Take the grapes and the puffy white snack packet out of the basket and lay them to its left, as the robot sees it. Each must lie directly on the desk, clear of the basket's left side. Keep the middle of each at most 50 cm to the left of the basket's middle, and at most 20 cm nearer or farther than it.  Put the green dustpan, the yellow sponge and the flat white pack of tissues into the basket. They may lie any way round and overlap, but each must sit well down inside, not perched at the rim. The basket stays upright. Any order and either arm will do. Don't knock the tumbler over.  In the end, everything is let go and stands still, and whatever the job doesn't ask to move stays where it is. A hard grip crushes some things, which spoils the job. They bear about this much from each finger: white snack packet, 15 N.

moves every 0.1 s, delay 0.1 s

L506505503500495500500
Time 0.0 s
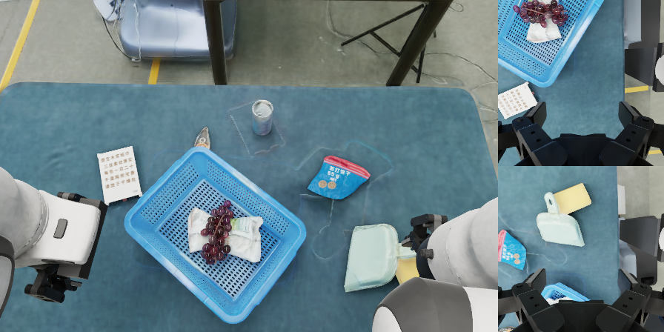C567 R558641266501600501489501401085e546559147 L432643274498600499490499401085e423558157

L511509507500490500500
L524520514500480500500
L531526520500471500500
L539532524500466500500
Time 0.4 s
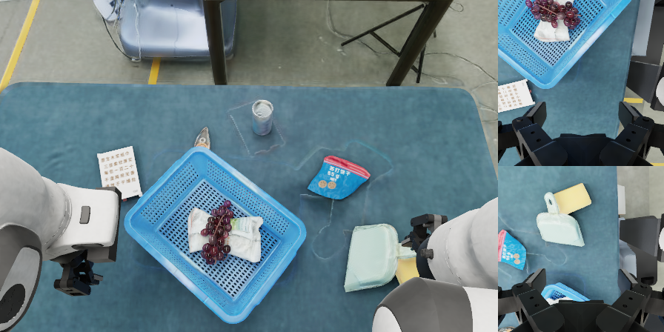C567 R558641266501600501489501401085e546559147 L440650279499600499518499402085e426556165

L542533526500463500500
L543533526501462500500
L543533526501462500500
L542533526500463500500
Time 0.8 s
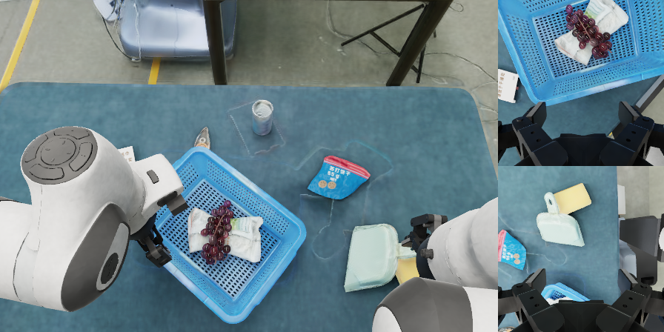C567 R558641266501600501489501401085e546559147 L457664289500600500568500427085e431552184

L541534527500463500500
L537536525500463500500
L534538521501463501500
L524541515500475501500
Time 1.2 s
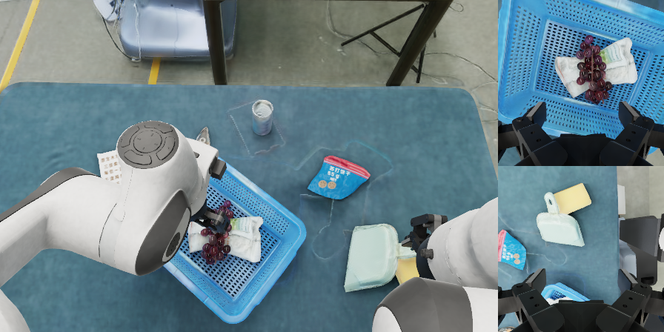C567 R558641266501600501489501401085e546559147 L473679298501600499596499474085e434553206

L519542514501486501500
L511539509500495500500
L506533506
L502521502
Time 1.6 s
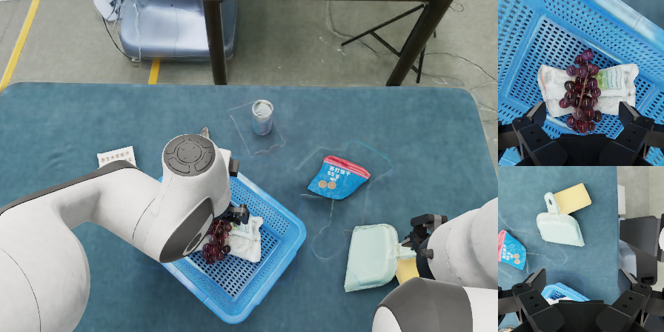C567 R558641266501600501489501401085e546559147 L478695301500600499599500485085e433557223

L501515502
L500507501
L500502501
hold
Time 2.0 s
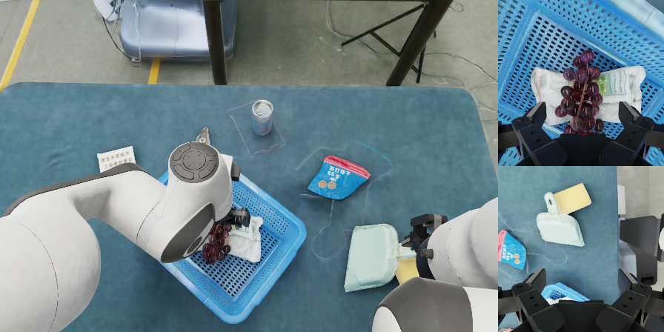C567 R558641266501600501489501401085e546559147 L478699302500600500599500485085e433559227

hold
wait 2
L500507500
L500514500500499500500
L501521500
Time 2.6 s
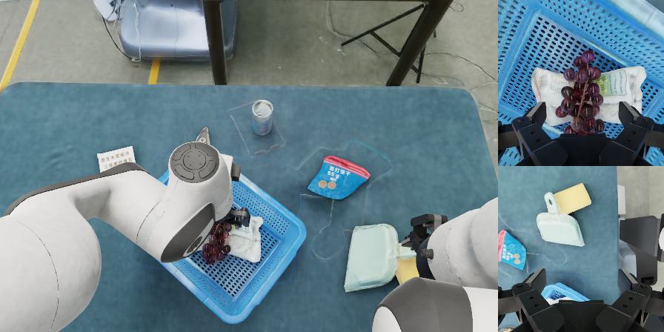C567 R558641266501600501489501401085e546559147 L478701301500600500599500486085e433560229

L501522500
L500517501
L500514502
L500507502501499500460
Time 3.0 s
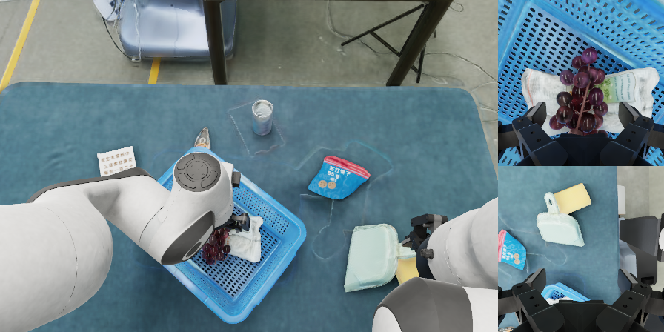C567 R558641266501600501489501401085e546559147 L478708301500600500599500486085e434562234

L501503501500499500460
L501500500500500500460
L501500500500500500460
L500500500500500500460
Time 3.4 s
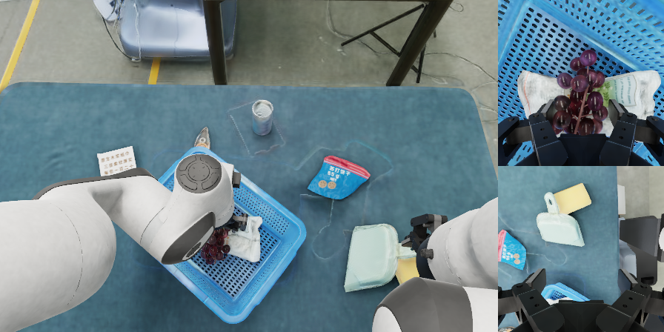C567 R558641266501600501489501401085e546559147 L478709302500600500599500486052e434563235

L499501499500500500460
L499501499500500500460
L500501499500500500460
L500501500500500500460
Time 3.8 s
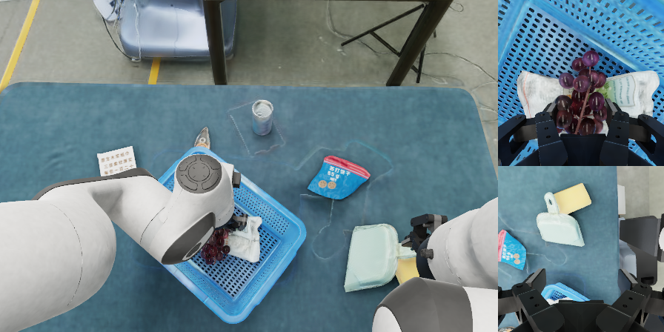C567 R558641266501600501489501401085e546559147 L478709301500600500599500487050e434563234

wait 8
L500490500
L500480500
L499456500
L499440498
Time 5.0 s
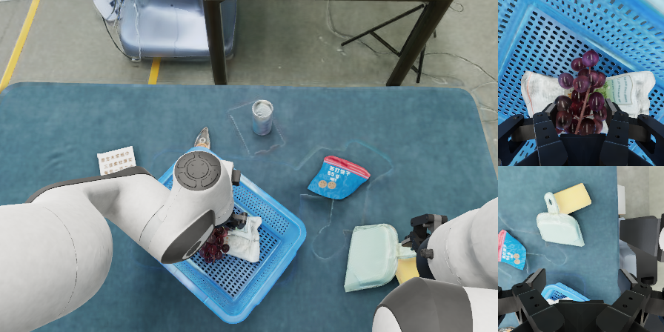C567 R558641266501600501489501401085e546559147 L478702302500600500599500487050e434560228

L489436496499503500490
L480443494499505500490
L462463495499518499490
L472483496500517499490
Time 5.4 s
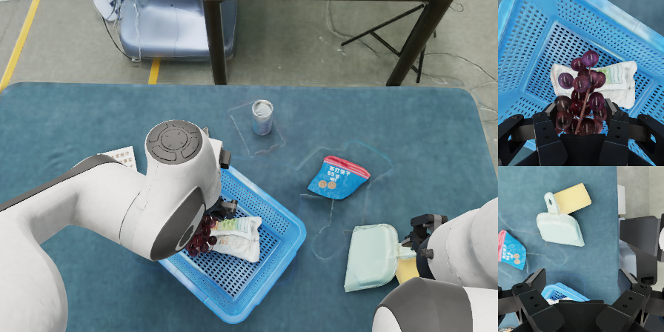C567 R558641266501600501489501401085e546559147 L470679301499600500597501474050e433553210

L466490494499522498490
L481493496500517499490
L459488495500522499490
L446491493500531500490
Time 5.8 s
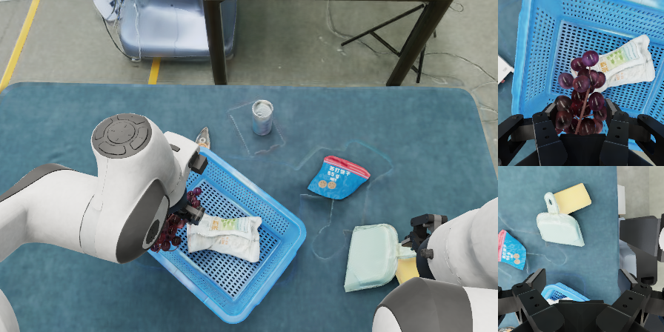C567 R558641266501600501489501401085e546559147 L458676300500600500585500448050e432551202

L457496494500521499490
L455494496500521499490
L453493494500532500490
L429491493500536499490
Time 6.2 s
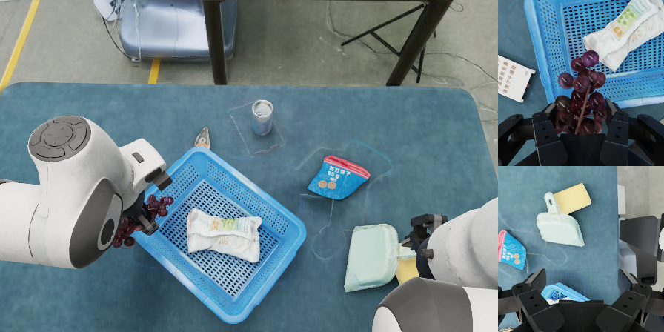C567 R558641266501600501489501401085e546559147 L437674298499600499557500418050e430551197

L425491492501536499490
L436495493500537500490
L437497494500537500490
L448509495500531499490
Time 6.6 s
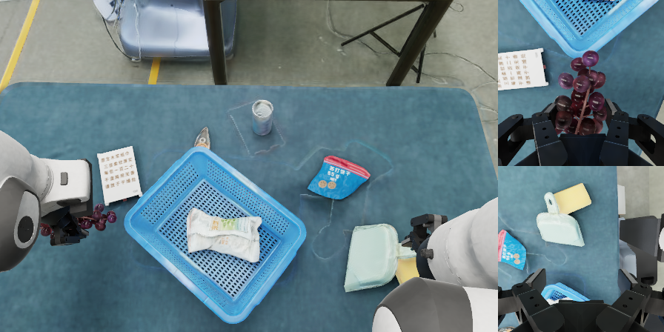C567 R558641266501600501489501401085e546559147 L407672295499600500507500400049e425551195

L460520497500524499490
L480543500500513500490
L488556501501503500490
L496563501
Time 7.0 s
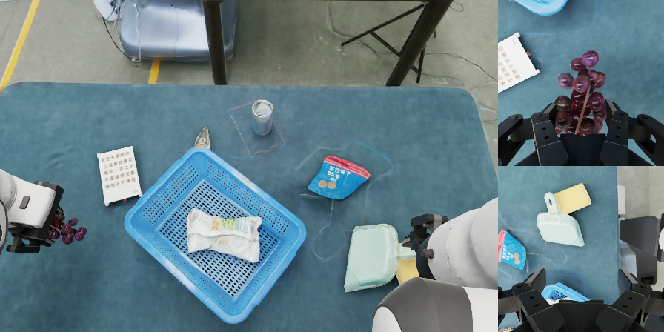C567 R558641266501600501489501401085e546559147 L394688293499600499486499401049e421552206

L500560502
L501546503
L502537503
L501523503
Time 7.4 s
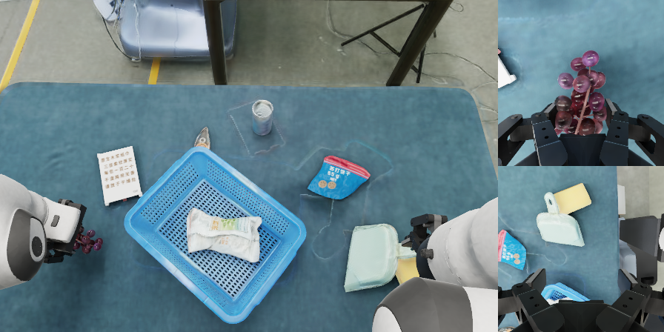C567 R558641266501600501489501401085e546559147 L394709293499600500486499401049e417558224

L501517503
L501506502500500499536
L501500502500500499536
L501497502501500500536
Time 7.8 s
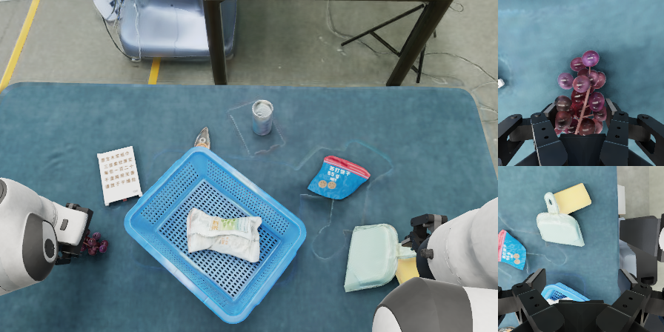C567 R558641266501600501489501401085e546559147 L394714294500600499486499401062e416561230

L502498501501500500528
L502498500500500500519
L502498500500500500509
L501498501
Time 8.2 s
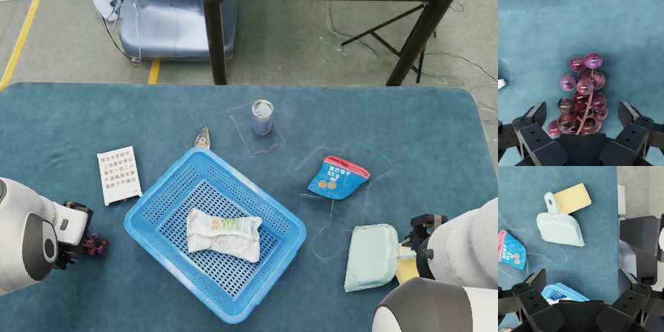C567 R558641266501600501489501401085e546559147 L394714294500600500486500401085e416560230

hold
hold
hold
hold
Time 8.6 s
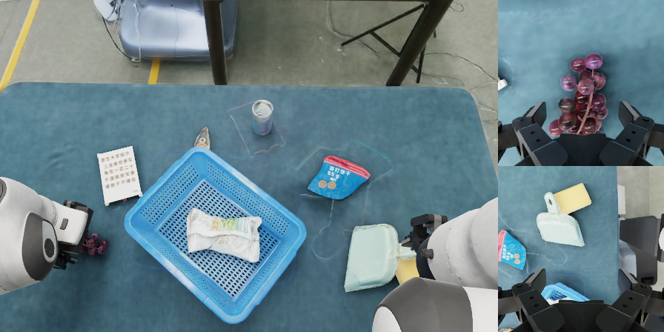C567 R558641266501600501489501401085e546559147 L394714294500600500486500401085e416559228

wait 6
L501490500
L501481500
L510461500
L518450499
L538451500
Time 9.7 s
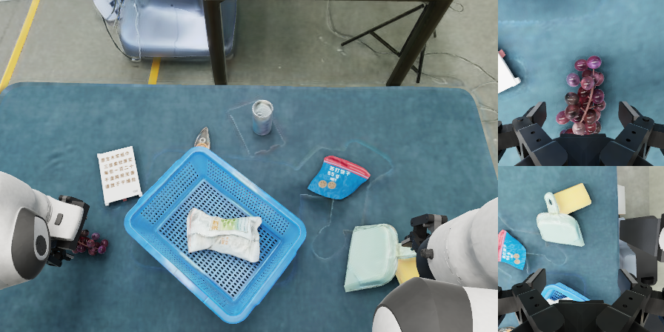C567 R558641266501600501489501401085e546559147 L400698295499600501486500401085e420555217

L550459500
L562477502
L565485503
L566494502
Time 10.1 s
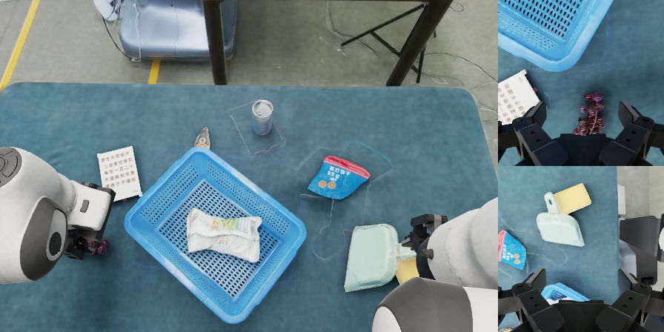C567 R558641266501600501489501401085e546559147 L421688296499600500485500401085e425552206

L568497503
L568499504
L568501505
L565509504
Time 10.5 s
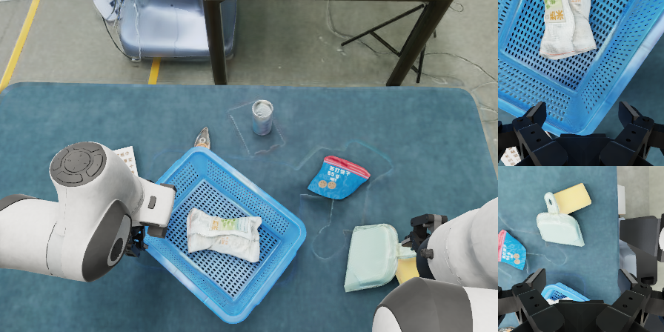C567 R558641266501600501489501401085e546559147 L450688297499600501485500401085e430552209

L564516504
L552530504
L542538505
L522540504
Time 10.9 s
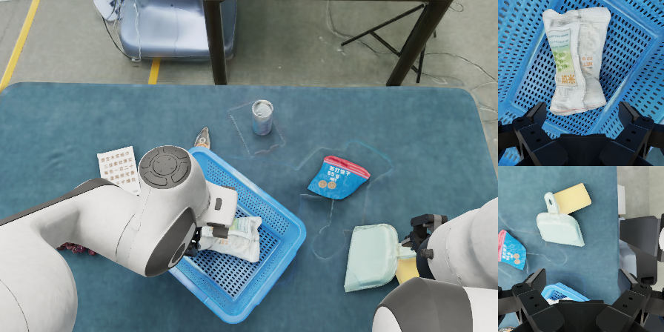C567 R558641266501600501489501401085e546559147 L473698298500600500486500401085e435556220

L512535504
L503524502
L501517502
L500507501
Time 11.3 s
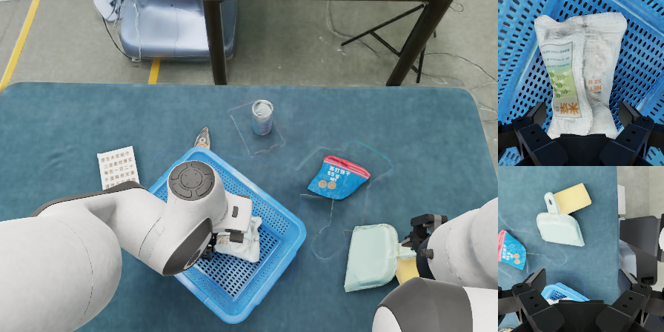C567 R558641266501600501489501401085e546559147 L476710298500600500486500401085e438561231

hold
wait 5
L500502500
L499505500
L499506500
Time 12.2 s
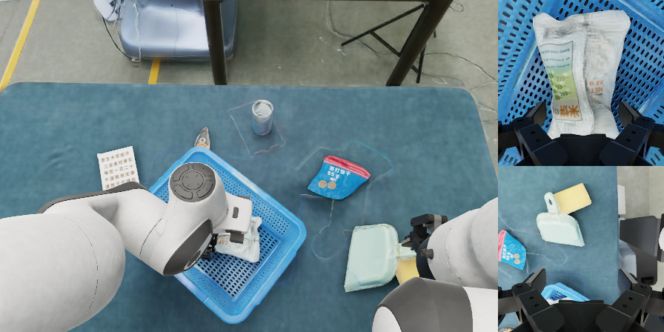C567 R558641266501600501489501401085e546559147 L475711298499600500486500401085e438562233

L499507501
L500507501500500499500
L500507500
L500507500
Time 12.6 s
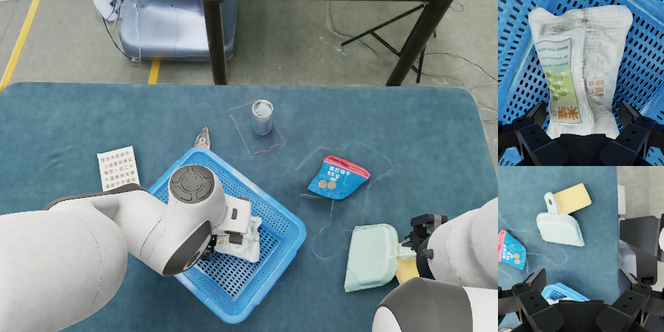C567 R558641266501600501489501401085e546559147 L475713298500600500486500401085e439563234

L500505501
L500505501
L500505501
L501506500
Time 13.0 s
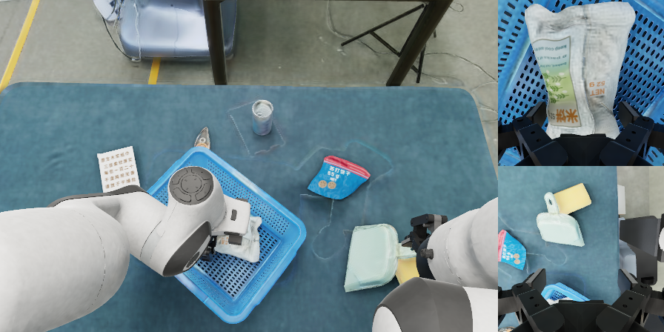C567 R558641266501600501489501401085e546559147 L475715298500600499486500401085e439564236

L501504501
L501503500
L501502500
hold
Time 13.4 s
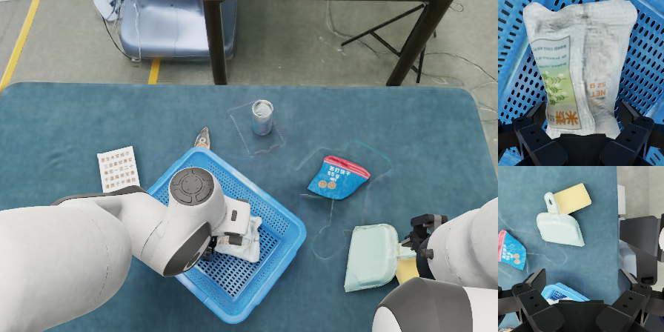C567 R558641266501600501489501401085e546559147 L475716298500600500486500401085e439565236

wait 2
L500502500
L500503500
L500502500
hold
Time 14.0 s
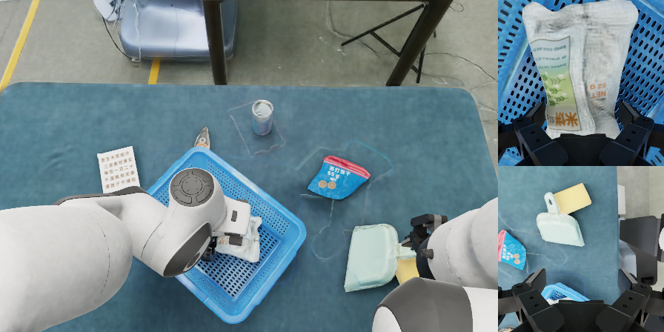C567 R558641266501600501489501401085e546559147 L475716298500600500486500401085e439565237

hold
hold
L500500500500500500495
L500500500500500500495
hold
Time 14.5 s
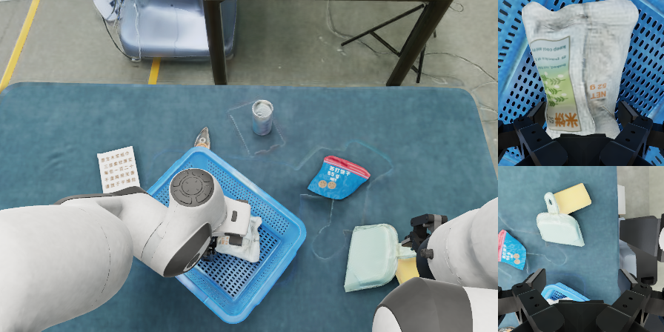C567 R558641266501600501489501401085e546559147 L475716299500600500486500401080e439565237

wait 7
L500491500
L500482500
L500468500
L499462499
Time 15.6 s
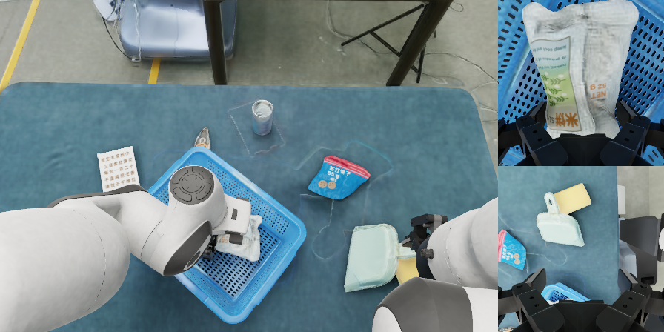C567 R558641266501600501489501401085e546559147 L475711299500600500486500401080e438563233

L499470498
L500480498
L500493498
L500497499
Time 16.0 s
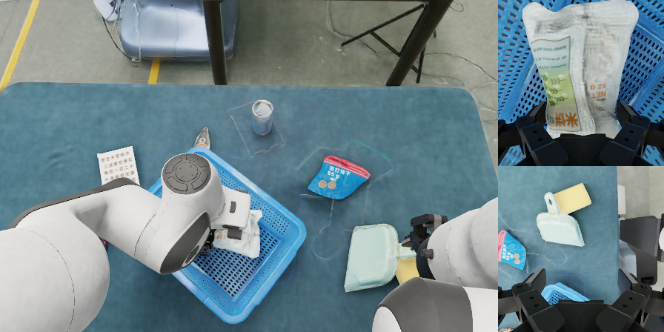C567 R558641266501600501489501401085e546559147 L475702299500600500486500401080e437559226

L499498499
L500498500
L500498500
L500497500
L500498500
hold
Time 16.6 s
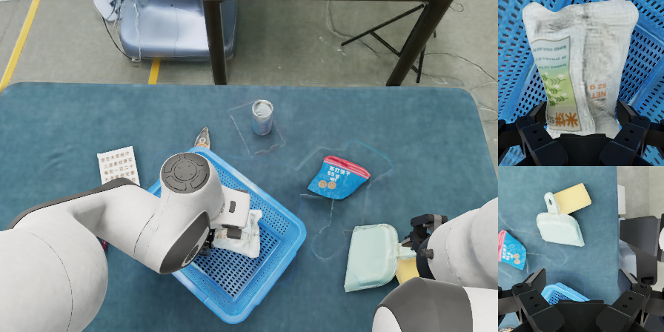C567 R558641266501600501489501401085e546559147 L475702299500600500486500401080e436558225

hold
hold
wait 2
L499490499
L498480499
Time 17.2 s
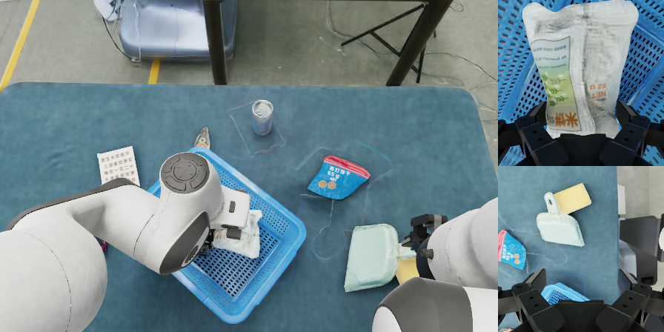C567 R558641266501600501489501401085e546559147 L475701299501600500486500401080e436557222

L485466493
L474460488
L454468479
L444477474
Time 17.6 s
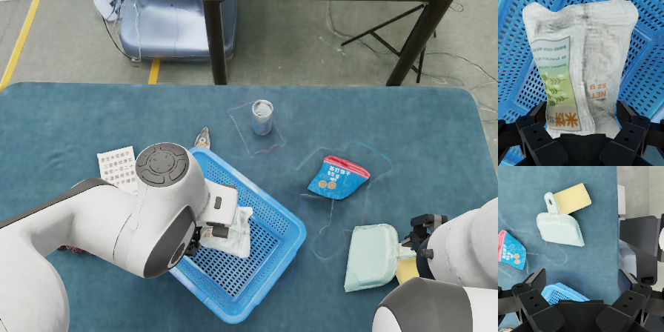C567 R558641266501600501489501401085e546559147 L465686295500600500486500401080e432553209

L436492471
L436497472
L438501472
L437502473
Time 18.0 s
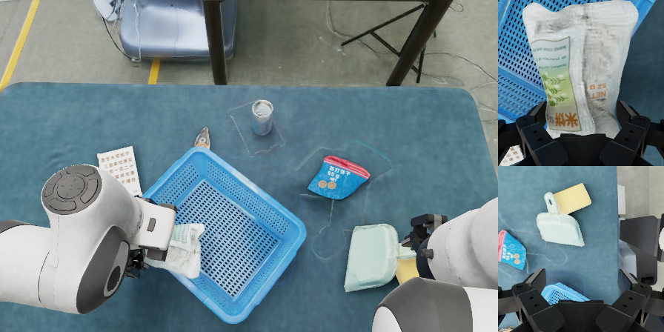C567 R558641266501600501489501401085e546559147 L439684283500600499486499401080e428551191

L436502473
L436503473
L437505473
L437508473
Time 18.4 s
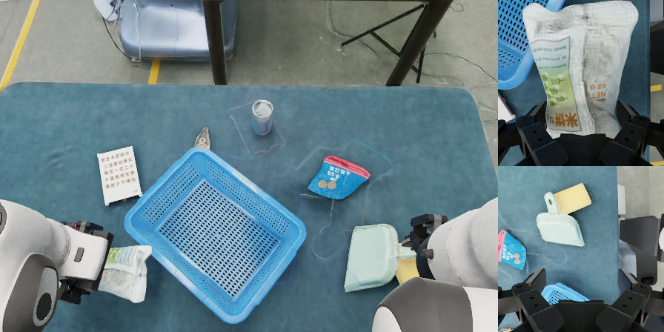C567 R558641266501600501489501401085e546559147 L413686272501600500486500401080e425551182

L440520474500501501500
L444530476
L459544483
L469550489
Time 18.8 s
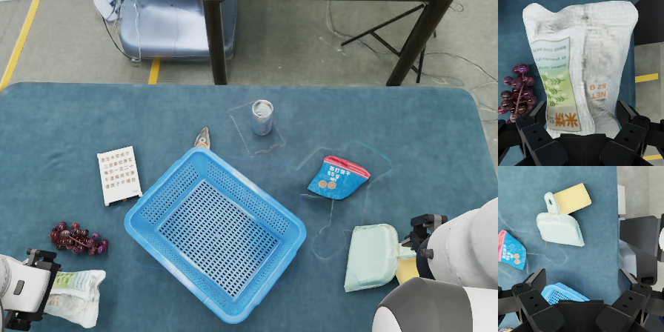C567 R558641266501600501489501401085e546559147 L390697261500600500486500401080e422552190

L484546496
L491539499
L497525502
L499519501
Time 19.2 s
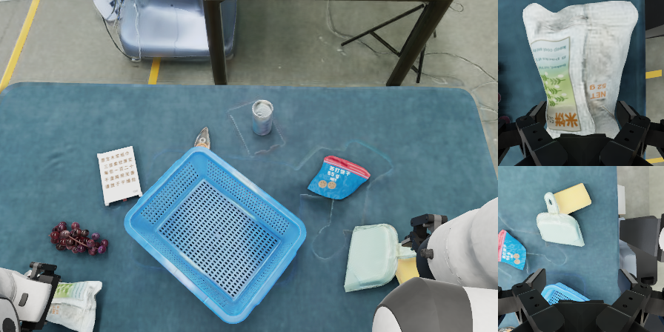C567 R558641266501600501489501401085e546559147 L385713260500600499485499401080e415554211

L500508502501501500505
L500502502501501500505
hold
hold
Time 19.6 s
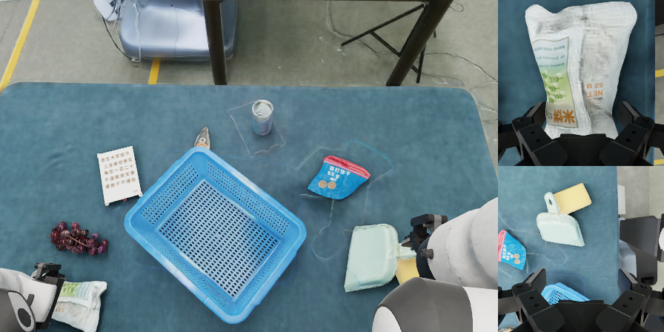C567 R558641266501600501489501401085e546559147 L385715260499600500484500401085e414555218

hold
hold
hold
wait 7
R492502505500499500460 L500491501
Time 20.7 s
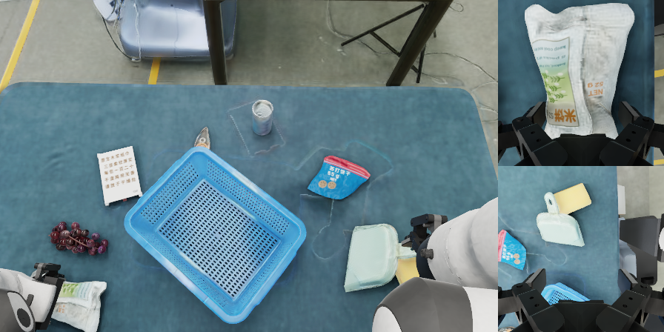C567 R557641266501600501489501401083e547558148 L385715260500600500484500401085e415554214

R485505509500499501460 L500483502
R468511520501497501460 L501468512500498499471
R458514528501496502460 L501462521500497498471
R447517533501496502460 L503466542499494496474
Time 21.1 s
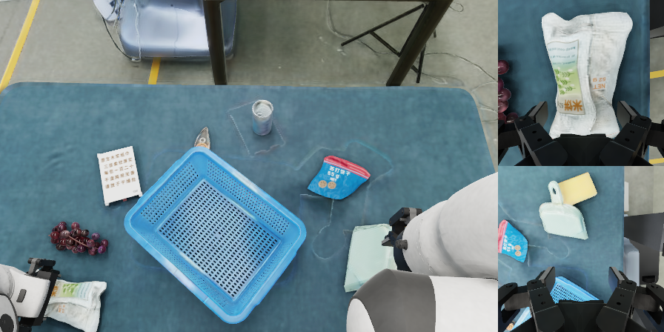C567 R544646274499600503494503400051e547555156 L386702267501600501488501401067e416552208

R446517535501496502460 L505475556499490495484
R446517536501496502460 L506490566499490495494
R445518535501495503466 L505496567500491495500
R446518535501495503474 L504501565500491495500
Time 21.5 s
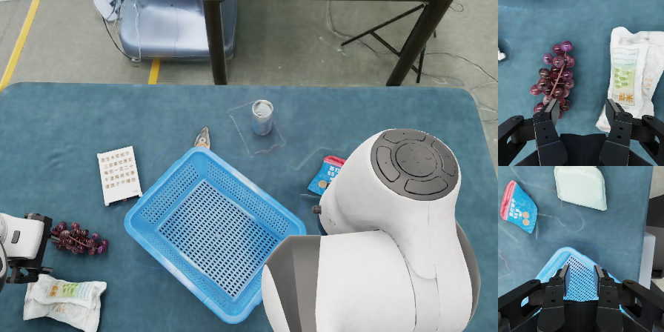C567 R524653286496600504501504400021e547552172 L388697289507600501501501400056e418554212

R446517535501496502483 L505501566500492495500
R445517535501496502492 L506505567500492495500
R444517536501495502500 L504508567500492495500
R447518536502495502500 L503514560500491495500
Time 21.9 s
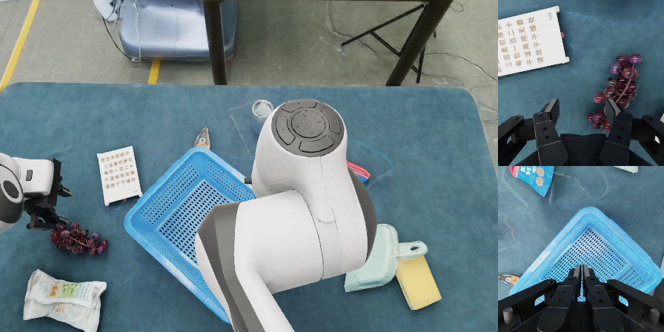C567 R501660300492600505508506400004e543552193 L390698316513599503513501401056e418561231

R447517536502496502500 L504517553500491495500
R446517536501496502496 L503522538501491495500
R445518536501495501514 L502525527501492495500
R446518537501495501500 L500522513500494496500
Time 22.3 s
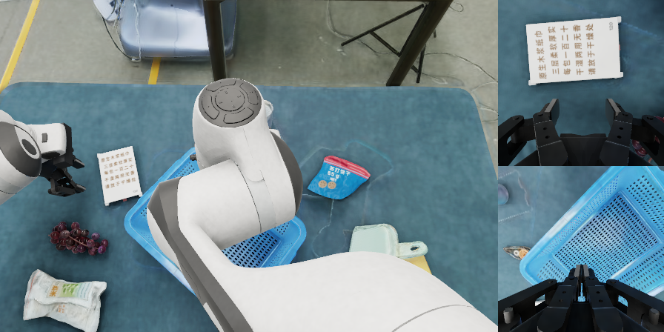C567 R479668314489599507515508401004e538559214 L392706332519598505526500403056e416570244

R445517536501496502500 L499517507500496497500
R445517535501496502492 L500507503
R446517536501495502486 L500503501
R446521535501495501489 L500501502
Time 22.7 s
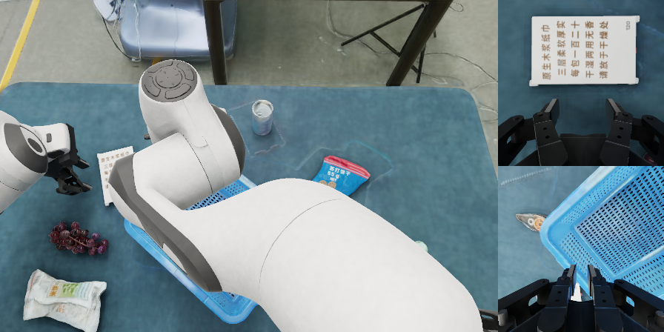C567 R456675328485598508521511403007e529572232 L391710334522597506529499404056e415574248

R448523536501496501500
R452532533501495501500
R455538531501494502500
R467545524501497501500
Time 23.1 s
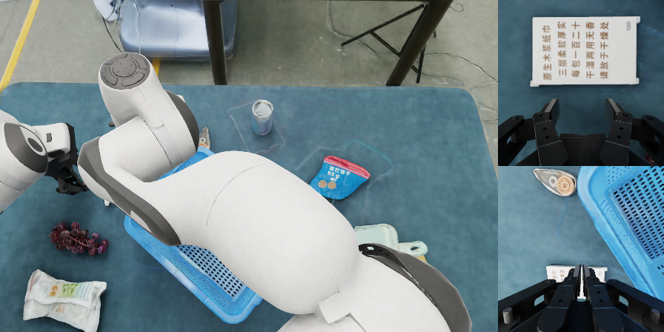C567 R434691341481598508529513405004e518594246 L391710334522597506529499404056e415574248

R476546519
R486539510
R491532507
R498522505
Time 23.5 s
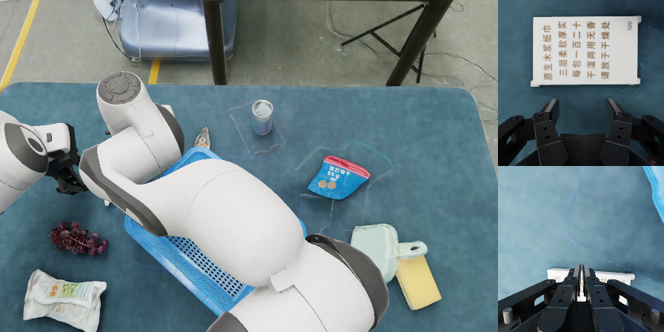C567 R428705345481598508529513405004e512609250 L391710334522597506529499404056e415574249

R499516503
R499507502
R499502501
hold
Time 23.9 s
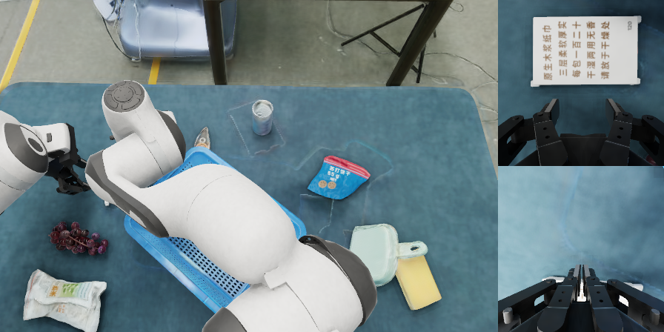C567 R428709346481598509529514405004e511613251 L391711334522597506529499404056e415574249

hold
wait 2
R498505500 L500504500
R495509499 L500509501
R494513499 L501513501
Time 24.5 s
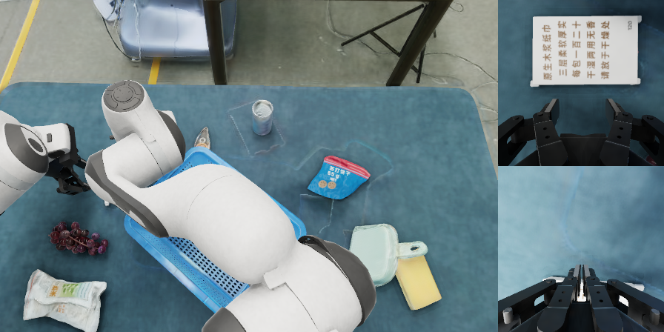C567 R427711345481598508529514405004e510614251 L391712334522597506529499404056e415575249

R496513500 L502513502
R498509501 L503509501
R498507501 L502507501
R496504500 L502504501
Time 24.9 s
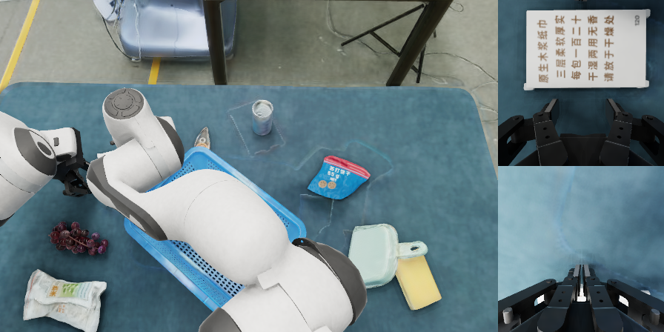C567 R426715345481598508529514405004e509618251 L392716335522597506529499404056e414577251

R496503500 L503503502
R495502499 L505501502
R494501499 L507501502
R492501498 L508501502
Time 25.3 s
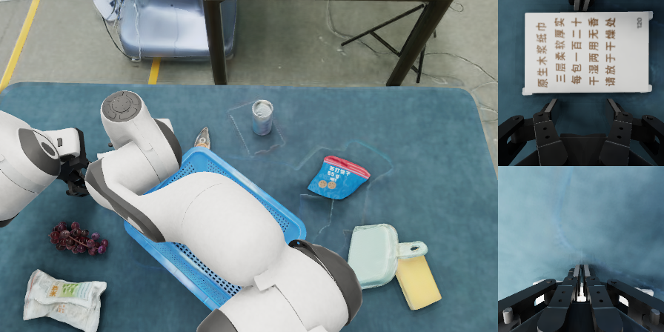C567 R424716344481598508529514405004e508620251 L394717335522597506529499404056e415578252

R491500498 L509501503
R491500498 L509500503
R490500497 L510500503
R490500497 L509500502
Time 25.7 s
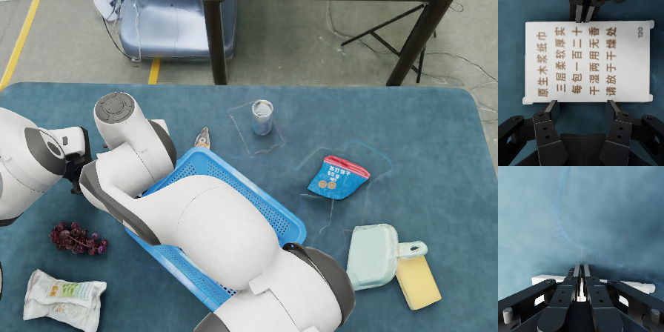C567 R422716344483598509529514405004e506622250 L396717336521598507530500404056e415578252

R491499497 L509499501
R491492496 L509492501
R491485496 L509485501
R491475496 L509475500
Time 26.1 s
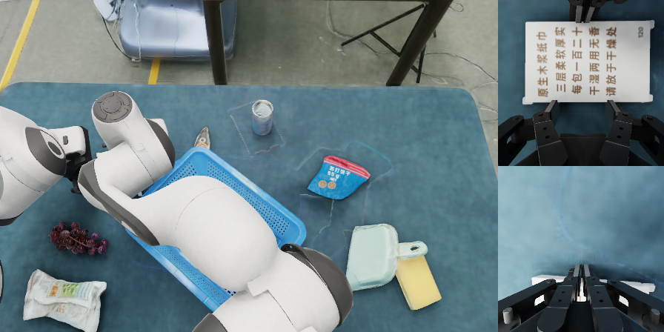C567 R422714345483598509529514405004e506621250 L396715337521598507530500404056e416576251

R492470495 L510471499
R492476494 L510476499
R492482494 L510483499
R491492494 L509493499
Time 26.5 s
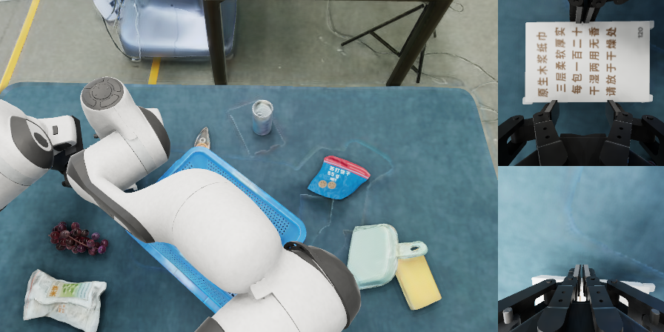C567 R422705345483598509529514405004e507615249 L396705337521598507530500404056e417572247

R491497495 L509497499
R491499495 L509499499
R491498495 L509499500
R491498495 L509499500
R491498496 L509499500
R491498496 L509499500
R491498496 L509499500
R491489495498500502496 L509490500
R492480495498500502514 L510481500
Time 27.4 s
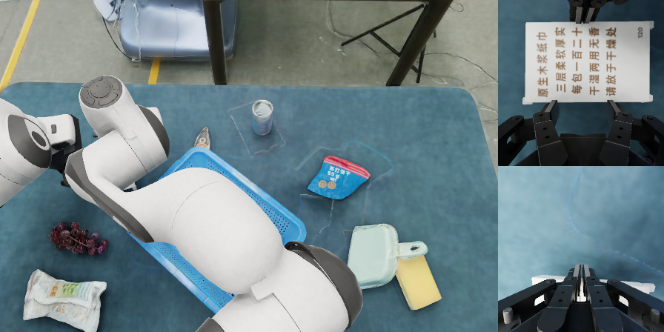C567 R422704345483598509529513405003e507613249 L396705337521598507530500404056e417570245

R495463493497499502500 L514463497
R499453490497499502500 L517454494
R508452483496501501492 L526453489500501499500
R515456478496502501486 L531457487500502500500
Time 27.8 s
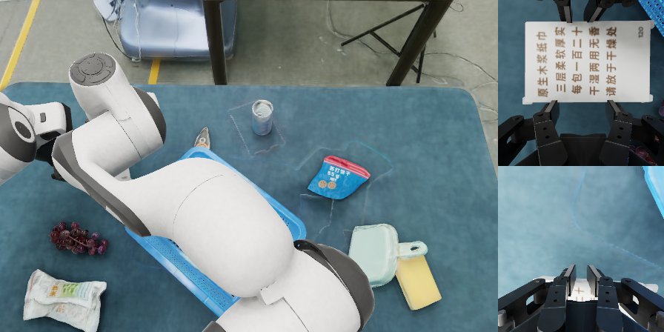C567 R426687343484599506529510405015e511603247 L399688335521597507529501404056e419564237

R523470471497511502489 L538471485499511500500
R526479467497519502500 L542478486499519500500
R532489463499521502500 L548490483498522499500
R534494462499521502500 L551495480499521499500
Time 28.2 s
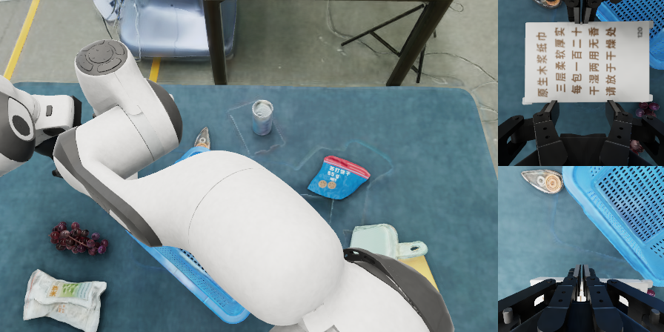C567 R442677330487599505503505400004e521580237 L415678329521598501503501400056e422558227

R536500462499520503500 L555501478499520499500
R536503463499518503496 L555504476499519499500
R534505465499518503514 L555507476499518499500
R534505466500518503500 L555507476499518499500
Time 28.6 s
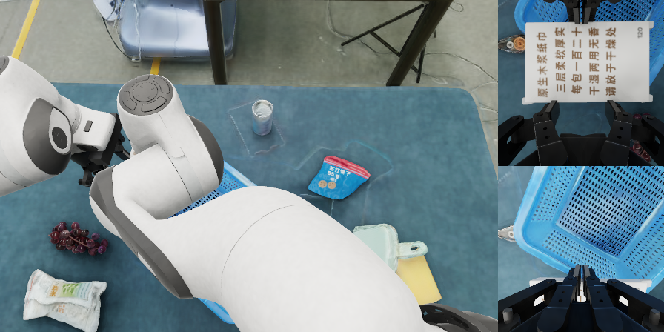C567 R461679315487599505475502403009e529566224 L434680321521598496475501403056e426557223

R533507467500518503500 L555510475499519499500
R531509467500519503491 L555512476499519499500
R528516469500520503486 L553519477498520499500
R525521471502522502489 L551524479498521500500
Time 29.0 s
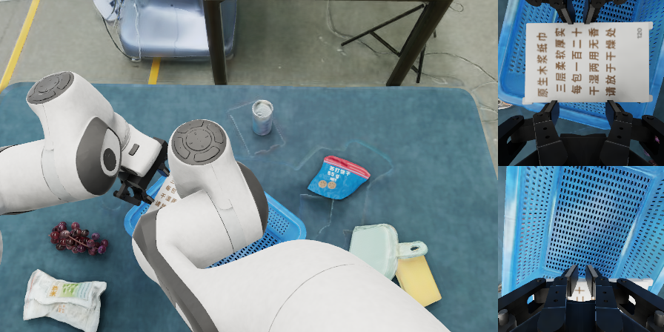C567 R476684302488599506452499412006e534560216 L451684315519598491452501412056e430557224

R521529477502517502500 L545533481498517500500
R518532482503511501500 L540538481499511500500
R511537491502505502500 L529543484499505499500
R507542495502501502500 L523546485
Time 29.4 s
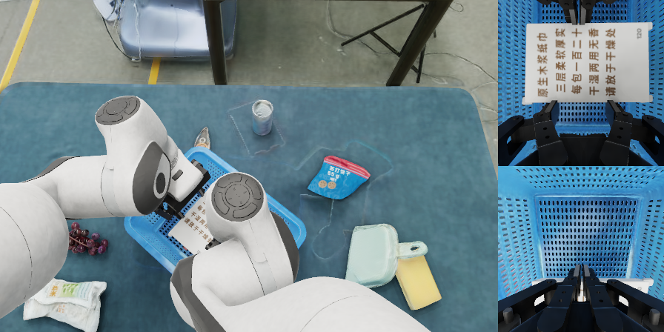C567 R487699293489599508437500423004e534560216 L465699309516598486436500423056e434561231

R500539501 L516541489
R497533503 L513535492
R494519505 L509522494
R493512506 L508516495
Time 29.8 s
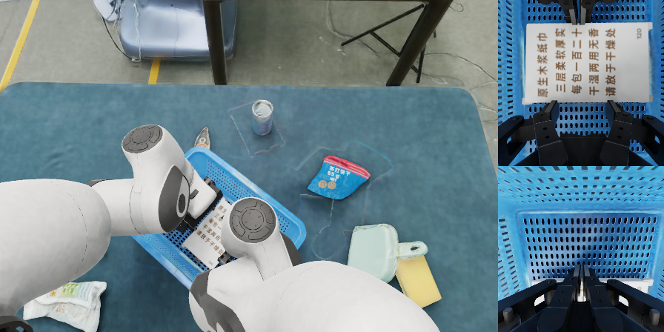C567 R489714291489599508437499423004e532565224 L467714307517598486437500423056e437566239

R492503506 L508507495
R492498505 L507502495
R497496501 L502499498
R502497497 L497499502
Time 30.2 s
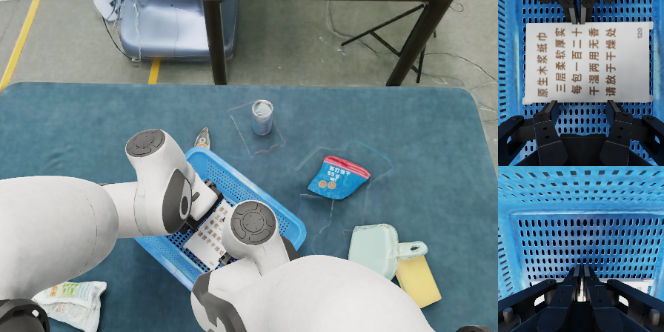C567 R489716291488599509437499423004e531566226 L467716308517598486437500423056e437568242

R506497493 L494499505
R510499490 L491500508
R507499494 L494500504
R502499498 L498500500
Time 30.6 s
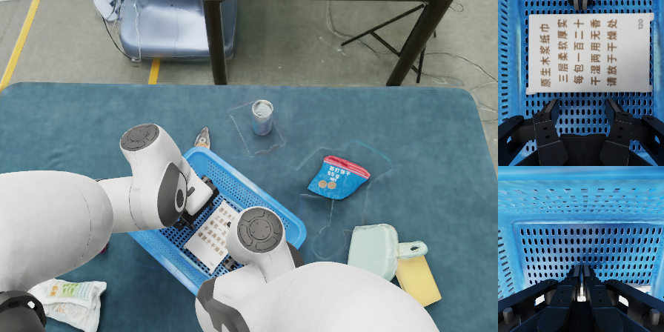C567 R492715289488599510437500422004e532565225 L465716310518597486437500423056e436568242

hold
hold
hold
hold
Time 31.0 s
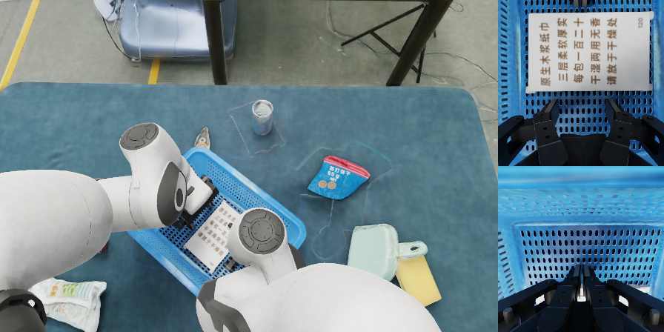C567 R492715289488599510437500422004e533564224 L465716310518597485436500423056e436568242

R501491499 L498490499
R501482499 L498480499
R507462499 L489460496501500501530
R511450499 L480449493501500501530
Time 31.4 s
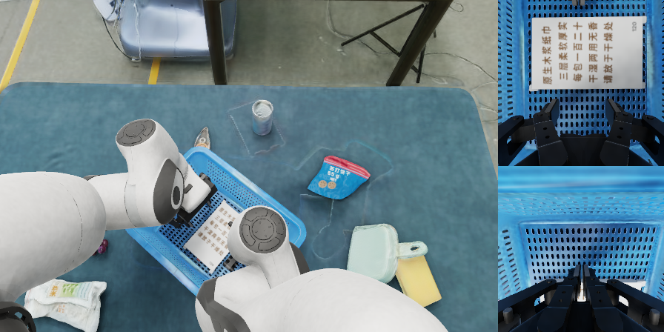C567 R492708289487599510437500422004e535561218 L464708310517598486436500423059e434564236

R527445498499498498540 L464445488502500503526
R538449497498495497540 L455449486503500504517
R553465498496489494540 L448458484503500504507
R561476499495485492540 L447461483503500504500
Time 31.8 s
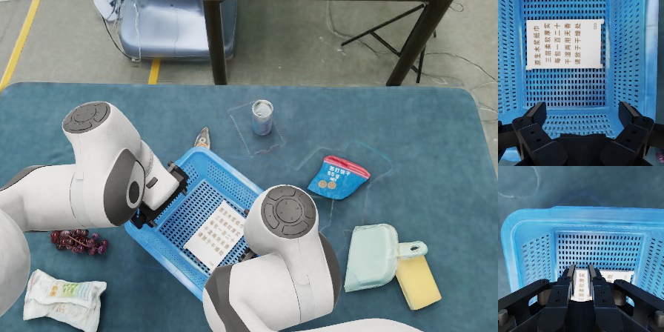C567 R507687289491599507444501417024e542553201 L447686305513599490437500423085e429555217

R566491500495485491532 L444464483503500504500
R566497501496486492524 L443465483503500504500
R566502500496486493516 L443466482502501503500
R566502499496487493508 L443466483502501503500
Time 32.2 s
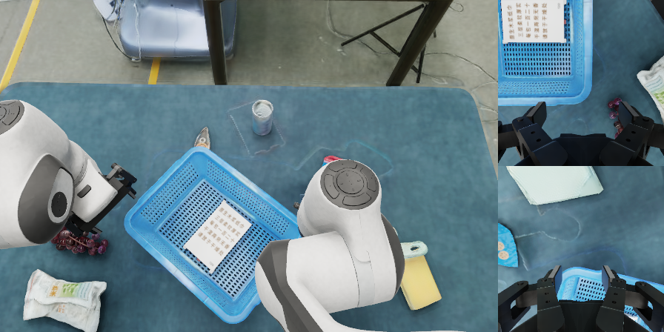C567 R534685289502600499463500407056e547552196 L423672298507600494437500423085e424551198

R566501499496488493500 L447468484502501503500
R566501500496488493500 L451471485502500503500
R566503501496488494500 L461477488502500502500
R567506501496489494500 L468481491502501502500
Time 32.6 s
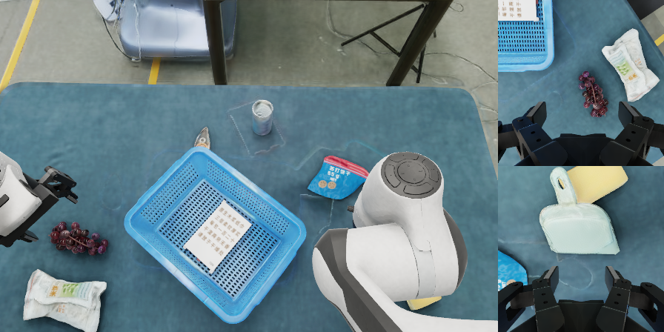C567 R562685288511599495481497402056e551552198 L402659292503600498437500422085e423551186

R560511501497489494500 L479487494502501503500
R554514502497488493500 L485491496502500503500
R538520502497487493500 L494497498
R529523502496488493500 L498500499
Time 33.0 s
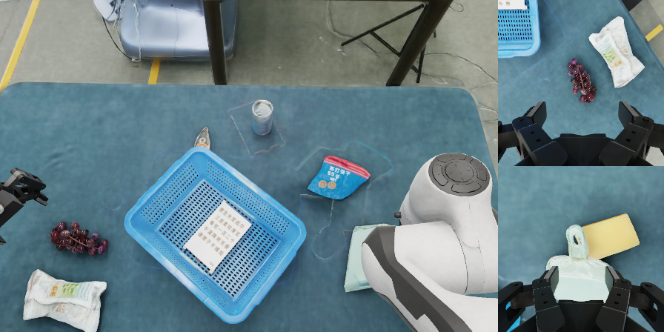C567 R585692288523597492500492400056e555554205 L395655290500600500437500423085e423551181

R515520503498491495500
R508515502498494496500
R503506502500497498500
R501502501
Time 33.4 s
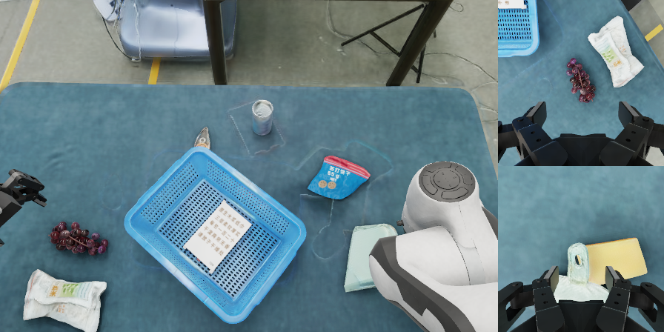C567 R588697288527596492507490401056e556556210 L395655290500600500437500423085e423551181

R501500502
hold
hold
hold
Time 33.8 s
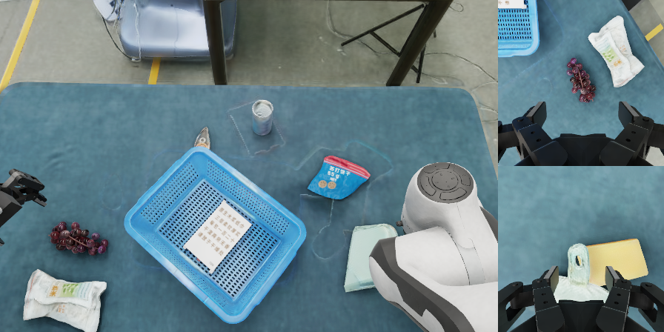C567 R588697288527596492507490401056e556556211 L395655290500600500437500423085e423551181

hold
hold
R500507501
R500514501500499500500
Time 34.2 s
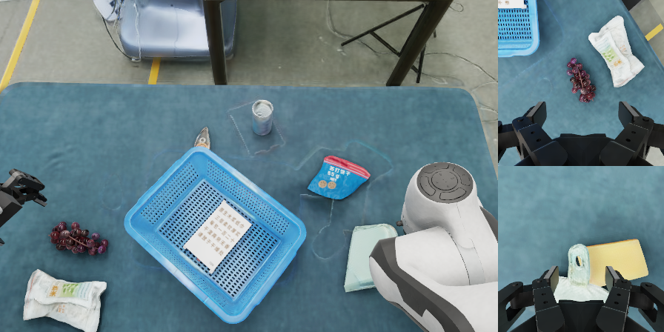C567 R588698288527596493507490401056e557557212 L395655290500600500437500423085e423551181

R500522501
R500524501
R500519502
R500514502
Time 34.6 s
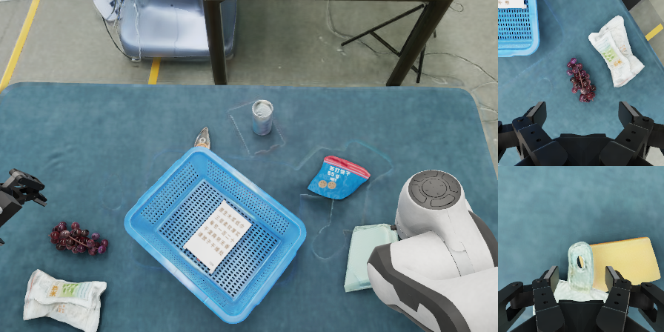C567 R588707288527596493508490401056e558559218 L395655290500600500437500423085e423551181

R500505501500500499460
R500501500500500499460
R500499500500500500460
R501499499500500500466
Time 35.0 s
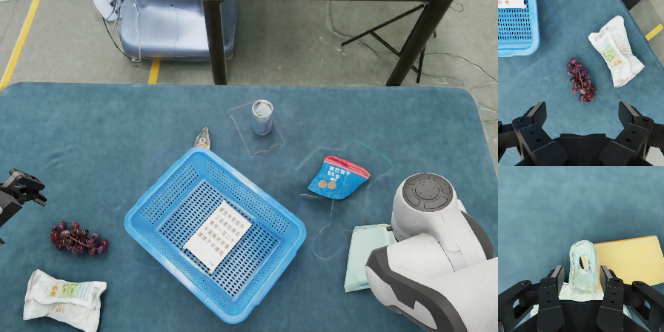C567 R588709289528596493508490401035e558560220 L395655290500600500437500423085e423551181

R501499499500500500475
R500499500500500500481
R500499500500500500481
R500499499500500500481
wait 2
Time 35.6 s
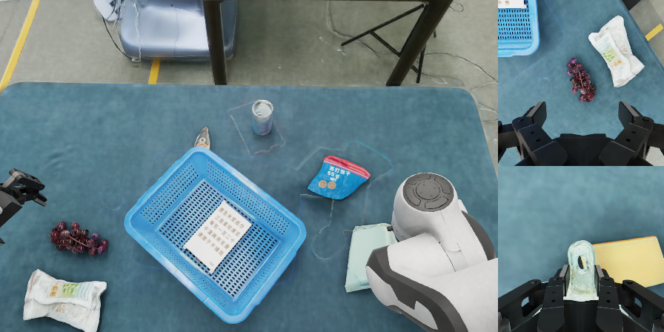C567 R588708289528596493508490401029e558560220 L395655290500600500437500423085e423551181

hold
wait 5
R500491500
R500482500
R498462500
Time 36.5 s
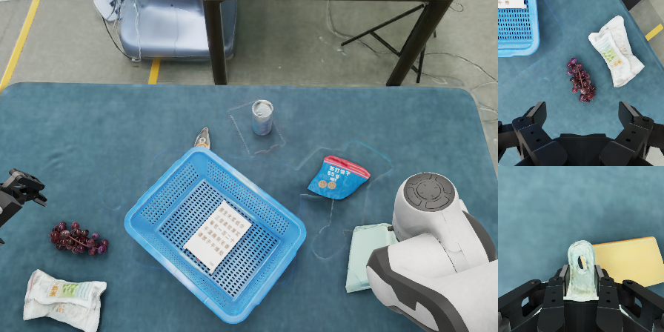C567 R589705289528596493508490401029e557558216 L395655290500600500437500423085e423551181

R495450499
R485442499
R476443499
R459457500501506503490
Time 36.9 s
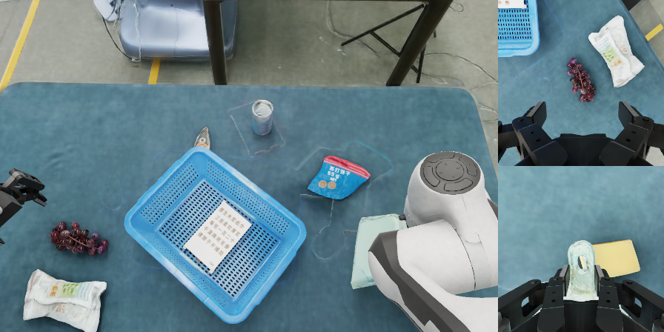C567 R584683289528596493508491401029e554553201 L395655290500600500437500423085e423551181

R449468501502513505490
R440487502503516506490
R435497503503516505490
R433507503503515505490
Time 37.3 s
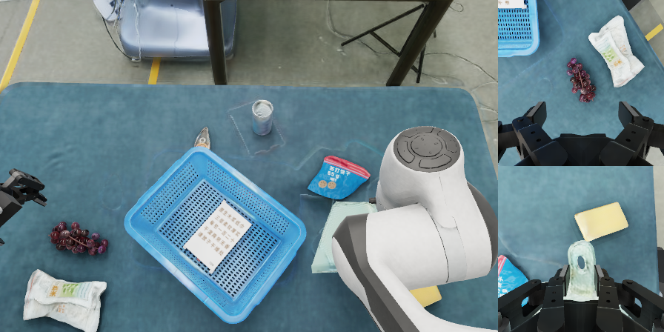C567 R560674289520598493488495401029e550551193 L395655290500600500437500423085e423551181

R434510503503515505490
R436512505503514505490
R435512505503514504490
R434512504503514504490
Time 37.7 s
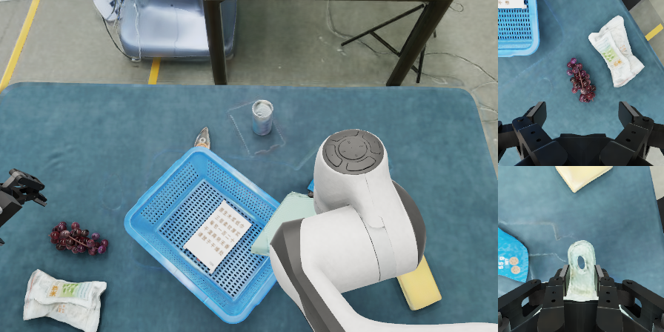C567 R533678290512599494468498405029e546552196 L395655290500600500437500423085e423551181

R433511504504514504490
R436515504504514505490
R437518504503514505490
R440528505503515505490
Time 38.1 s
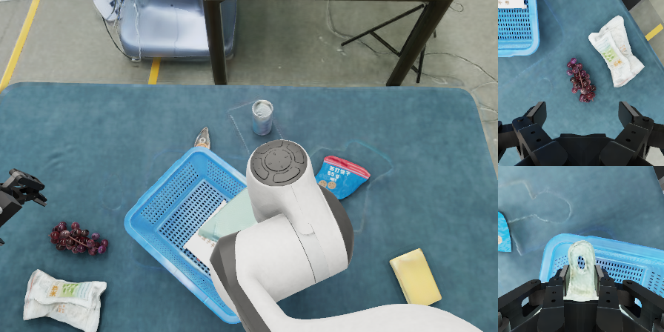C567 R507684291505600497449500414029e541554204 L395655290500600500437500423085e423551181

R443534505504516505490
R458542504503511503490
R470545503501504501490
R483540504
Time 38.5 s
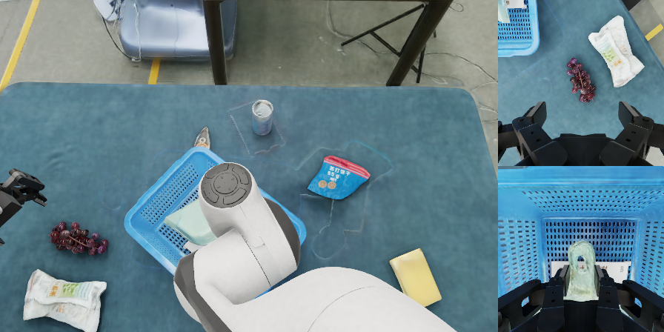C567 R488700291500600499437500422029e536560217 L395655290500600500437500423085e423551181

R490535505
R497523502
R498517502
R498508501501501500521
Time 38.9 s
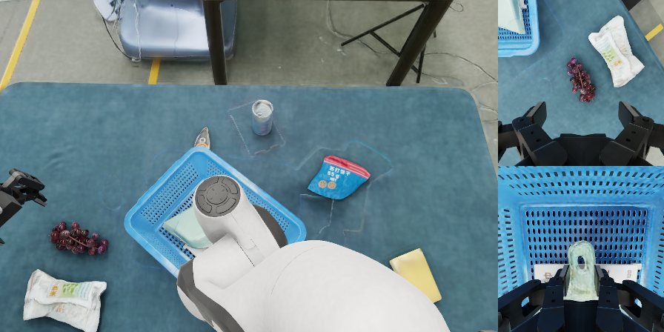C567 R486711292500600499437500422029e532565226 L395655290500600500437500423085e423551181

R498503501501501500521
R499500501500500500521
R500500500500500500513
R500501500500500500505
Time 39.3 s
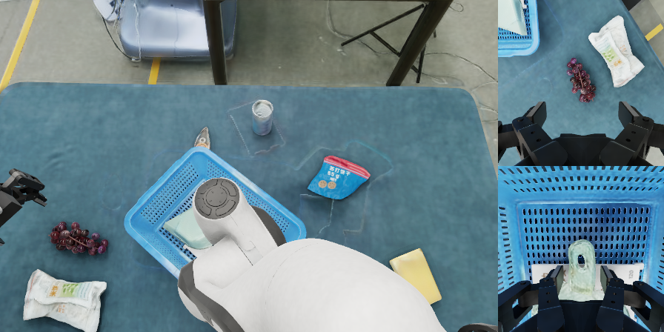C567 R486711292500600500437500423050e532566226 L395655290500600500437500423085e423551181

hold
hold
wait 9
R501490500
R502481500
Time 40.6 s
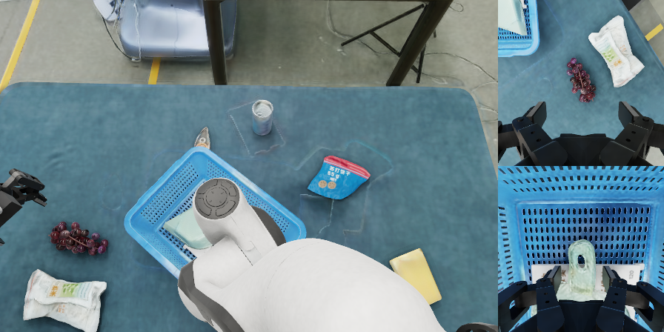C567 R485711293500600500436500423050e533565224 L395655290500600500437500423085e423551181

R510462498
R518451495
R530455493499486500535
R535466491499472500535
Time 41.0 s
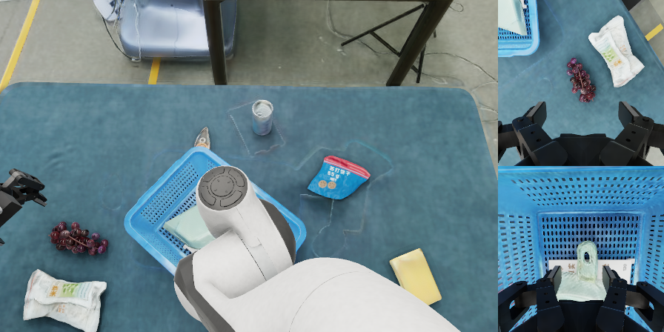C567 R492694292500600501443501418053e537558214 L395655290500600500437500423085e423551181

R543481490499465500531
R547485490500463500523
R531491492500477500515
R534495492500478501507
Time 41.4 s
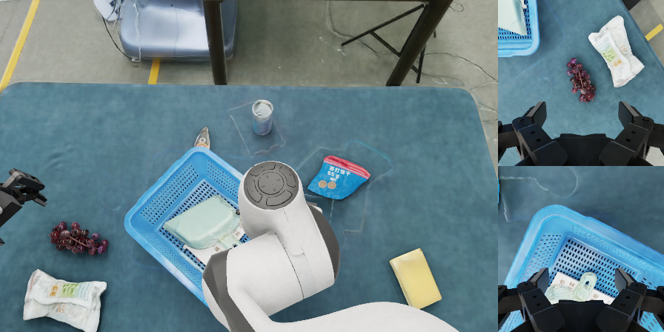C567 R509687288500600500490500401085e543553202 L395655290500600500437500423085e423551181

R522500495499482500500
R542498493500478500500
R526497495500482500500
R539499491500476500500
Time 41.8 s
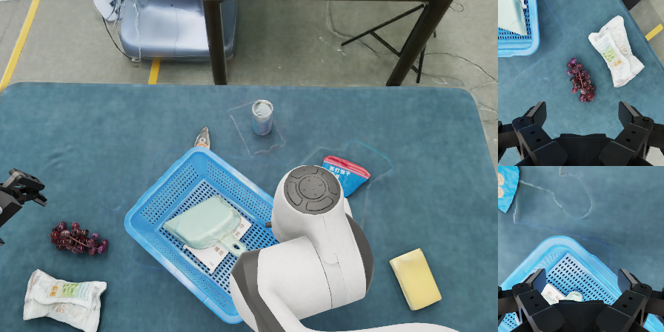C567 R521687286500600500514500401085e545552197 L395655290500600500437500423085e423551181

R549500490500464500500
R566500488500460500500
R568499488500459500500
R563500488500458500500
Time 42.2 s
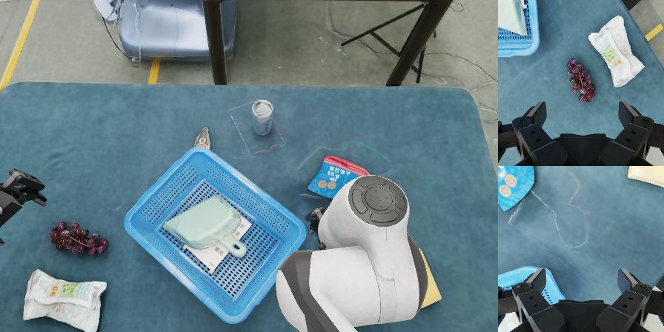C567 R543687282500600500563500422085e549551192 L395655290500600500437500423085e423551181

R564501488500457500500
R569502486500458500500
R571503486500458500500
R567508487500457500500
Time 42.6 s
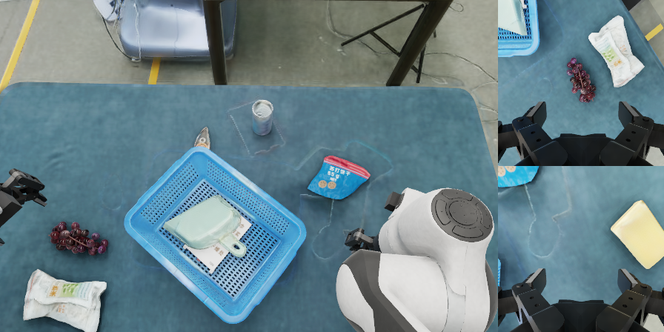C567 R568688278500600500595500469085e553551190 L395655290500600500437500423085e423551181

R562513488500456500500
R549520491500460500500
R541523493500464500500
R528528496500480500500
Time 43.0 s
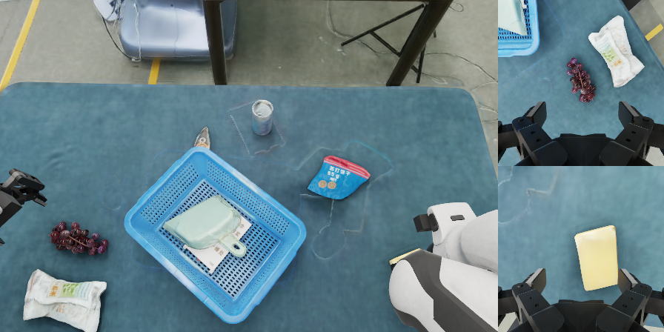C567 R589696273500600500596500526085e558553197 L395655290500600500437500423085e423551181

R517530498500495501500
R507524501
R503517502
R500506502
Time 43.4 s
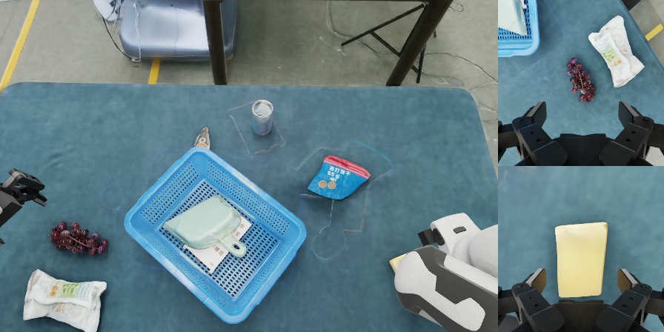C567 R593705273500600500596500528085e559555206 L395655290500600500437500423085e423551181

hold
hold
hold
hold
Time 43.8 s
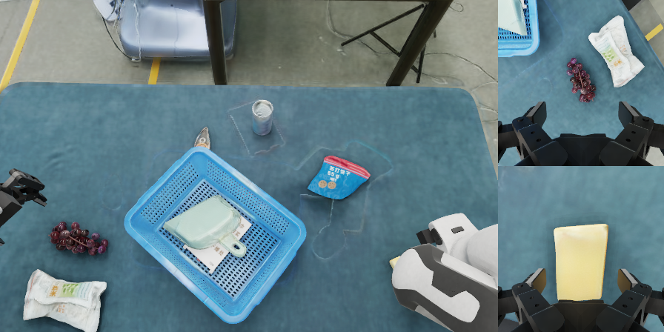C567 R593705273500600500596500529085e559555208 L395655290500600500437500423085e423551181

hold
hold
R500507500
R500515500
R500525500
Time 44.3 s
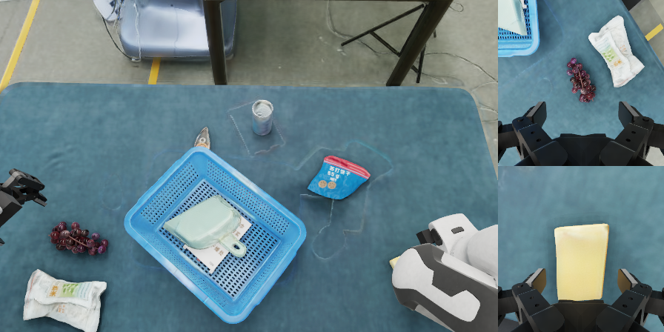C567 R592707273499600500596501529085e559556211 L395655290500600500437500423085e423551181

R500530501
R500523502
R501516502
R501506501501500500460
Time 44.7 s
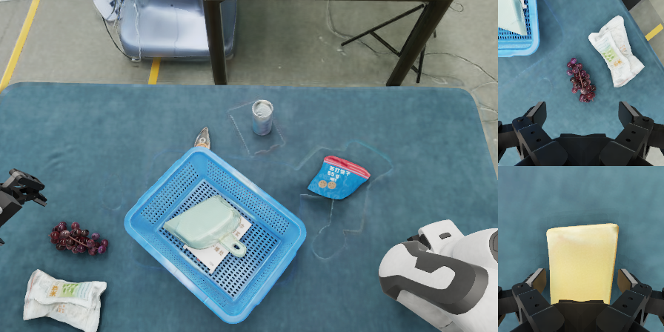C567 R592717273499600500596501529083e560560220 L395655290500600500437500423085e423551181

R501502500501500500460
R501501500500500499460
R500501500500500499468
R500501500500500499476
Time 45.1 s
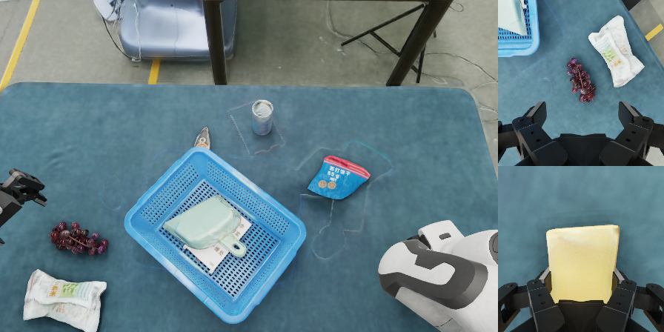C567 R592717273500600500596500529061e560561220 L395655290500600500437500423085e423551181

R500501499500500500479
R500501499500500500479
R500501499500500500479
hold
hold
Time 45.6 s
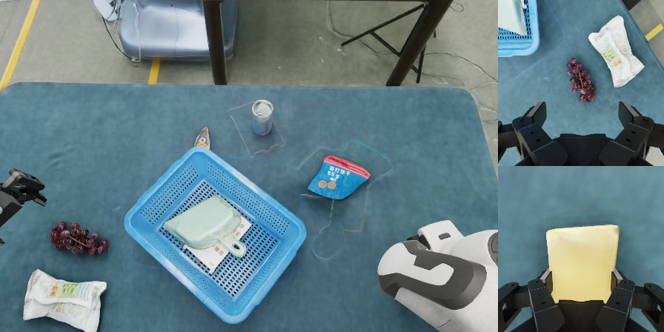C567 R592717273500600500596500529061e560560220 L395655290500600500437500423085e423551181

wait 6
R498491501500504500490
R496481501500508500490
R479464504500513500490
R465454506500517500490
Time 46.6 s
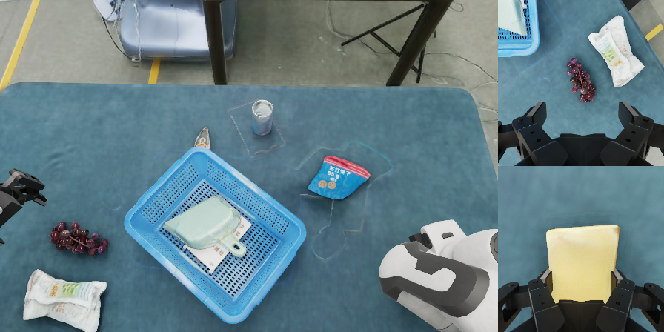C567 R588709274500600500599500514061e558557211 L395655290500600500437500423085e423551181

R447456508500517500490
R442463508500515500490
R438472510500514499490
R435475511500513499490
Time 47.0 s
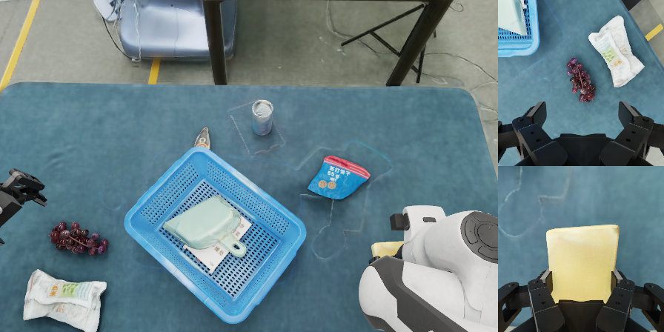C567 R567696276499600500600501494061e555552196 L395655290500600500437500423085e423551181

R435476511500514499490
R436476511500516500490
R435476511500516500490
R434476511500515500490
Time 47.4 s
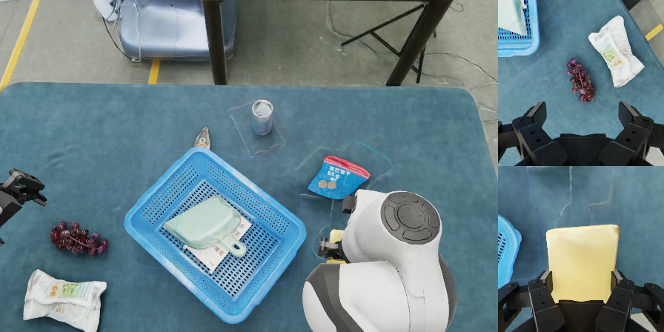C567 R539687280500600501596500473061e551551190 L395655290500600500437500423085e423551181

R435477511500516500490
R436477512500516500490
R435486512499518500490
R434494512499520500490
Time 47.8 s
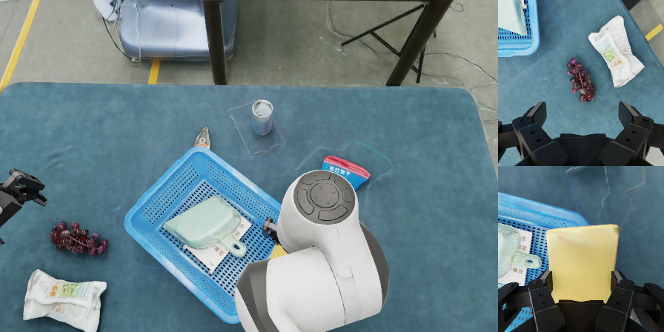C567 R512679284500600500587501450061e546552193 L395655290500600500437500423085e423551181

R444513511500515500490
R454526509500511499490
R472543507501506499490
R480549507
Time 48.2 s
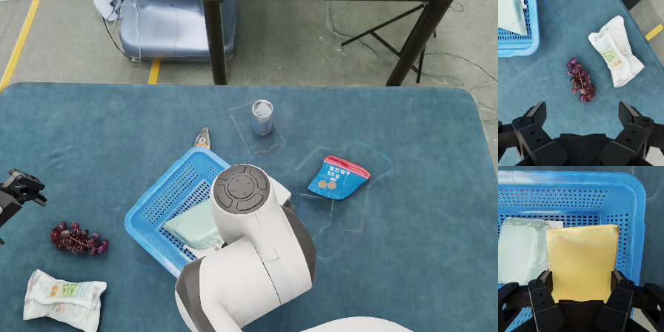C567 R492693286500600499577499437061e537556208 L395655290500600500437500423085e423551181

R491544506
R496536505
R499522505
R499515504
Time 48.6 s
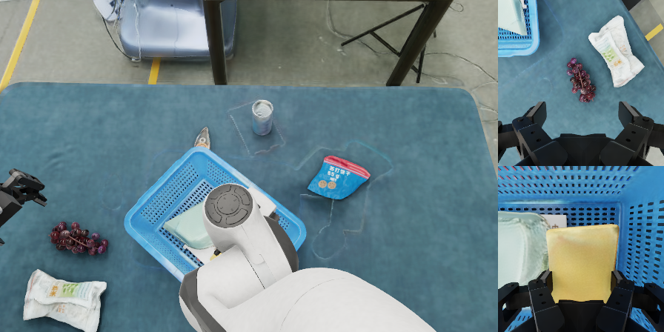C567 R491707287500600499577500436061e533561218 L395655290500600500437500423085e423551181

R498505503501500500524
R498499503501500500524
R499496503501500500524
R499496503501500500516
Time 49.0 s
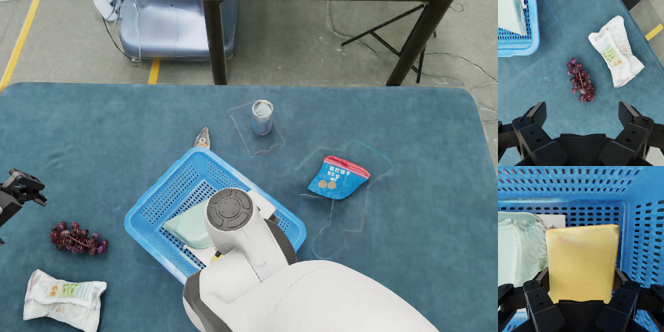C567 R490709287500600500577500437077e532563221 L395655290500600500437500423085e423551181

R499496502500500500508
R500496502
R500498501
hold
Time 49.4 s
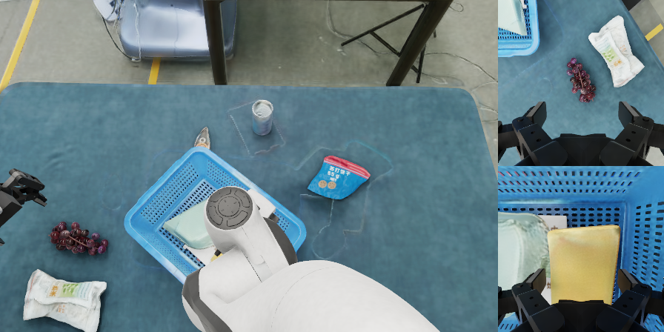C567 R490709288500600500577500437085e532562220 L395655290500600500437500423085e423551181

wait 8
R500491501
R500483501
R500463500
R500451498
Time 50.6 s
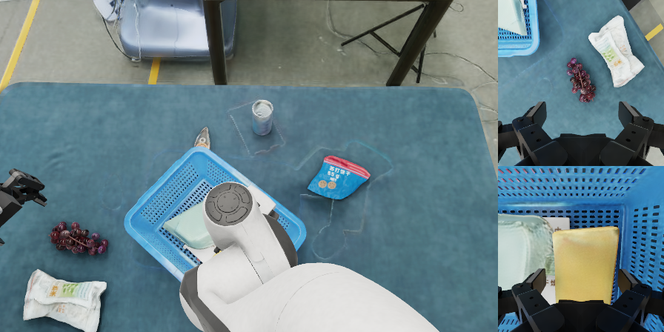C567 R490699288500600500577500437085e535559213 L395655290500600500437500423085e423551181

R502440496
R503438495
R507447488
R511455481
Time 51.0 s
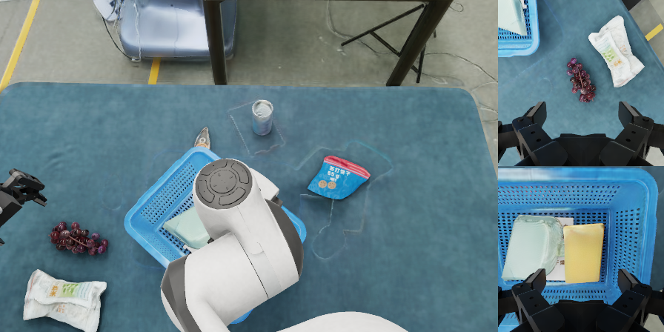C567 R491677287500600500577500437085e540553199 L395655290500600500437500423085e423551181

R514470477
R514477477
R510487483
R508491488
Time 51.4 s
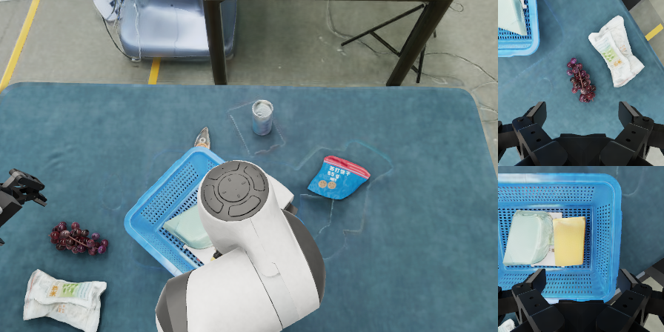C567 R496666278500600500577500437085e545551185 L395655290500600500437500423085e423551181

R504496495
R502499498
hold
hold
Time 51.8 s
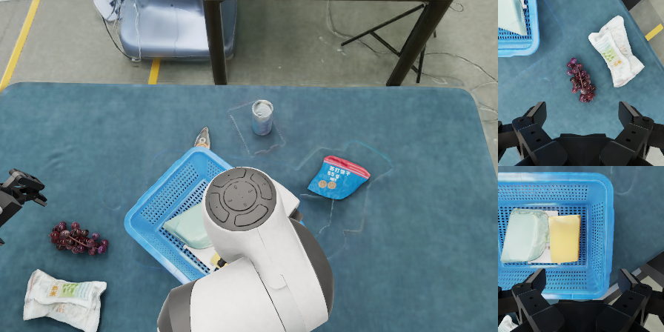C567 R496666277500600499577500437085e546551182 L395655290500600500437500423085e423551181

hold
hold
hold
hold
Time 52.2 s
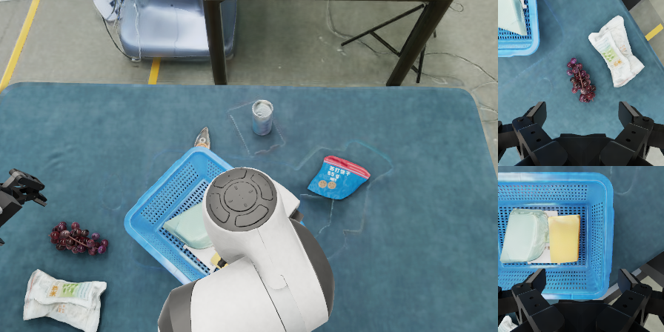C567 R496666277500600500577500437085e546551182 L395655290500600500437500423085e423551181

hold
hold
hold
hold
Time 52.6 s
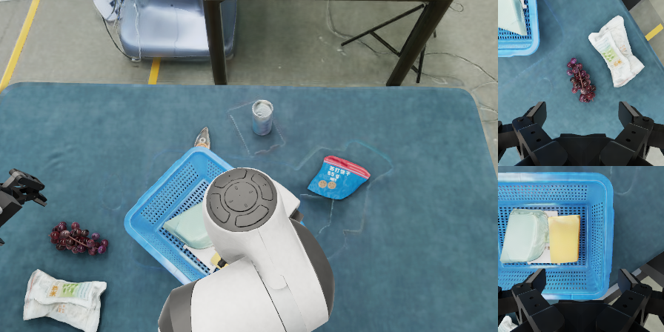C567 R496666277500600500577500437085e546551182 L395655290500600500437500423085e423551181

hold
hold
hold
hold
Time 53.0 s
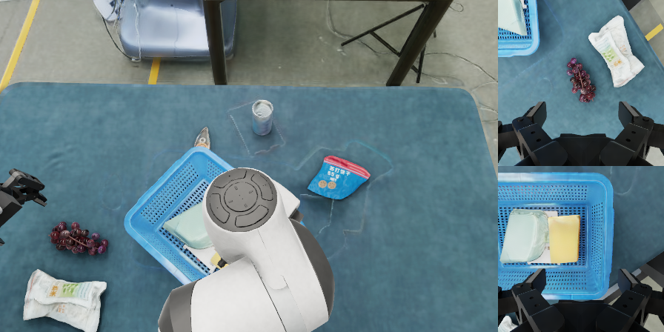C567 R496666277500600500577500437085e546551182 L395655290500600500437500423085e423551181

done
